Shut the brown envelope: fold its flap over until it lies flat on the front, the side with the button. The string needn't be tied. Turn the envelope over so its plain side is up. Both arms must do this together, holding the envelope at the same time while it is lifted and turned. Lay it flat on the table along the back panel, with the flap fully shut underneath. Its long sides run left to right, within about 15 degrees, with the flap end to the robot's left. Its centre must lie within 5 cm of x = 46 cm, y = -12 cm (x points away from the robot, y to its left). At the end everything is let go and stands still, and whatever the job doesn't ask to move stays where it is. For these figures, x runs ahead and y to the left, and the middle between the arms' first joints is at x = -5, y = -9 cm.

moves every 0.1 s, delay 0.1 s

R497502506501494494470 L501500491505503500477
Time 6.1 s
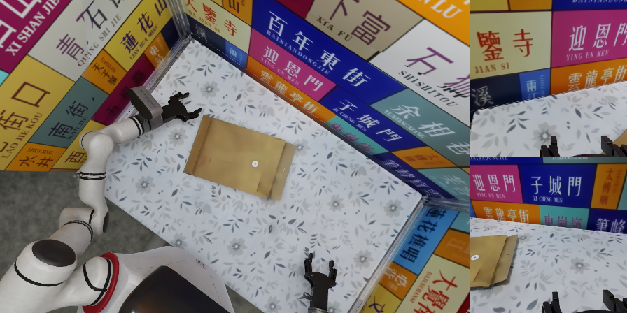C585 R573703183526556579595501469063e502648099 L468706310563560550563499422063e408665216

R494504512502487488471 L502500483510507500477
R490506520504482484482 L503501473514509500486
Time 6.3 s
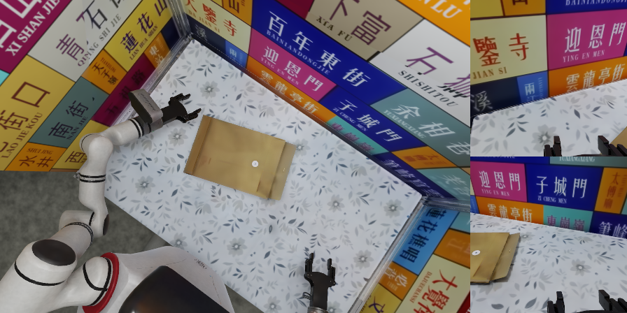C585 R572704184523553582597491478037e503650100 L469705307565556551558506419042e408666212

R489507525504479480500 L503500470517511500500e482495463
R488508527505477478500e523511505 L504502465518512499500e478491464
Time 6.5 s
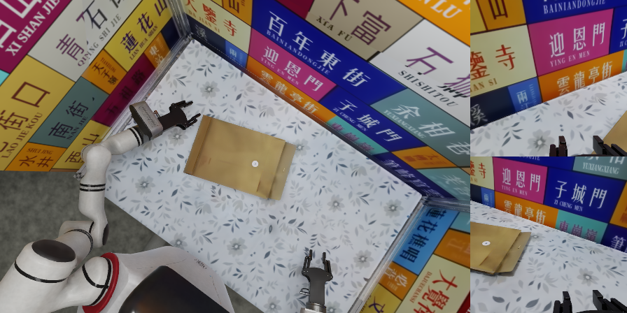C585 R570706189517548586597476494034e506652102 L471705300570549551549518415041e406665205

R488509528505475477500e530511505 L499504466519511500500
R488511526504475477500 L500504465518511499500
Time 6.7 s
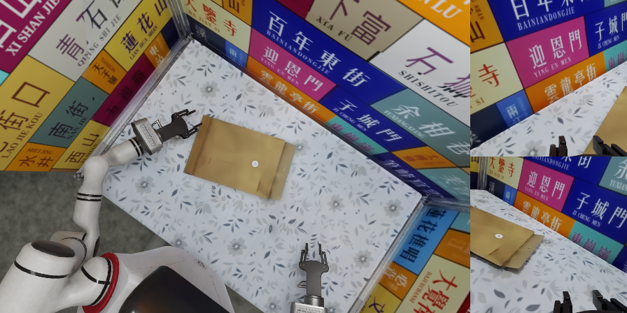C585 R567709194509543590591459510034e512655104 L471706293575542552540533415041e403664199

R487510527504475477500 L503503464518512499500e496494479
R488510527504475476500 L504504463518512499500e494494485
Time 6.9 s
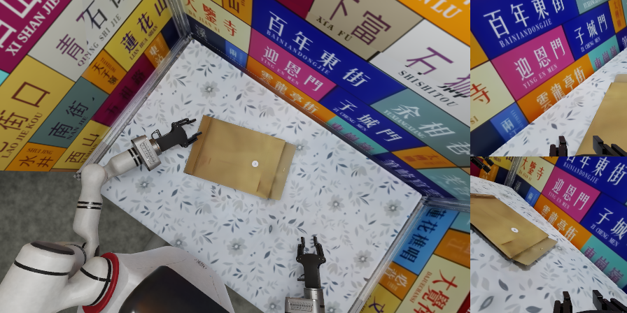C585 R564711199500539592578443525034e518657107 L472706286580535550532546417041e403663194

R488511527505474476500 L503505464519513499500
R488512527504474476500 L503504464519513499500
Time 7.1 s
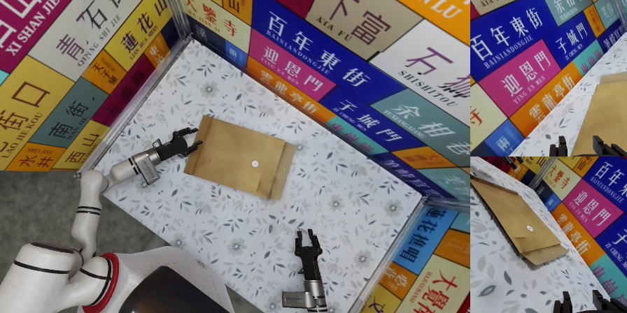C585 R562714204489537592560429536034e526659111 L473707278584528546523559423041e403662192

R488512527504474476500 L505503464518513499500
R488515526504474476500 L505505464519513499500e493499506
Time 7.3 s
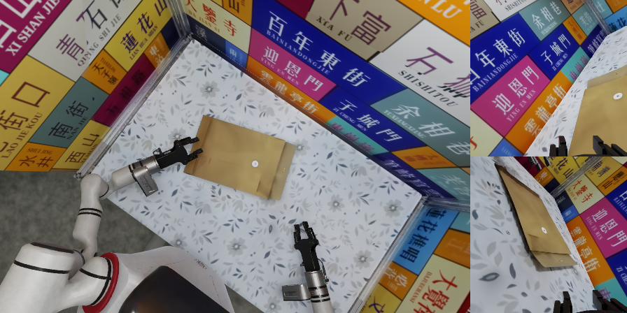C585 R559717210479537590539418543034e533661116 L474708270589522541515570430041e403662192

R487516527503474476500 L505505464520514499500e490499512
R487516525503475477500 L504506466518513500500
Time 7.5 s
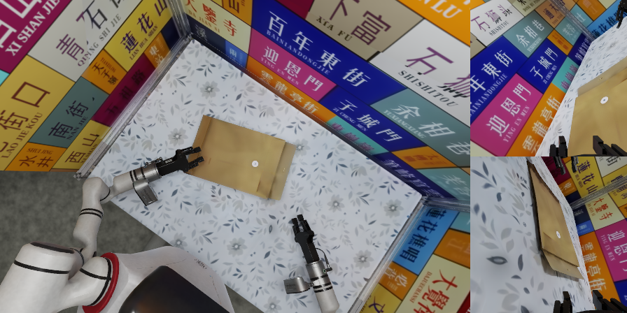C585 R557721215469540586515412546034e540661122 L475710262592516535508580441041e402662194

R488515523503477478500 L504506469517512500500
R491513519502481482500 L504505474514511500500
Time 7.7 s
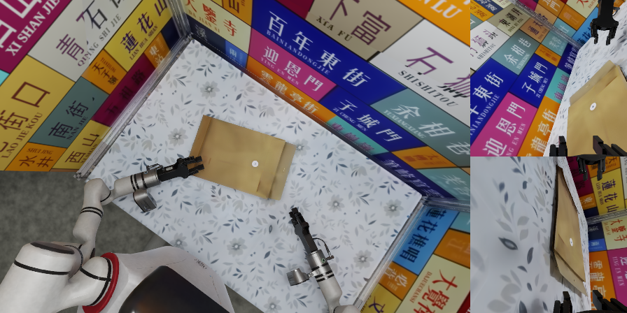C585 R554724219462543582492410544034e546661128 L476711255595513528503588452041e401663196

R493512517502483485500 L503504478512509500500
R494511514502486487500 L503504481511507500500
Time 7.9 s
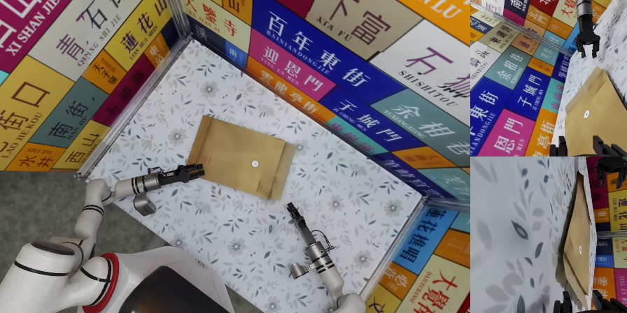C585 R552727223457546578477411540034e550660133 L477712251597510523500592461041e401663199

R494508512501488489500 L502504483509507500500e495500513
R497505506500493494500 L501502492504504500500e494499510
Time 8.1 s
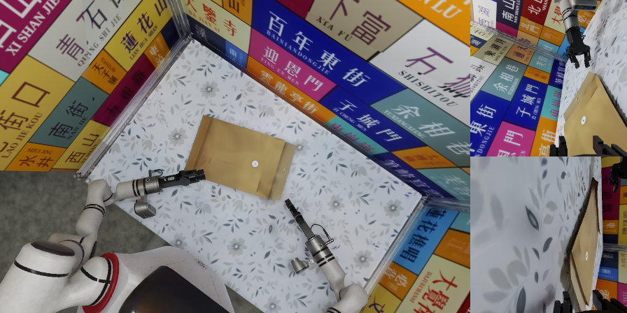C585 R551728225454549574467413537034e552660137 L477713247598509519498594467041e401663200

R500502502
hold
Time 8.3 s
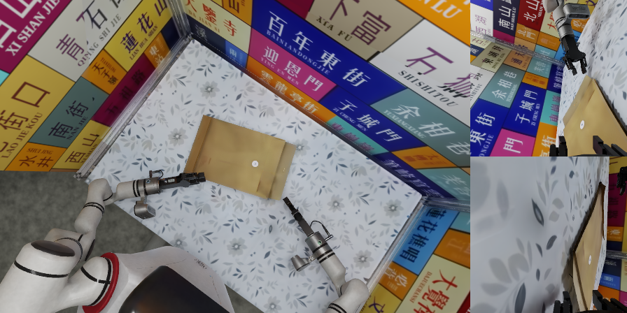C585 R551729226454550573465414536034e553659138 L477713247598509518497595468041e400663202

hold
hold
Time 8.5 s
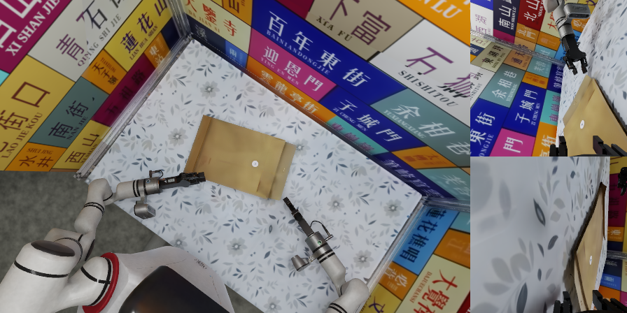C585 R551729226454550573465414536034e553659139 L477713247598509518497595468041e400663202

R494503505
R489506509500498500500
R484504512
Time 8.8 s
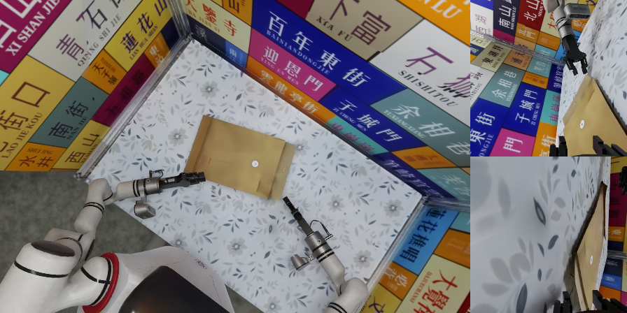C585 R549730227453550573464414536034e552660140 L477713247598509518497595467041e400663202

R485502513500498500500
R484501512
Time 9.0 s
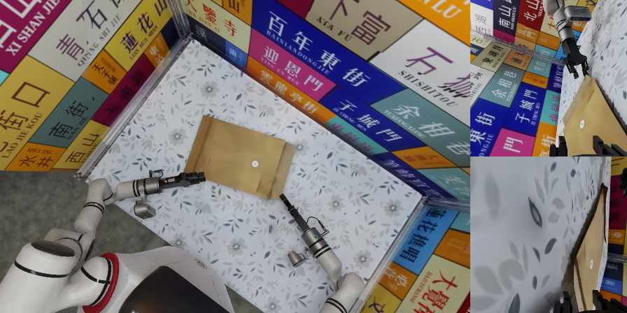C585 R546730230452550572463414535034e551660141 L477713247598509518497595467041e400663202

R484501512
R484501512
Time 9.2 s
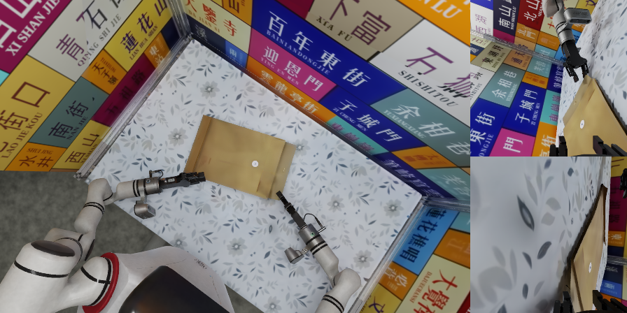C585 R543730233452550572463414535034e550661142 L477713247598509518497595467041e400663202

R485501511
R489502505497492496491
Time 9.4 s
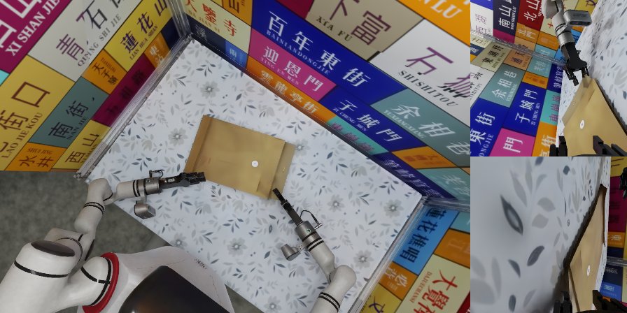C585 R540730235452550572463414535034e549661143 L477713247598509518497595467041e400663202

R493503499494484491491
R499501499493481488486
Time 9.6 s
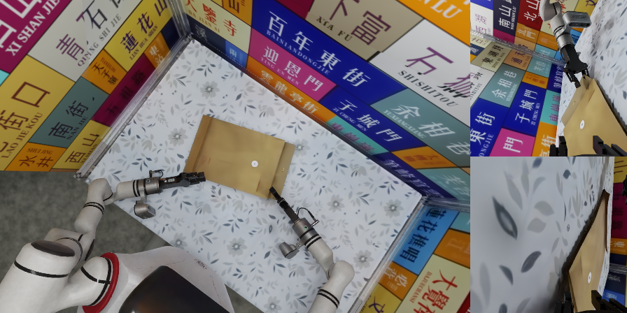C585 R538731234447556564455418534026e551660145 L477713247598509518497595467041e400663202

R500501499493480488490
R501500499494480488486
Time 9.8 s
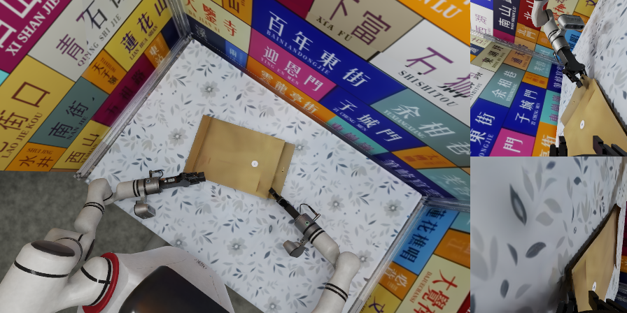C585 R538731234444563553443424531018e556657151 L477713247598509518497595467041e400663202

R501500499494481488491
R501500500496489493486
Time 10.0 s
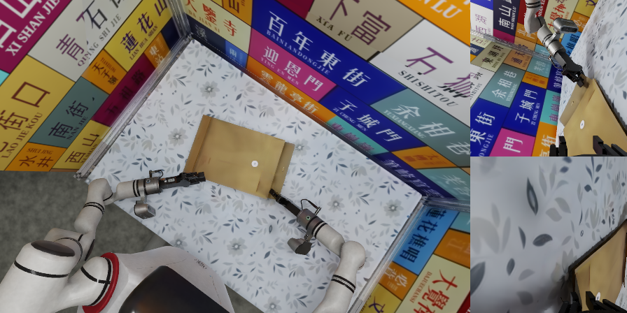C585 R538732234443570543433430525009e559653156 L477713247598509518497595467041e400663202

R501499501499497498491
hold
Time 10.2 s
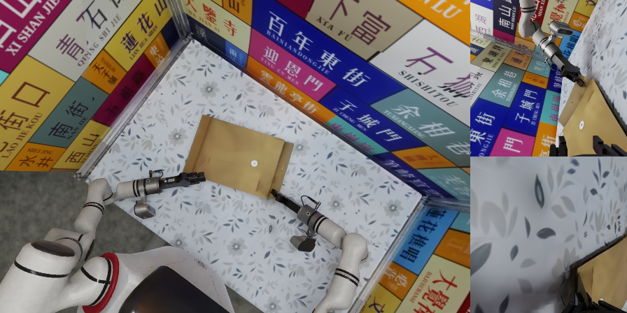C585 R538731234443571541431432524002e560652158 L477713247598509518497595467041e400663202

hold
hold
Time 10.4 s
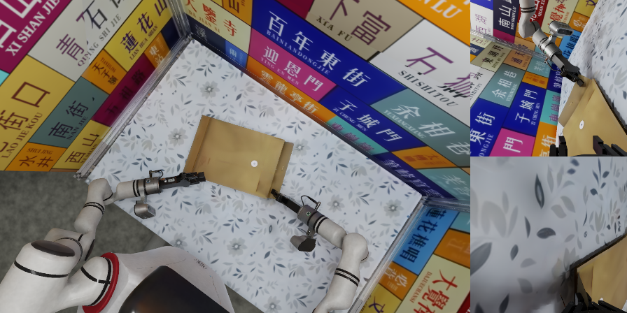C585 R538731234443572540431432524002e560652158 L477713247598509518497595467041e400663202

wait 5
R490489497499506503498
R480477494498513506498 L500499500
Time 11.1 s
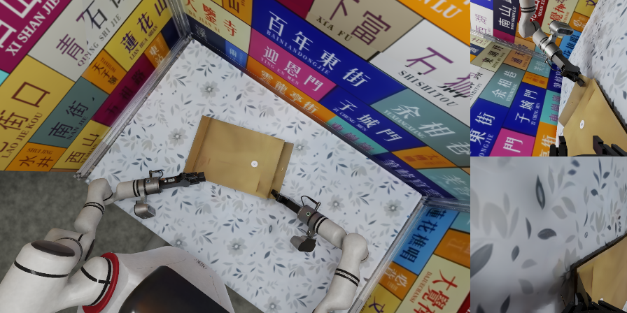C585 R537729234443571542433431527002e559654154 L477713247598509518497595467041e400663202

R473469489498519508498 L500498500
R470465487498522509498 L500498500
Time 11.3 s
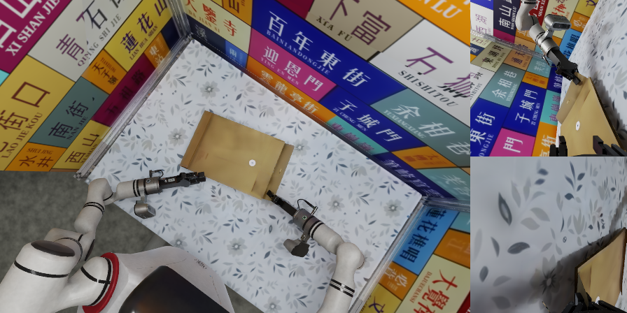C585 R531722232445569548442428538002e556657144 L477713247598509518497595467041e400663201

R469462487498523509499 L500497499
R471461489498523509498 L500496499
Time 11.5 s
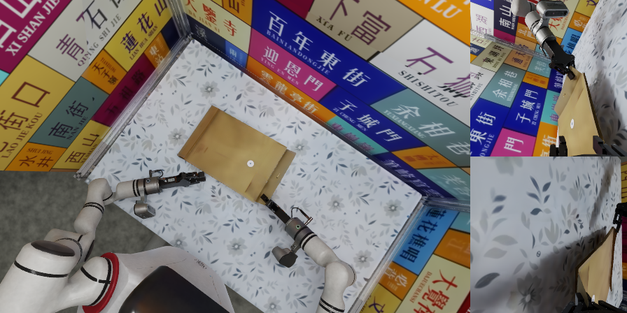C585 R524714229449566555455425548002e550660133 L477712247598509518497595467041e400663201

R477466492499520508498 L500496499e492496499
R481470494499518507498 L500496499e491496500
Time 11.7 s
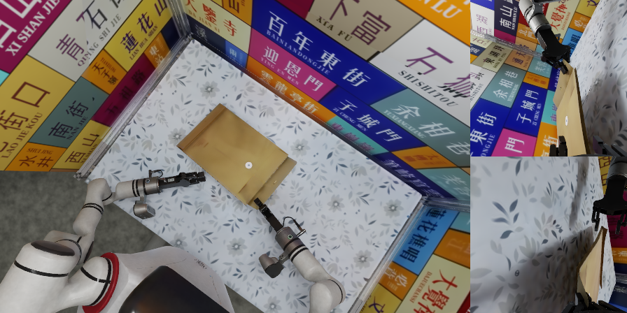C585 R519706227454564562467423555002e543661125 L478711247598509518498594467041e398662200

R490484498499510504498 L498498501
R497496500
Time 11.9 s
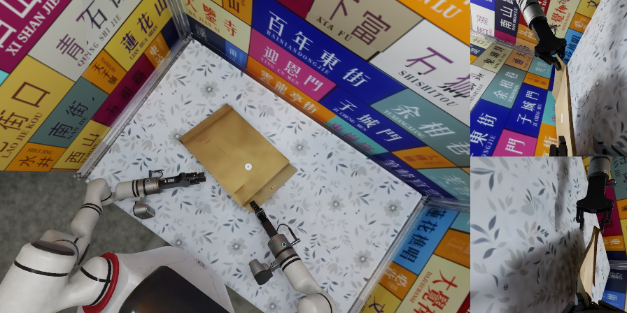C585 R516702227457563565475423558002e539662123 L477711247598509518497595467041e397661200

hold
hold
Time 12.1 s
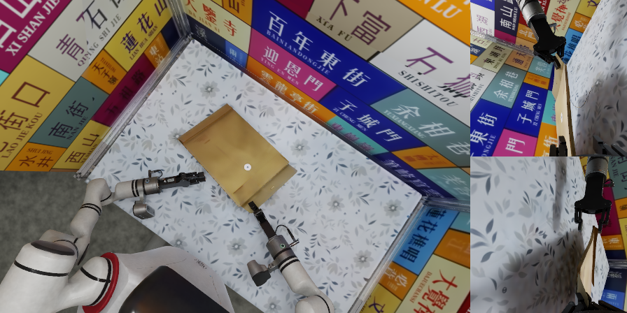C585 R516702226457563565475423559002e538662122 L477711247598509518497595468041e397661200

hold
hold
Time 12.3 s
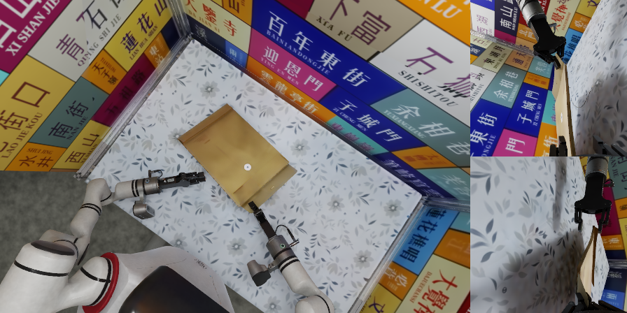C585 R516702226457563565475423559002e538662122 L477711247598509518497595467041e397661200

hold
hold
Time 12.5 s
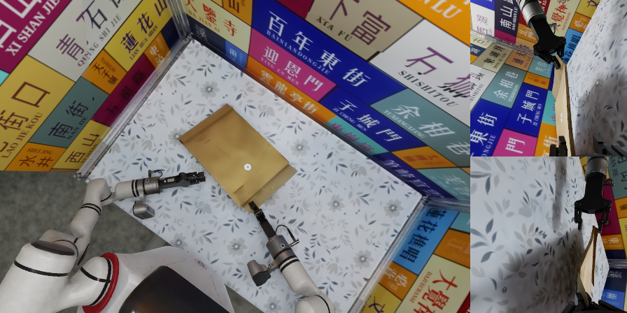C585 R516702227458563565475423559002e538662122 L477711247598509518497594467041e397662200

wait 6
L514502501
L528504503501499500500
L534503503
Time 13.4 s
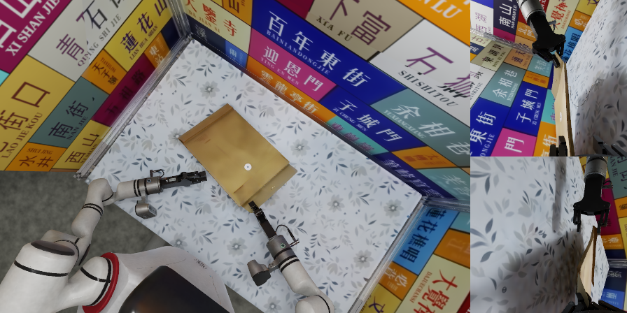C585 R516702227458563565475423559002e538662122 L482712248598509519497595468041e399662200

L531502503501499499500
L518501502500499499460
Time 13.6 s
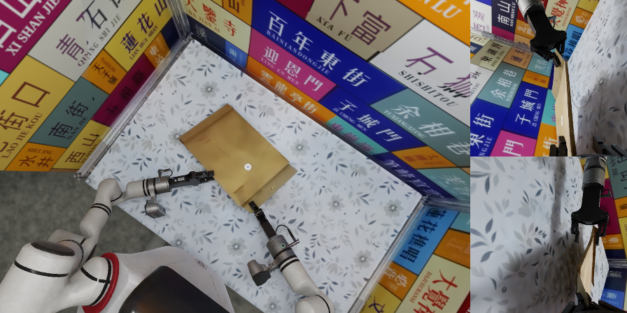C585 R516702227458563565475423559002e538662122 L488713249598509520498595468041e402664200

L507500499500500500460e498500501
L501500500500500501474e495498502
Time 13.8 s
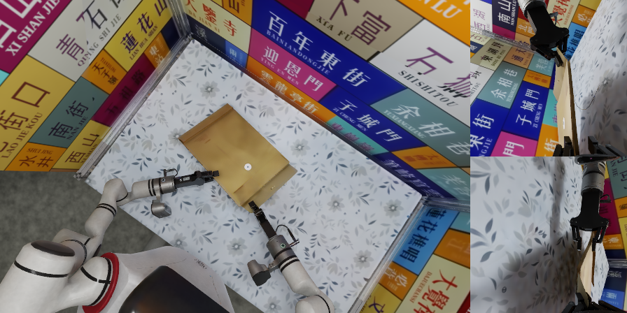C585 R516702227458563565475423559002e538662122 L490712249598508520498595468006e403664200

L499500500500500500494
L499501500500500500495
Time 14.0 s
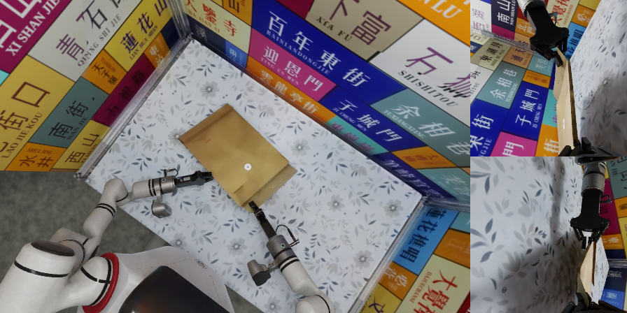C585 R516702227457563565475423559002e538662122 L490712249598509520498595468006e402664200

L500501500501500500495
hold
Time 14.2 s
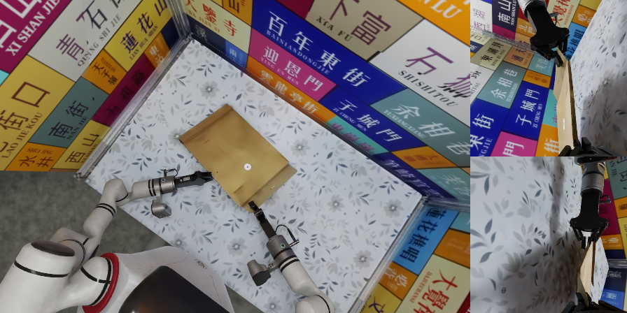C585 R516702227457563565475423559002e538662122 L490712249598508520499595468006e402664200

hold
hold
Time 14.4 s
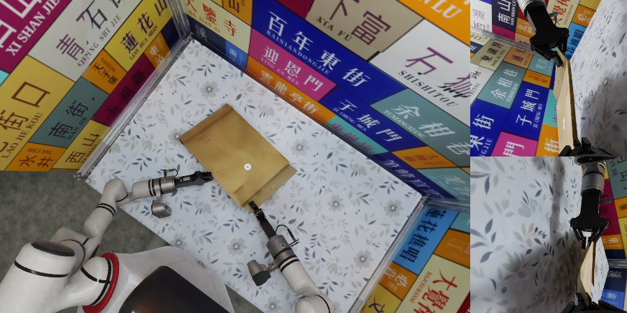C585 R516702227457563565475423559002e538662122 L490712249598508520499595468006e402664200

hold
hold
R500500500500500500514
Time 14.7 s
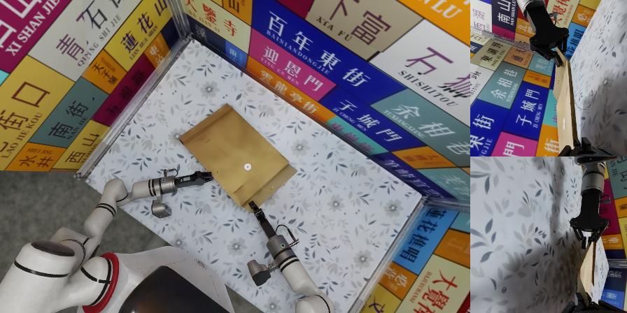C585 R516702227457563565475423559002e538662122 L490712249598508520499595468006e402664200

R500500500500500500514
R500500499500500500511
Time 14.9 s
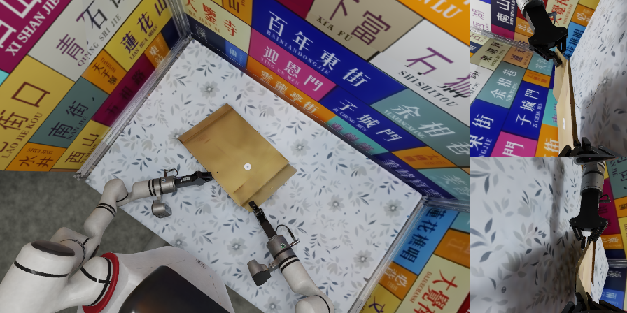C585 R516702227458563565475423558013e538662122 L490713249598509520498595469006e402664200

hold
hold
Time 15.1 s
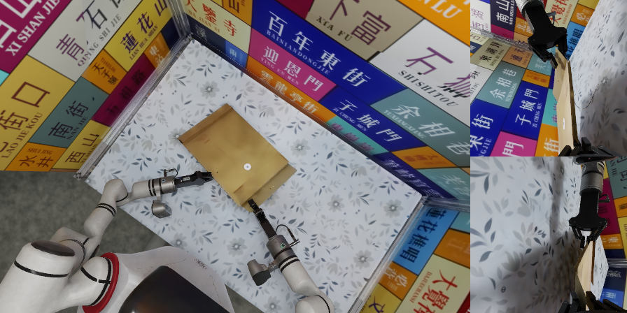C585 R516702227458563565475423558015e538662122 L490713249598509520498595469006e402664200

hold
hold
R495488509502499503527 L499498500499501500495
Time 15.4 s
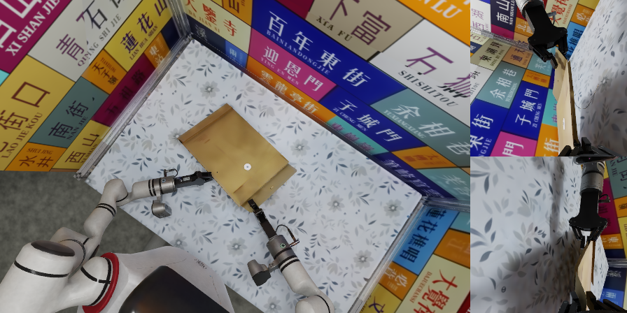C585 R516702227458563565475423558015e538662123 L490713249598509520498595469006e402664200

R491476518504498506527 L498498500
R487474525505498506533 L497498499499501499495
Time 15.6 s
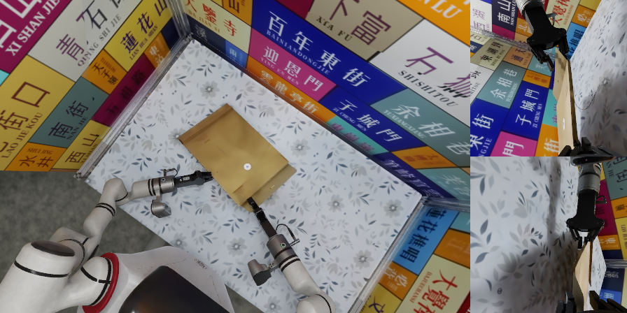C585 R515698230455560566478420556039e540663125 L490712249598509520498595468006e402664200

R485479525504499505519 L497497499499502499495
R490482520504500507514e512498511 L493494500498503499495e487496511
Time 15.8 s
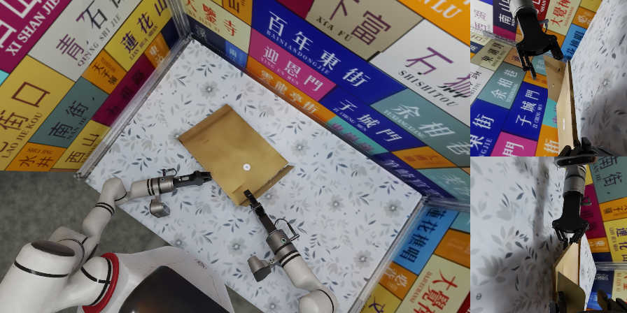C585 R512694235452556567481418554056e541663128 L489712249598508518498594467006e400663201

R498484515505500508506e514496504 L489491499496504498495e484495514
R513491500504500506500 L489492500496504498495
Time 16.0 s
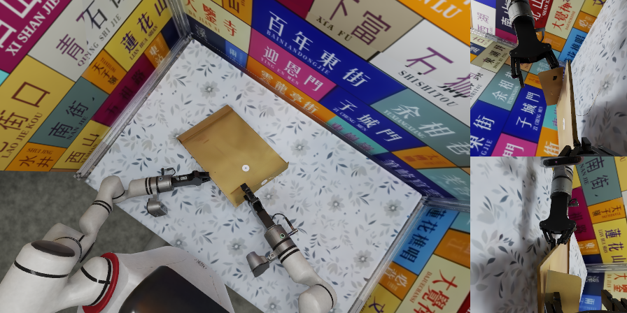C585 R511690238449551569485415551061e543663129 L487710248599507516499593464006e398662204

R525495491503501505500 L492494500498503498495
R538506488501502505500 L493494499498503498495
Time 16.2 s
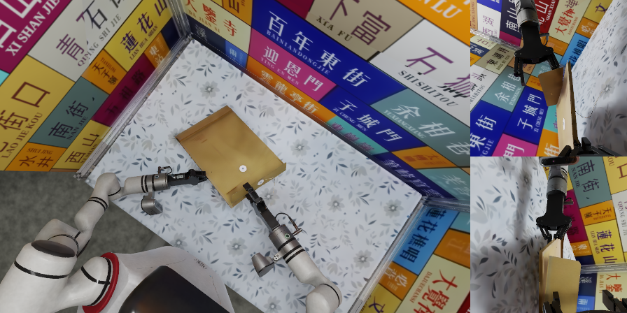C585 R516689236447547571488413549061e545661128 L485708248599506513499593462006e396662206

R543513489502501506500 L492493500497504498495
R544520498503501506500 L491493501497503499495
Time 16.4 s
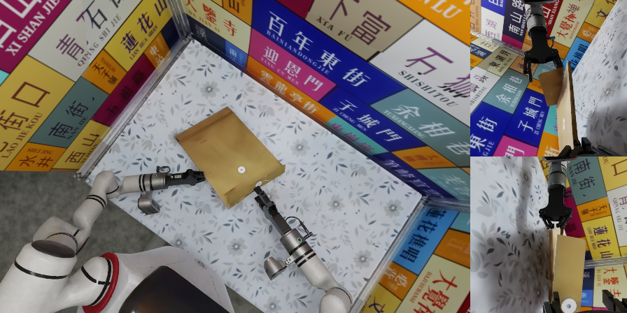C585 R525692234446544572492412547061e547660127 L483707248599505510500592460006e395661207

R541524506503501507500 L492494501498503499495
R535525518503500506500 L493495500498503499495
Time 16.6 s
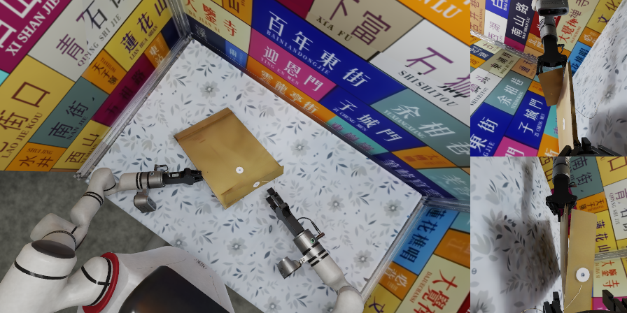C585 R534698235445540573496411545061e551659131 L481706248600504508500591459006e394661209

R530524527503500506500 L494495500498503498495
R505516537502500504500 L496497500
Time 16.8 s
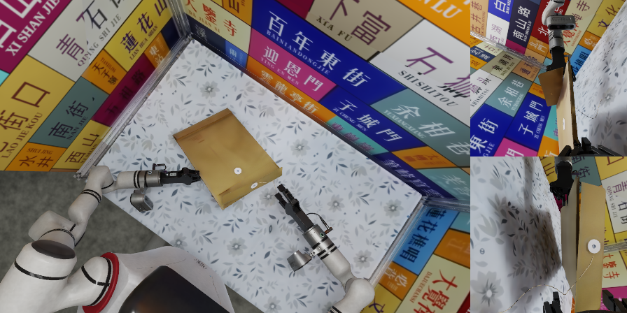C585 R542704240444537574499410544061e554658139 L480705248600503506500590457006e394660211

R484510542 L499498500
R477508537
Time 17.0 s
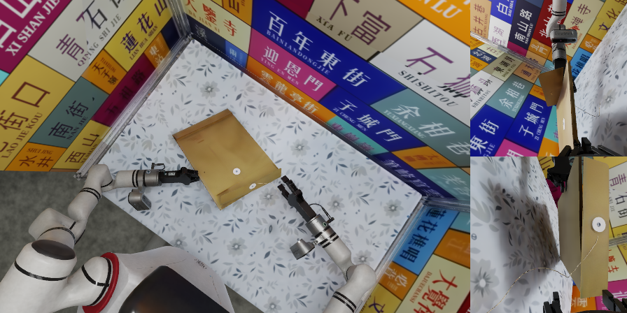C585 R540706248444535575501410543061e554658147 L480705248600503506500590457006e394660212

R481508530
R488504516500499500460
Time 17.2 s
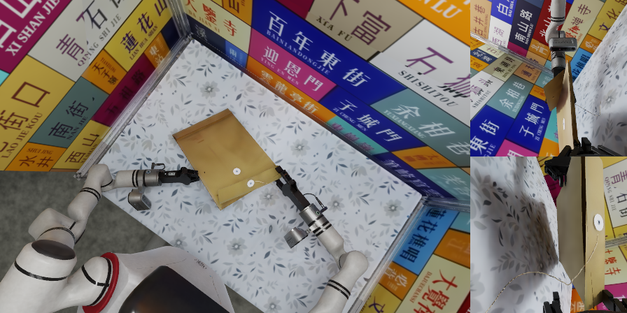C585 R536708254444535575501410543062e553658152 L480704248600503506500590457006e394660212

R494501505500499500460
R499501501500500500460
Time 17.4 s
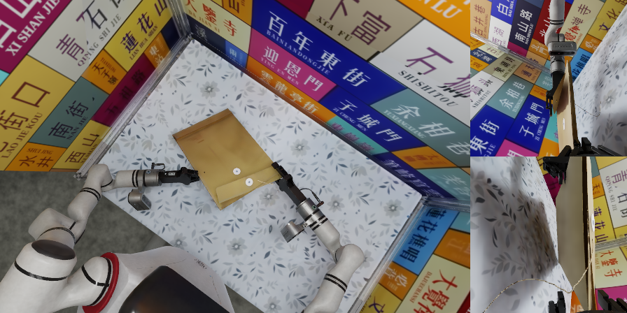C585 R535708255443535574501410543030e553658154 L480704248600503506500590457006e394660212

R499501501500500500470
R498501501500499500482
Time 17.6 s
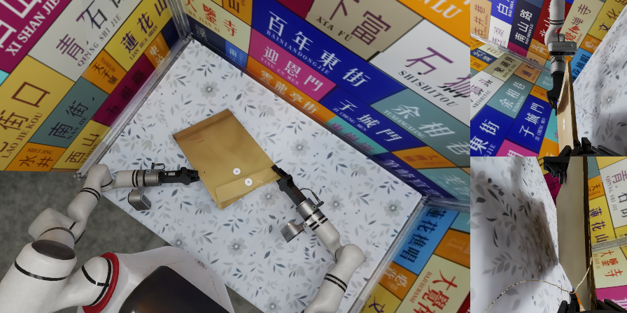C585 R535708255443535574501410543005e553658154 L480704248600503506500590457006e394660212

R498500501500499500495
R499499500500500500495
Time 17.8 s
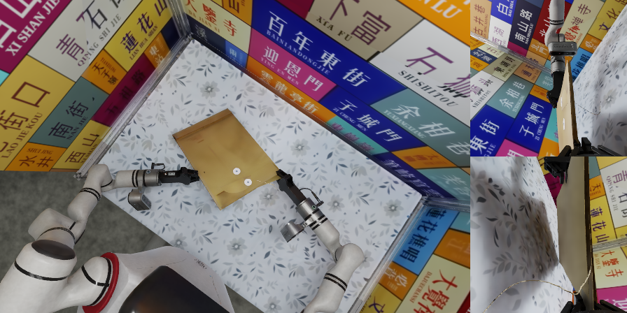C585 R535708255443535574500410543006e553658154 L480704248600503506500590457006e394660212

R499499500500500500495
hold
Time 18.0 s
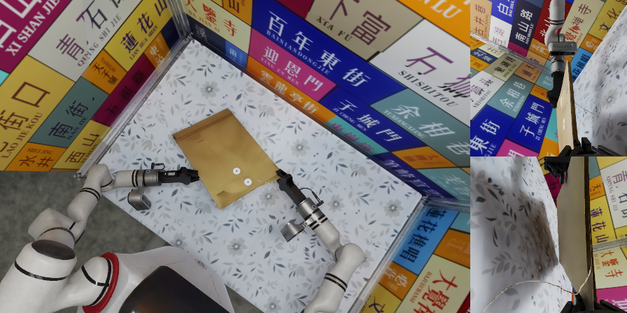C585 R535708255443535574500410543006e553658154 L480704248600503506500590457006e394660212

hold
hold
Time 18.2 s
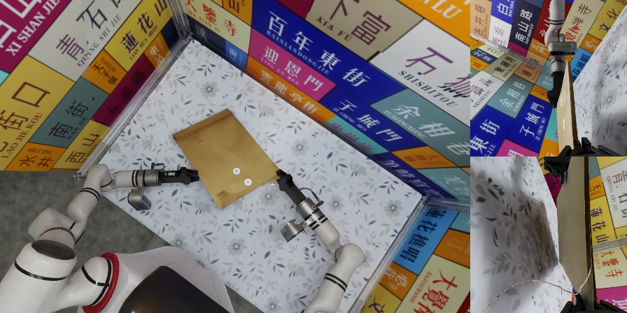C585 R535708255443535574500410543006e553658154 L480704248600503506500590457006e394660212

hold
hold
R500489493498499502495 L502491503497501501495
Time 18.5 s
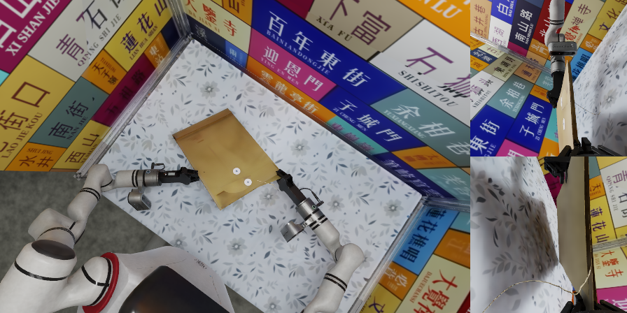C585 R535708255443535574500410543006e553658153 L480704248600503506500590457006e393660211

R502477487496497503495 L504482506495503501495
R501469480495495505495 L504478508495504501495
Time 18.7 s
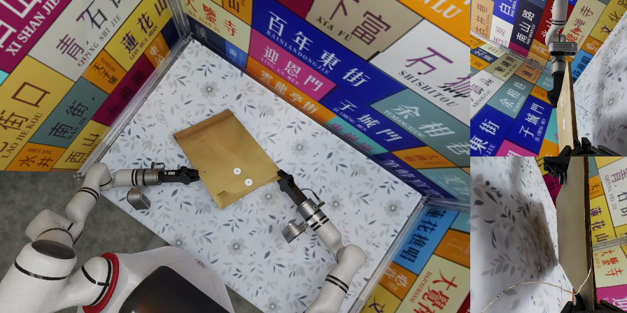C585 R536704254442536573502411546006e555657152 L481700249600503503499588453006e392659212

R499467478494495505494 L504479510494503502495
R497463476493495507494 L505477511493503503495
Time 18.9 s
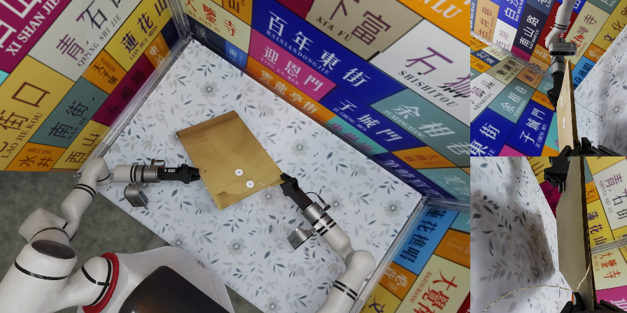C585 R537697250439538570504414550006e558655149 L482695250600503499497586449006e389657213

R496459474492494508494 L506476510491504503495
R495454474491493509494 L508474510490505502495
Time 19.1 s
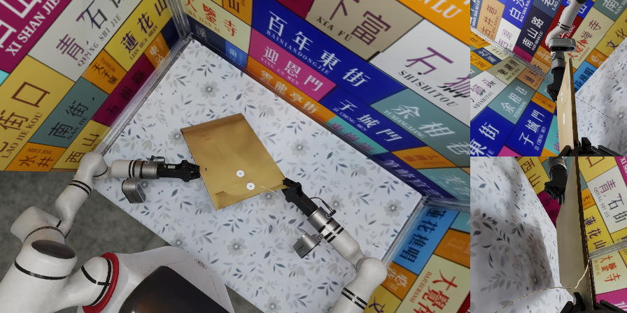C585 R536690245435539565508418557006e562653147 L483690251600505495493582443006e386655215

R496450475490493510495 L509473510489505502495
R495447477489494512494 L510473509488506503495
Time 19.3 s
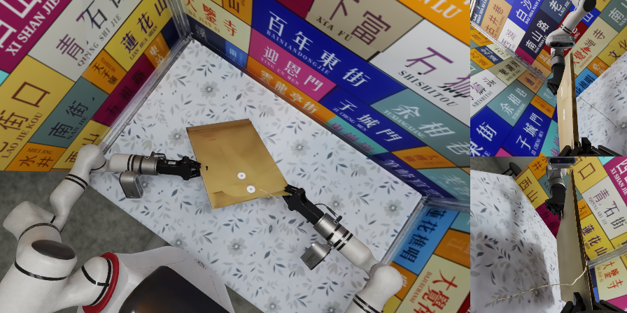C585 R536681240429539559511424564006e566649146 L485684253599506490489576436006e384652219

R493446479489494513494 L510474508487506503495
R493446483489495514494 L510476506485506504495e500491525
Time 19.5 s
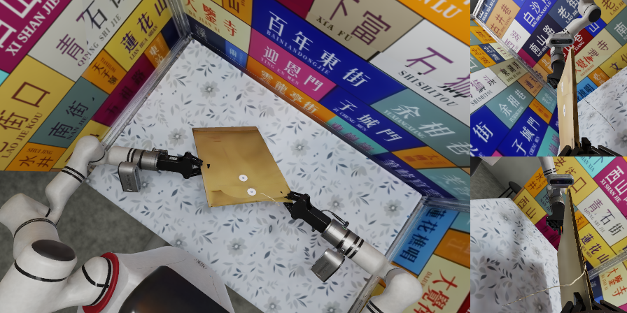C585 R535670235424537553516432571006e570644147 L487678254599507485485568429006e383650224

R493447485487497515494 L509477504484507504495e503492525
R493450489487498515494 L509479503484507504495
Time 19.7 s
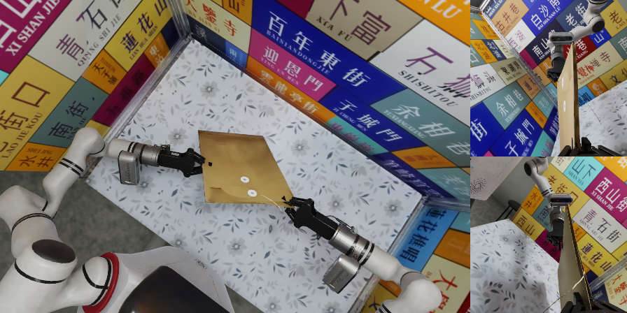C585 R533660232419534547522443579006e573640148 L488674254598507479479558421006e383648229

R494452493488499516494 L508482502483507504495
R495457497488500516494 L507485500483507505495
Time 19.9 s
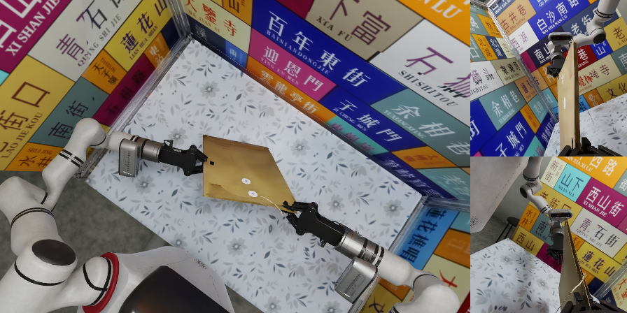C585 R532651230415529544528454585006e575636150 L490670254596507473473546415006e384646235

R496459500488501516495 L507486500483507505495
R497463504488502516495 L506488499483506505495
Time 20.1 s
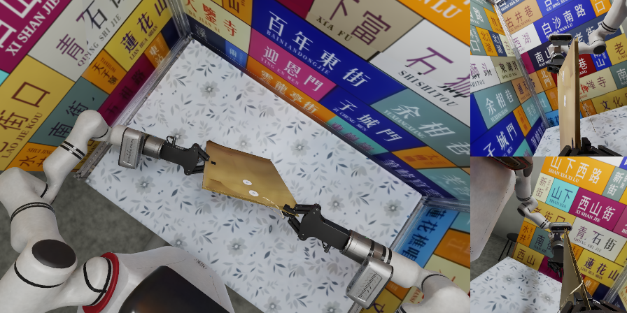C585 R531643230412523542533467588006e576634152 L491667254594506467467533411006e386644240

R498466507488502516495 L505489499483506505495
R500470509487503515494 L504490499483506506495
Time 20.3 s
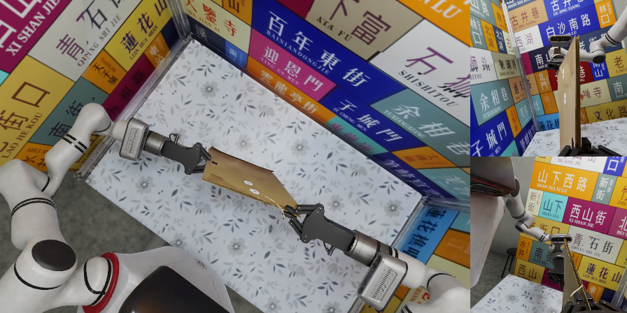C585 R531637231411517541538481590006e576632154 L492665254593505463462519409006e388643244

R501473511487504515495 L504491498483506506495
R502478513488505515494 L503493498483505507495
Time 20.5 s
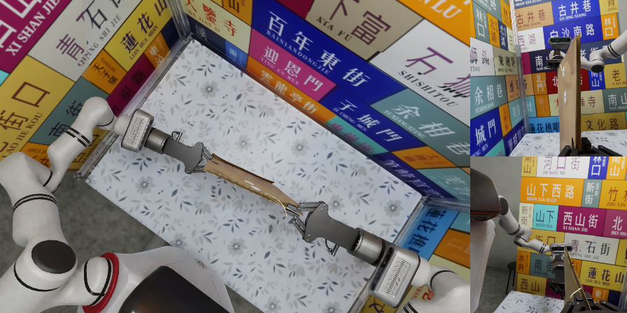C585 R531632233410512542542495591006e576632155 L493663253591504458458505409006e390641247

R503481514487506516494 L502494498482505507495
R505484516487506516494 L502494498482505507495e514500510
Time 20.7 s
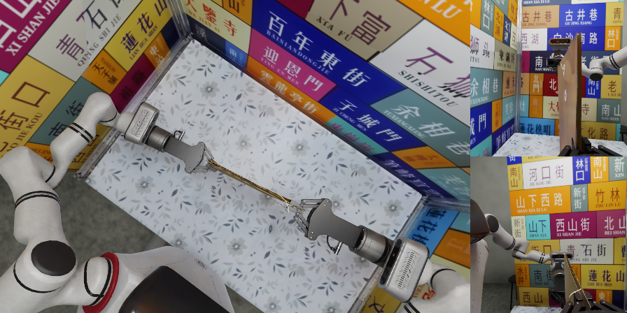C585 R531628236411507545546510588006e576632156 L493662253589503454455490411006e393641250

R507487517488506515495 L502495498483505507495
R508490518487506515494 L502497498483504508495
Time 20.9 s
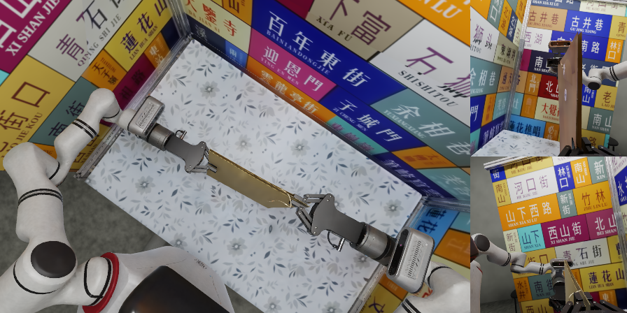C585 R533626239413502548547524585006e576632156 L493661252587501451452476415006e395641252

R509492520487507515494 L502497498482504508495
R511496520487507515494 L502497499482504508495
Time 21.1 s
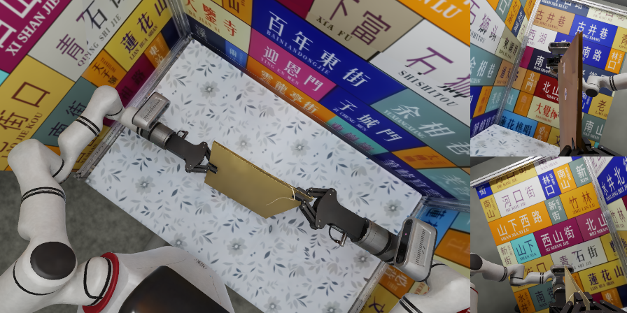C585 R534625243415498552548538579006e575633157 L493660252586499449452462421006e398640254

R512499520487508515494 L502497498482504509495
R513503520487508515495 L501498499483503509495
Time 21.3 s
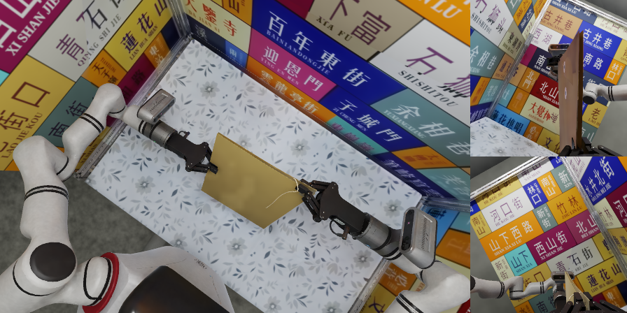C585 R536625248418495557547551572006e575634157 L494659252584497446453448428006e400640255

R514506519487508515495 L501498499483503509495
R515509519486508515495 L502498500482502510495
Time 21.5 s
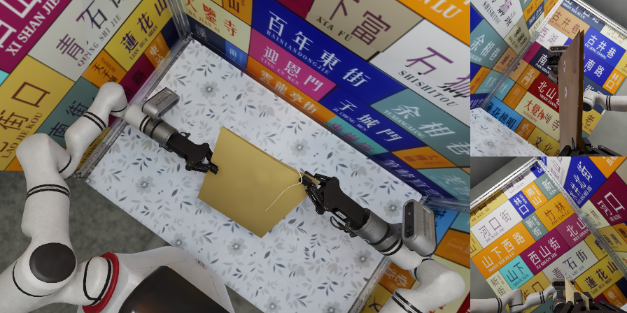C585 R539627252422493562544563563006e574636157 L494659252584496445455437437006e401640256

R515511520486508514495 L502498500482502510495
R515514519485507514495 L502499501483502510495
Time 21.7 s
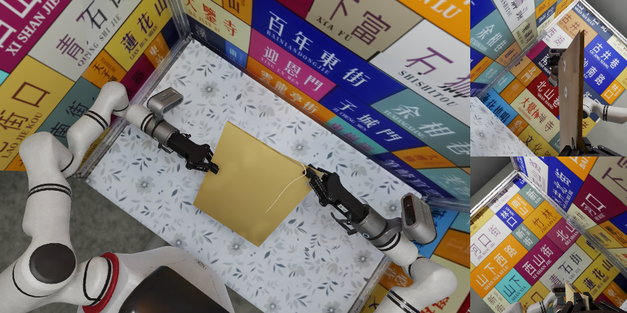C585 R541630256426492567540574553006e573637157 L494658252583494445460425447006e403639257

R516517519485507513495 L503499501483502510495
R516519518485507513495 L503499501483502511495
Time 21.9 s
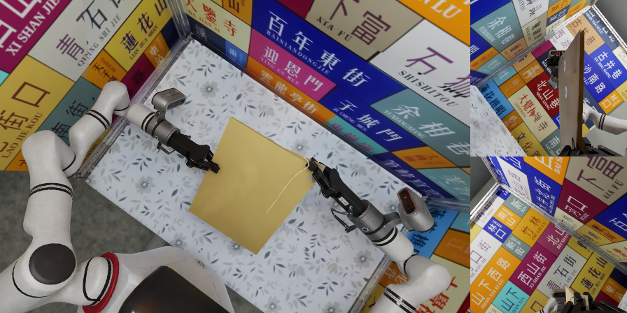C585 R544634259430494571535584542006e573637157 L495658252583493445465416458006e404639257

R515520518485508513495 L503499502483502511495
R514520516486507512495 L503499502484501510495e505503500
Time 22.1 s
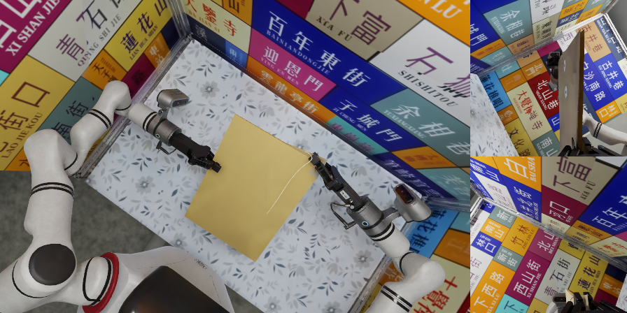C585 R547638263434496575528591530006e572638157 L495657253583492445472409470006e405639258

R514521513487506510494 L504500501485501510495e503504499
R512519511488505509495 L503500502487501508495
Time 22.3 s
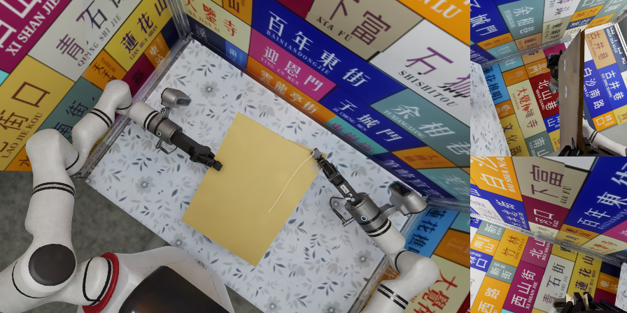C585 R549643265437499578521596519006e572639158 L496657253583492445478404481006e406640258

R510517510489504508495 L503500502489501507495
R510516509490504507495 L503499502490501507495
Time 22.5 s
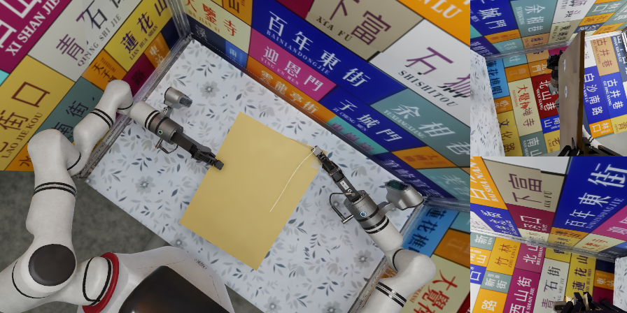C585 R550647267439501579516598510006e572638158 L497657254584492446483402490006e406640258

R509514507491503506495 L503499502491501507495
R506508504496502503495 L501500500495501504495
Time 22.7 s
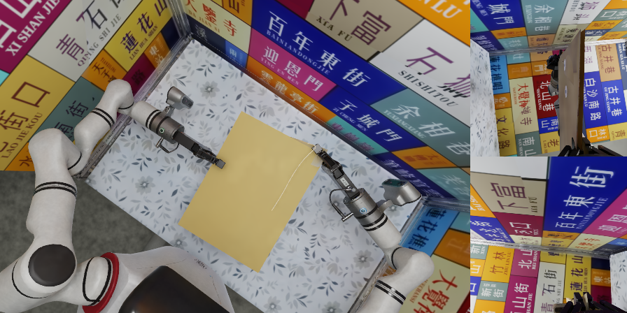C585 R552650268440504580511599503005e572638159 L498657255584492446488401497006e407639258

R504501502
R503499502
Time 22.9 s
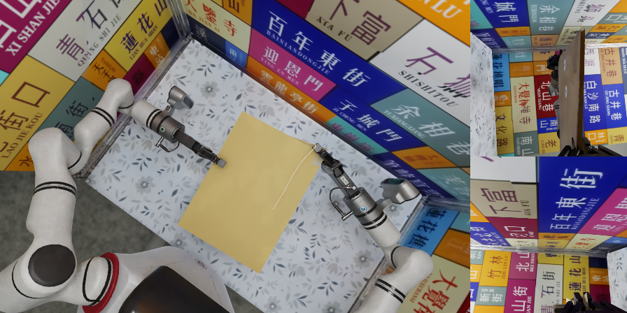C585 R552651268440504580511599502006e572638160 L498657255584492446489401498006e407639259

R503499502
R503499501
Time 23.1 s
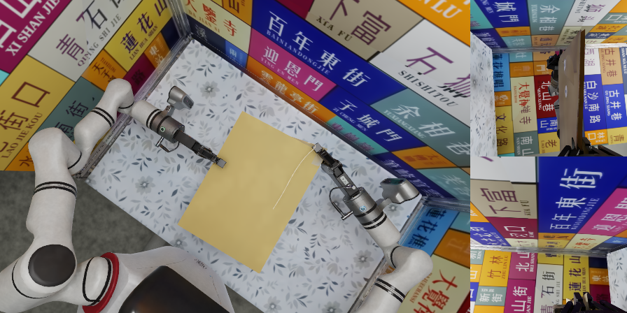C585 R552651269440504580511599502006e571638160 L498657255584492446489401498006e407639259

R503498501
R503498501
R503499501
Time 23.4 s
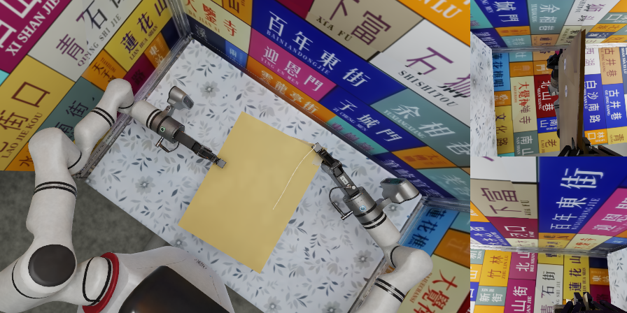C585 R552651269440504580511599503005e571638160 L498657255584492446489401498006e407639259

R503500501
R503500501
R503500501
R503500501
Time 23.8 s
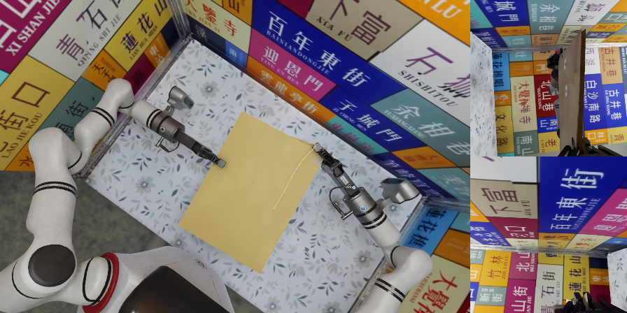C585 R552651269440504580511599503005e571638160 L498657255584492446489401498006e407639259

R503500500
R502500500
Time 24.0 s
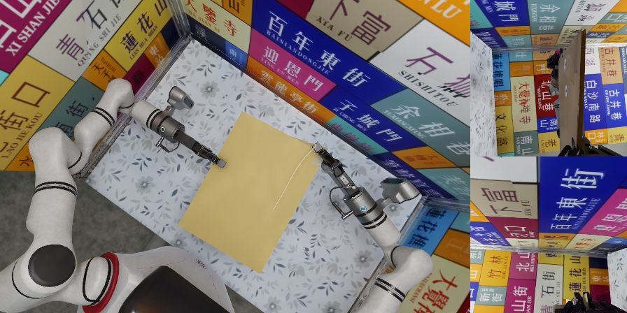C585 R552651269440504580511599503005e571638160 L498657255584492446489401498006e407639259

R502499501
R503500501
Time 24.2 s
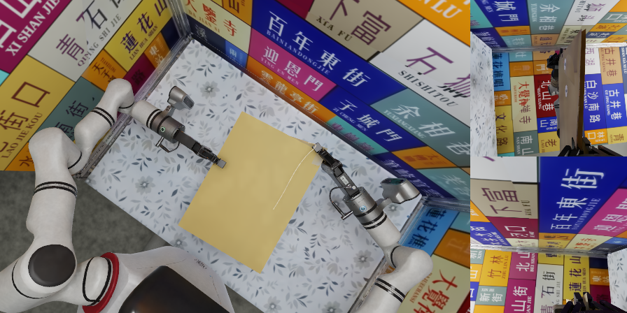C585 R552651269440504580511599503005e571638160 L498657255584492446489401498006e407639259

R502500501
R502500500
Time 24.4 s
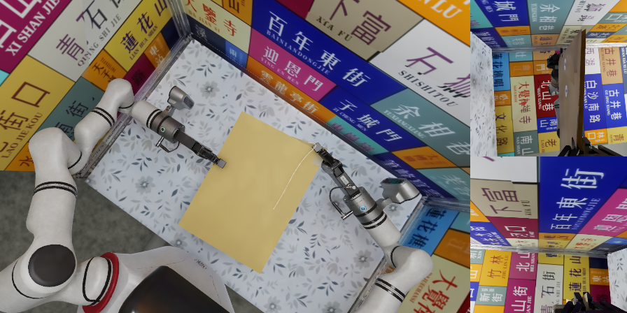C585 R552651269440504580511599503005e571638160 L498657255584492446489401498006e407639259

R502500500
R502500500499501500521
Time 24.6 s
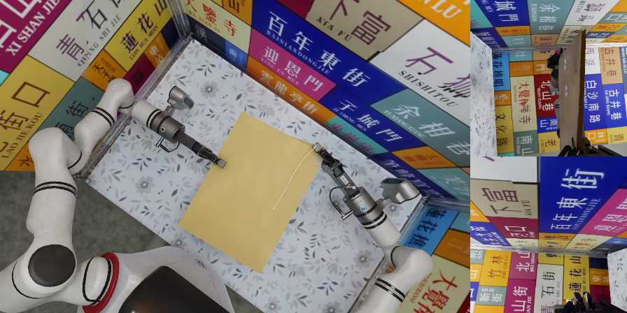C585 R552651269440504580511599503005e572638160 L498657255584492446489401498006e407639259

R502500501499501500521
R499500499500499500515
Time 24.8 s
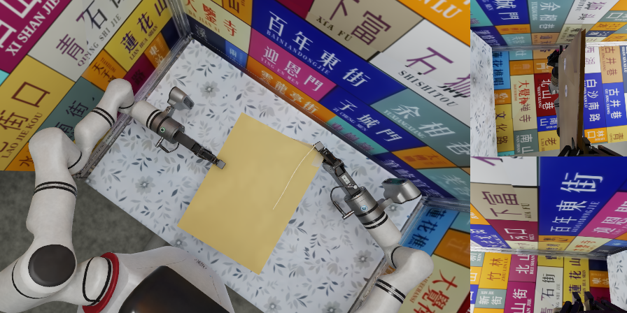C585 R554650269442504582511599502023e572638160 L497657253583493445490401498006e407639259

R494502498 L503497504
R494500499 L502498504
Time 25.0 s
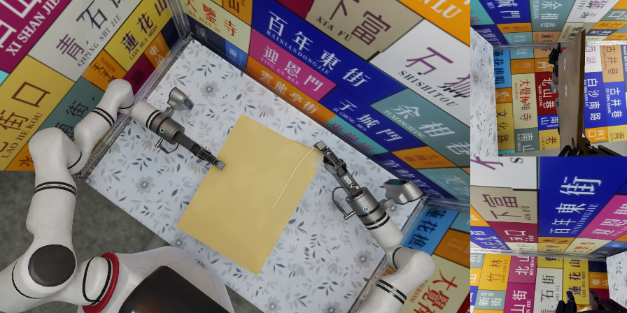C585 R553650269441504581511599503025e572638160 L497657254583492445490401498006e407639259

R497500499 L501498502
hold
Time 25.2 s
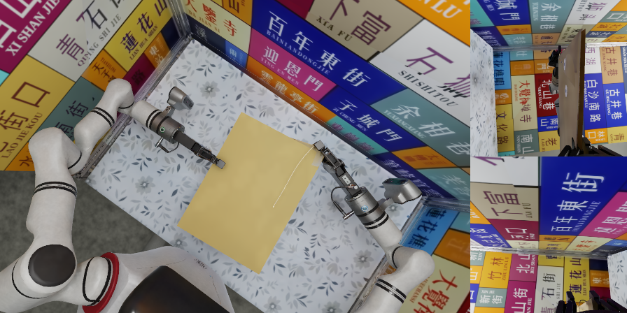C585 R553650269441504580511599503025e572638160 L497657254583492445490401498006e407639259

R508501487500500500537
R516500475500500500537
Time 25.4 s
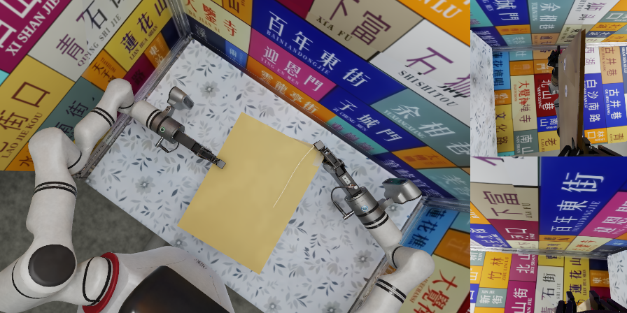C585 R553650267440504580511599503037e572638159 L497657254583492445489401498006e407639259

R527498468500509500525 L504507502499494502495
R529497466500516500507 L508514503498488505495
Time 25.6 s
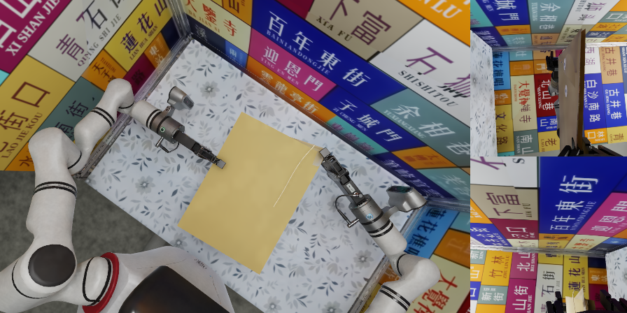C585 R557649261443504582511599503061e573639150 L499657254585492448490401498006e404640257

R533502463499519500500 L509523504497483508495
R534503464499518499500 L511527506497480510495
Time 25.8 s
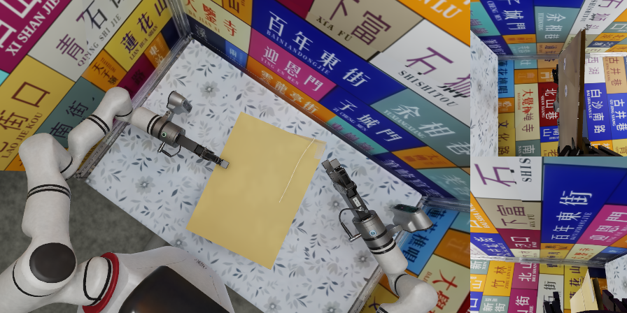C585 R563649254455504589510599501061e571642137 L501661255591496458495400499006e397641253

R531502467499515499500 L512531506496478511495
R529502469499513500500 L513532506496478511495
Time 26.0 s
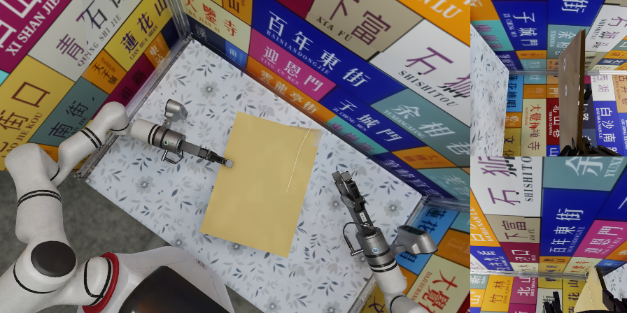C585 R570649248465504594511599500061e568643127 L504667256596502473502400501006e390642246

R523501474500510500500 L514533505496478511495
R519501479500508500500 L515533505496478511495
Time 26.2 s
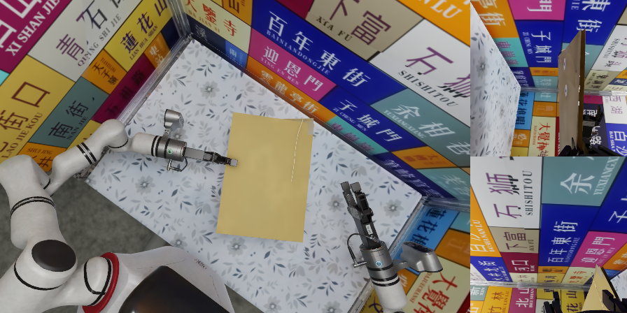C585 R574649242472504596511599499061e566643121 L507673257599509488510401505006e385644240

R510500489500504500500 L516533505496478511495
R504500496 L517533505496477511495
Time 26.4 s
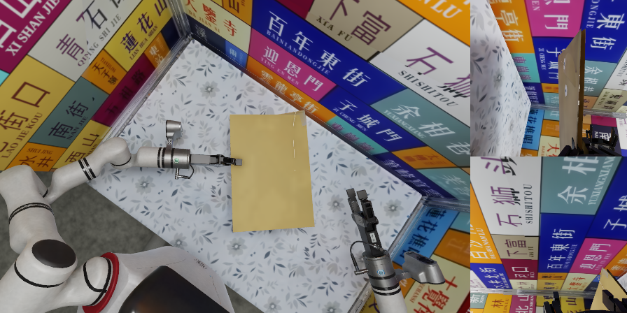C585 R577649240475504597510599498061e564643118 L511680259598517503517402510006e384646234

L519532505496477510495
L520532506496478509495
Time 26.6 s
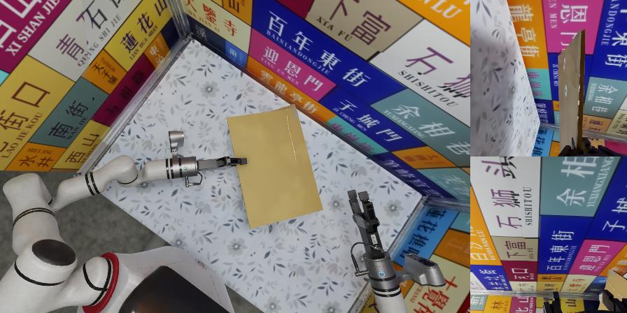C585 R577649240475504597510599498061e564643118 L514687260595525519522404516006e387651229

L521532506496478508495
L523532505497477508495
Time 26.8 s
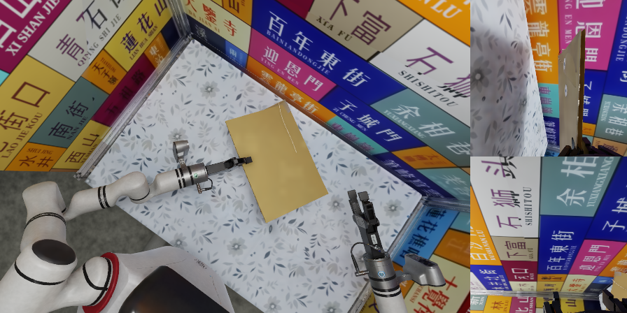C585 R577649240475504597510599498061e564643118 L518694262589531533525406521006e394658222

L524531505497477507495e556531452
L524530505497477506495e563521451
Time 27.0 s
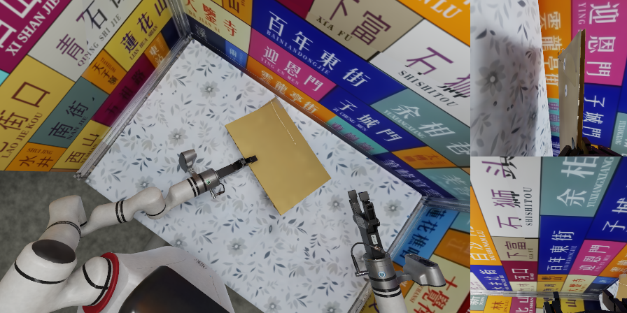C585 R577649239475504597511599498061e564643118 L523701263580537547526408528006e405664212

L522525505500480505495
L521521503501483504495
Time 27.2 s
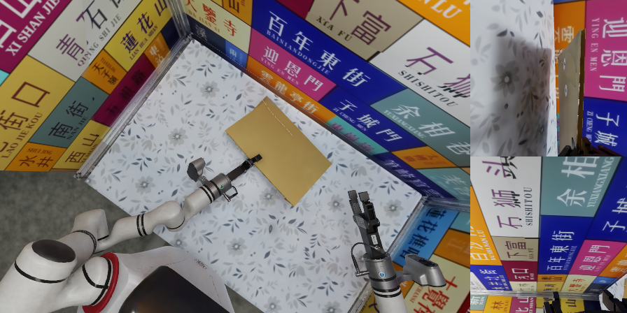C585 R577649239475504597511599498062e564643118 L527709264570542558524410536006e416667211

L519513507506488505495e563490569
L518508507506490504495e579474564
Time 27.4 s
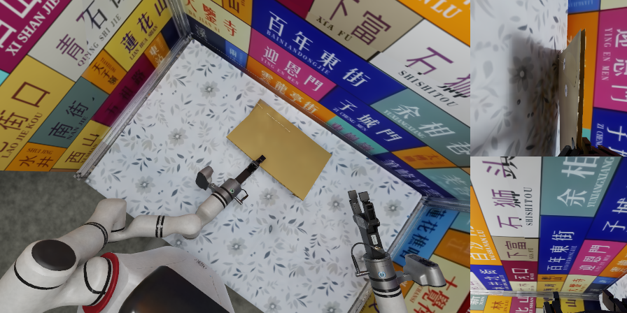C585 R577649239475504597511599498062e564643118 L531712265563543565523410537006e429665222

L507508505504494503521
L500505503503498502521
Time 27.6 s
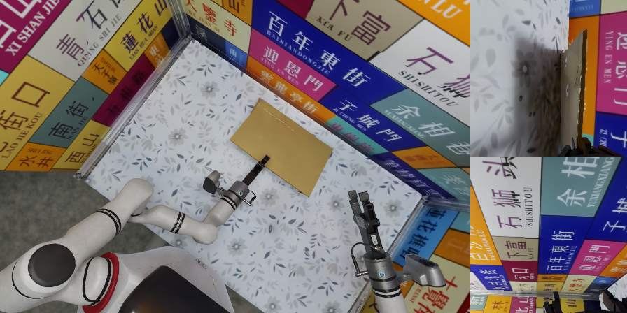C585 R577649239475504597511599498062e564643118 L532715266558542570524410535009e439662231

L496516496500504501516
L496522494500508502500
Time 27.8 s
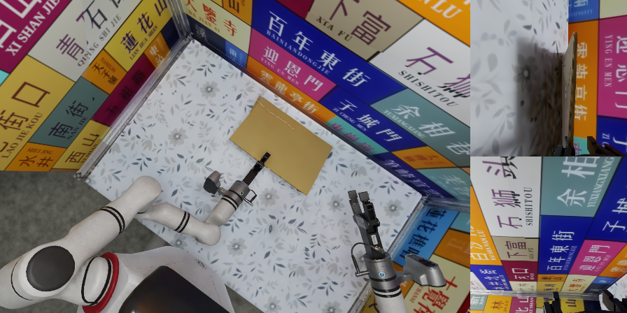C585 R577649239475504597511599498062e564643118 L532717265559543568525410535026e441661233

L494526497500512504500
L497525497499515504500e475500511
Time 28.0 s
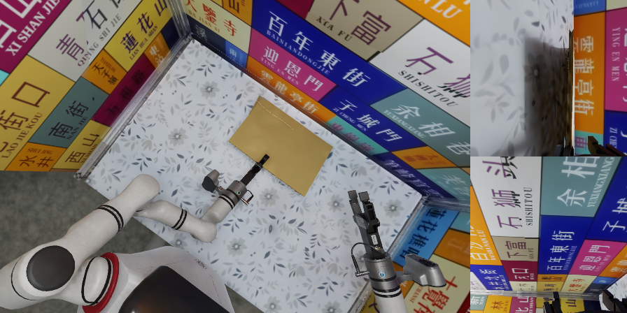C585 R577649239475504597511599498062e564643118 L531723264563545563530411533026e438661235

L498522500499514504500e476501507
L498519500499511503500
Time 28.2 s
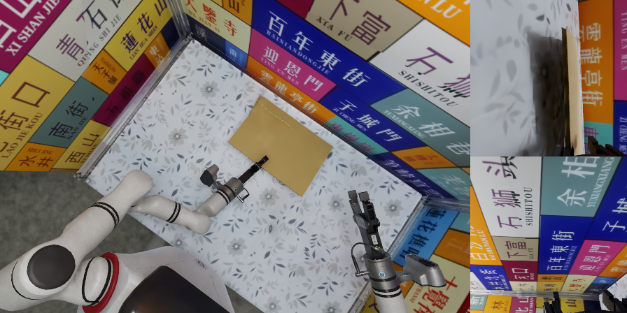C585 R577649239475504597511599498062e564643118 L531727264569547556536412531026e434660237

L499513500500507502500
L500509500500504501500
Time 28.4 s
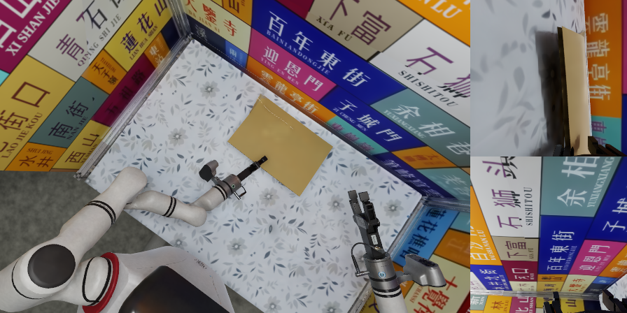C585 R577649239475504597511599498062e564643118 L530731264570549552539413529026e432660238

L501503499e494504494
Le494504494
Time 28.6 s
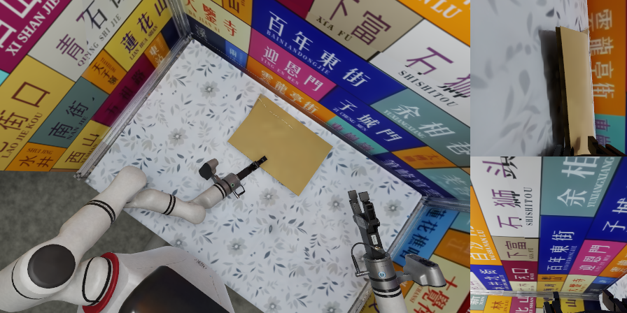C585 R577649239475504597511599498062e564643118 L531731264571548551539413528026e431660238

hold
L501500498
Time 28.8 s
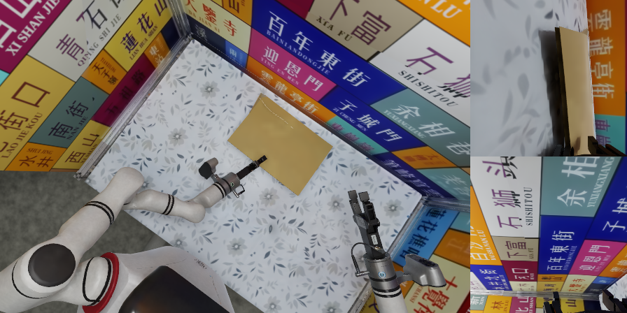C585 R577649239475504597511599498062e564643118 L530731264571549551539413529026e430661237

L501500498
L501500498
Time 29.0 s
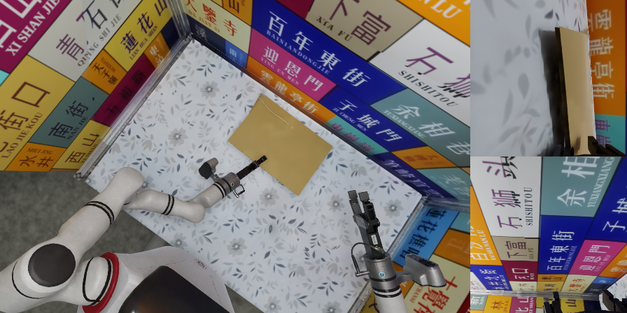C585 R577649239475504597511599498062e564643118 L531731264571549551539413529026e430661237

hold
hold
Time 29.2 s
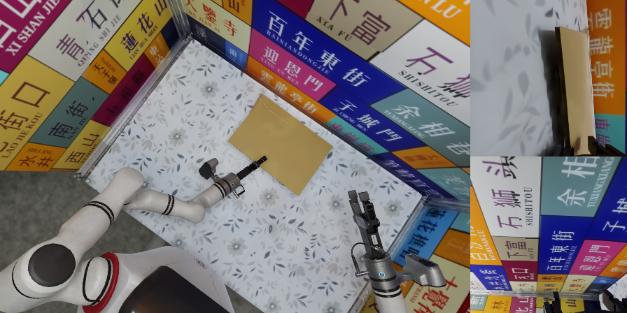C585 R577649239475504597511599498062e564643118 L531731264571549551539413529026e430661237

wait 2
L494500495
L487500491
L479500488
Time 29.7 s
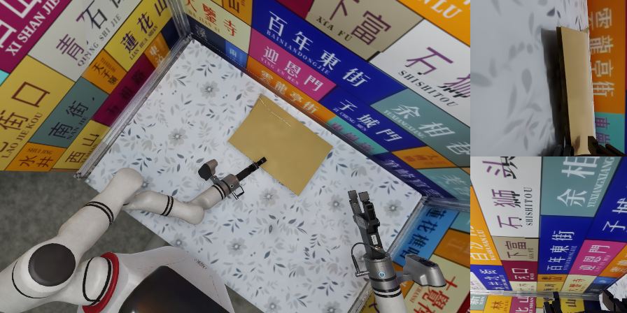C585 R577649239475504597511599498062e564643118 L529731261572549550539413529026e428661236

L475500487e470508483
L479495489e469507482
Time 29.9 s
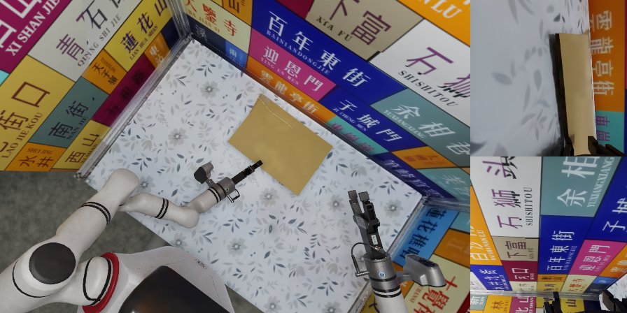C585 R577649239475504597511599498062e564643118 L524731258572548550539412528026e423662234

L483491492
L490486497
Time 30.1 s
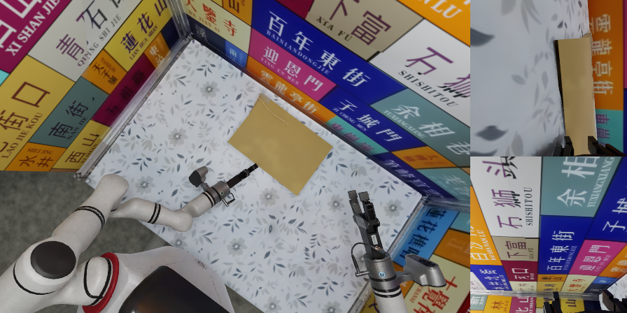C585 R577649239475504597511599498062e564643118 L521729256572548550539412528026e418663232

L493485499
L496491501e490501494
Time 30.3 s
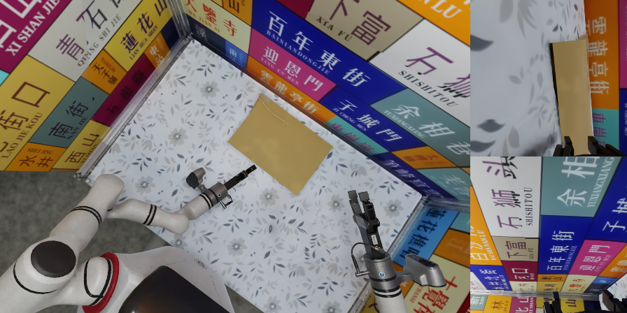C585 R577649239475504597511599498062e564643118 L520725255572548550539412528026e416663231

L497498502e493502492
L498501501
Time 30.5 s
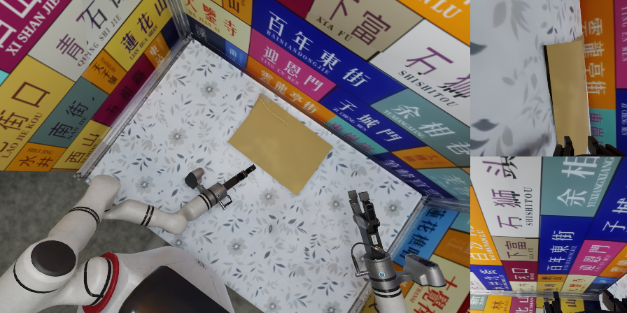C585 R577649239475504597511599498062e564643118 L519725256571549551539413529026e414663231

hold
hold
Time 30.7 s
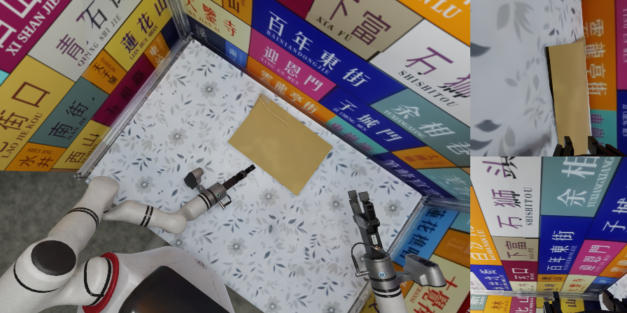C585 R577649239475504597511599498062e564643118 L519725255571549550539413529026e414663230

hold
hold
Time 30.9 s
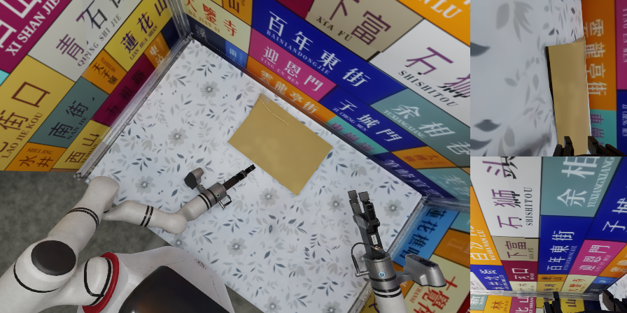C585 R577649239475504597511599498062e564643118 L519725256571549550539413529026e414663230

hold
hold
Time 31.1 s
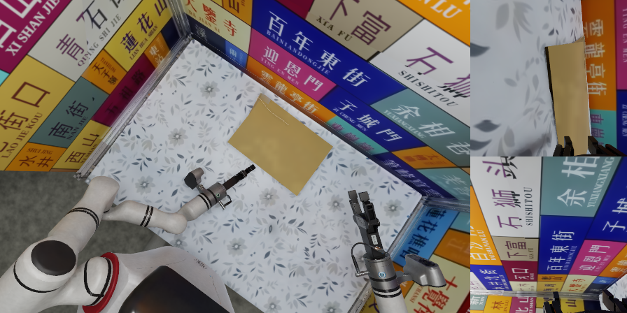C585 R577649239475504597511599498062e564643118 L519725256571549551539413529026e414663230

hold
hold
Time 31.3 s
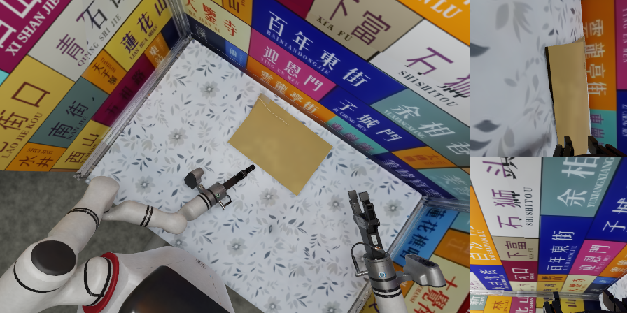C585 R577649239475504597511599498062e564643118 L519725256571549551539413529026e414663230

hold
hold
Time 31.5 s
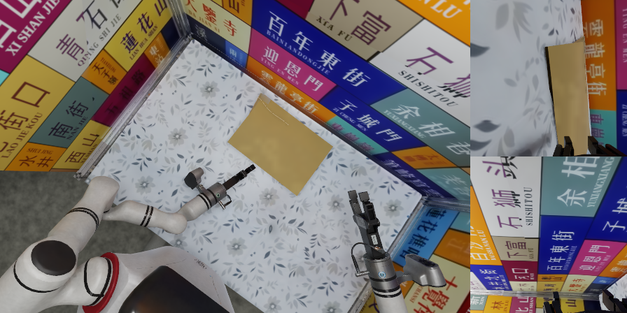C585 R577649239475504597511599498062e564643118 L519725256571549551539413529026e414663230

hold
hold
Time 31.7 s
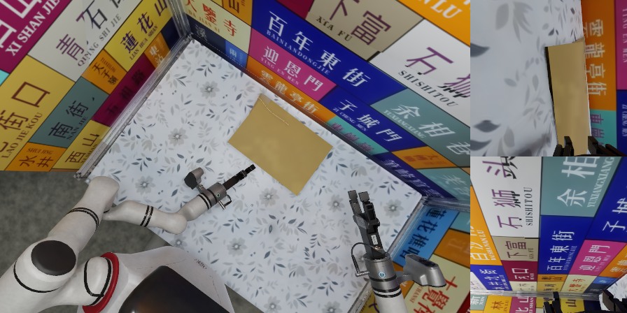C585 R577649239475504597511599498062e564643118 L519725256571549551539413529026e414663230

hold
hold
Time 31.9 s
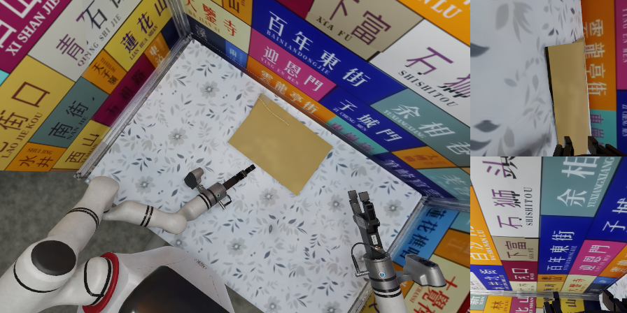C585 R577649239475504597511599498062e564643118 L519725256571549551539413529026e414663230

done
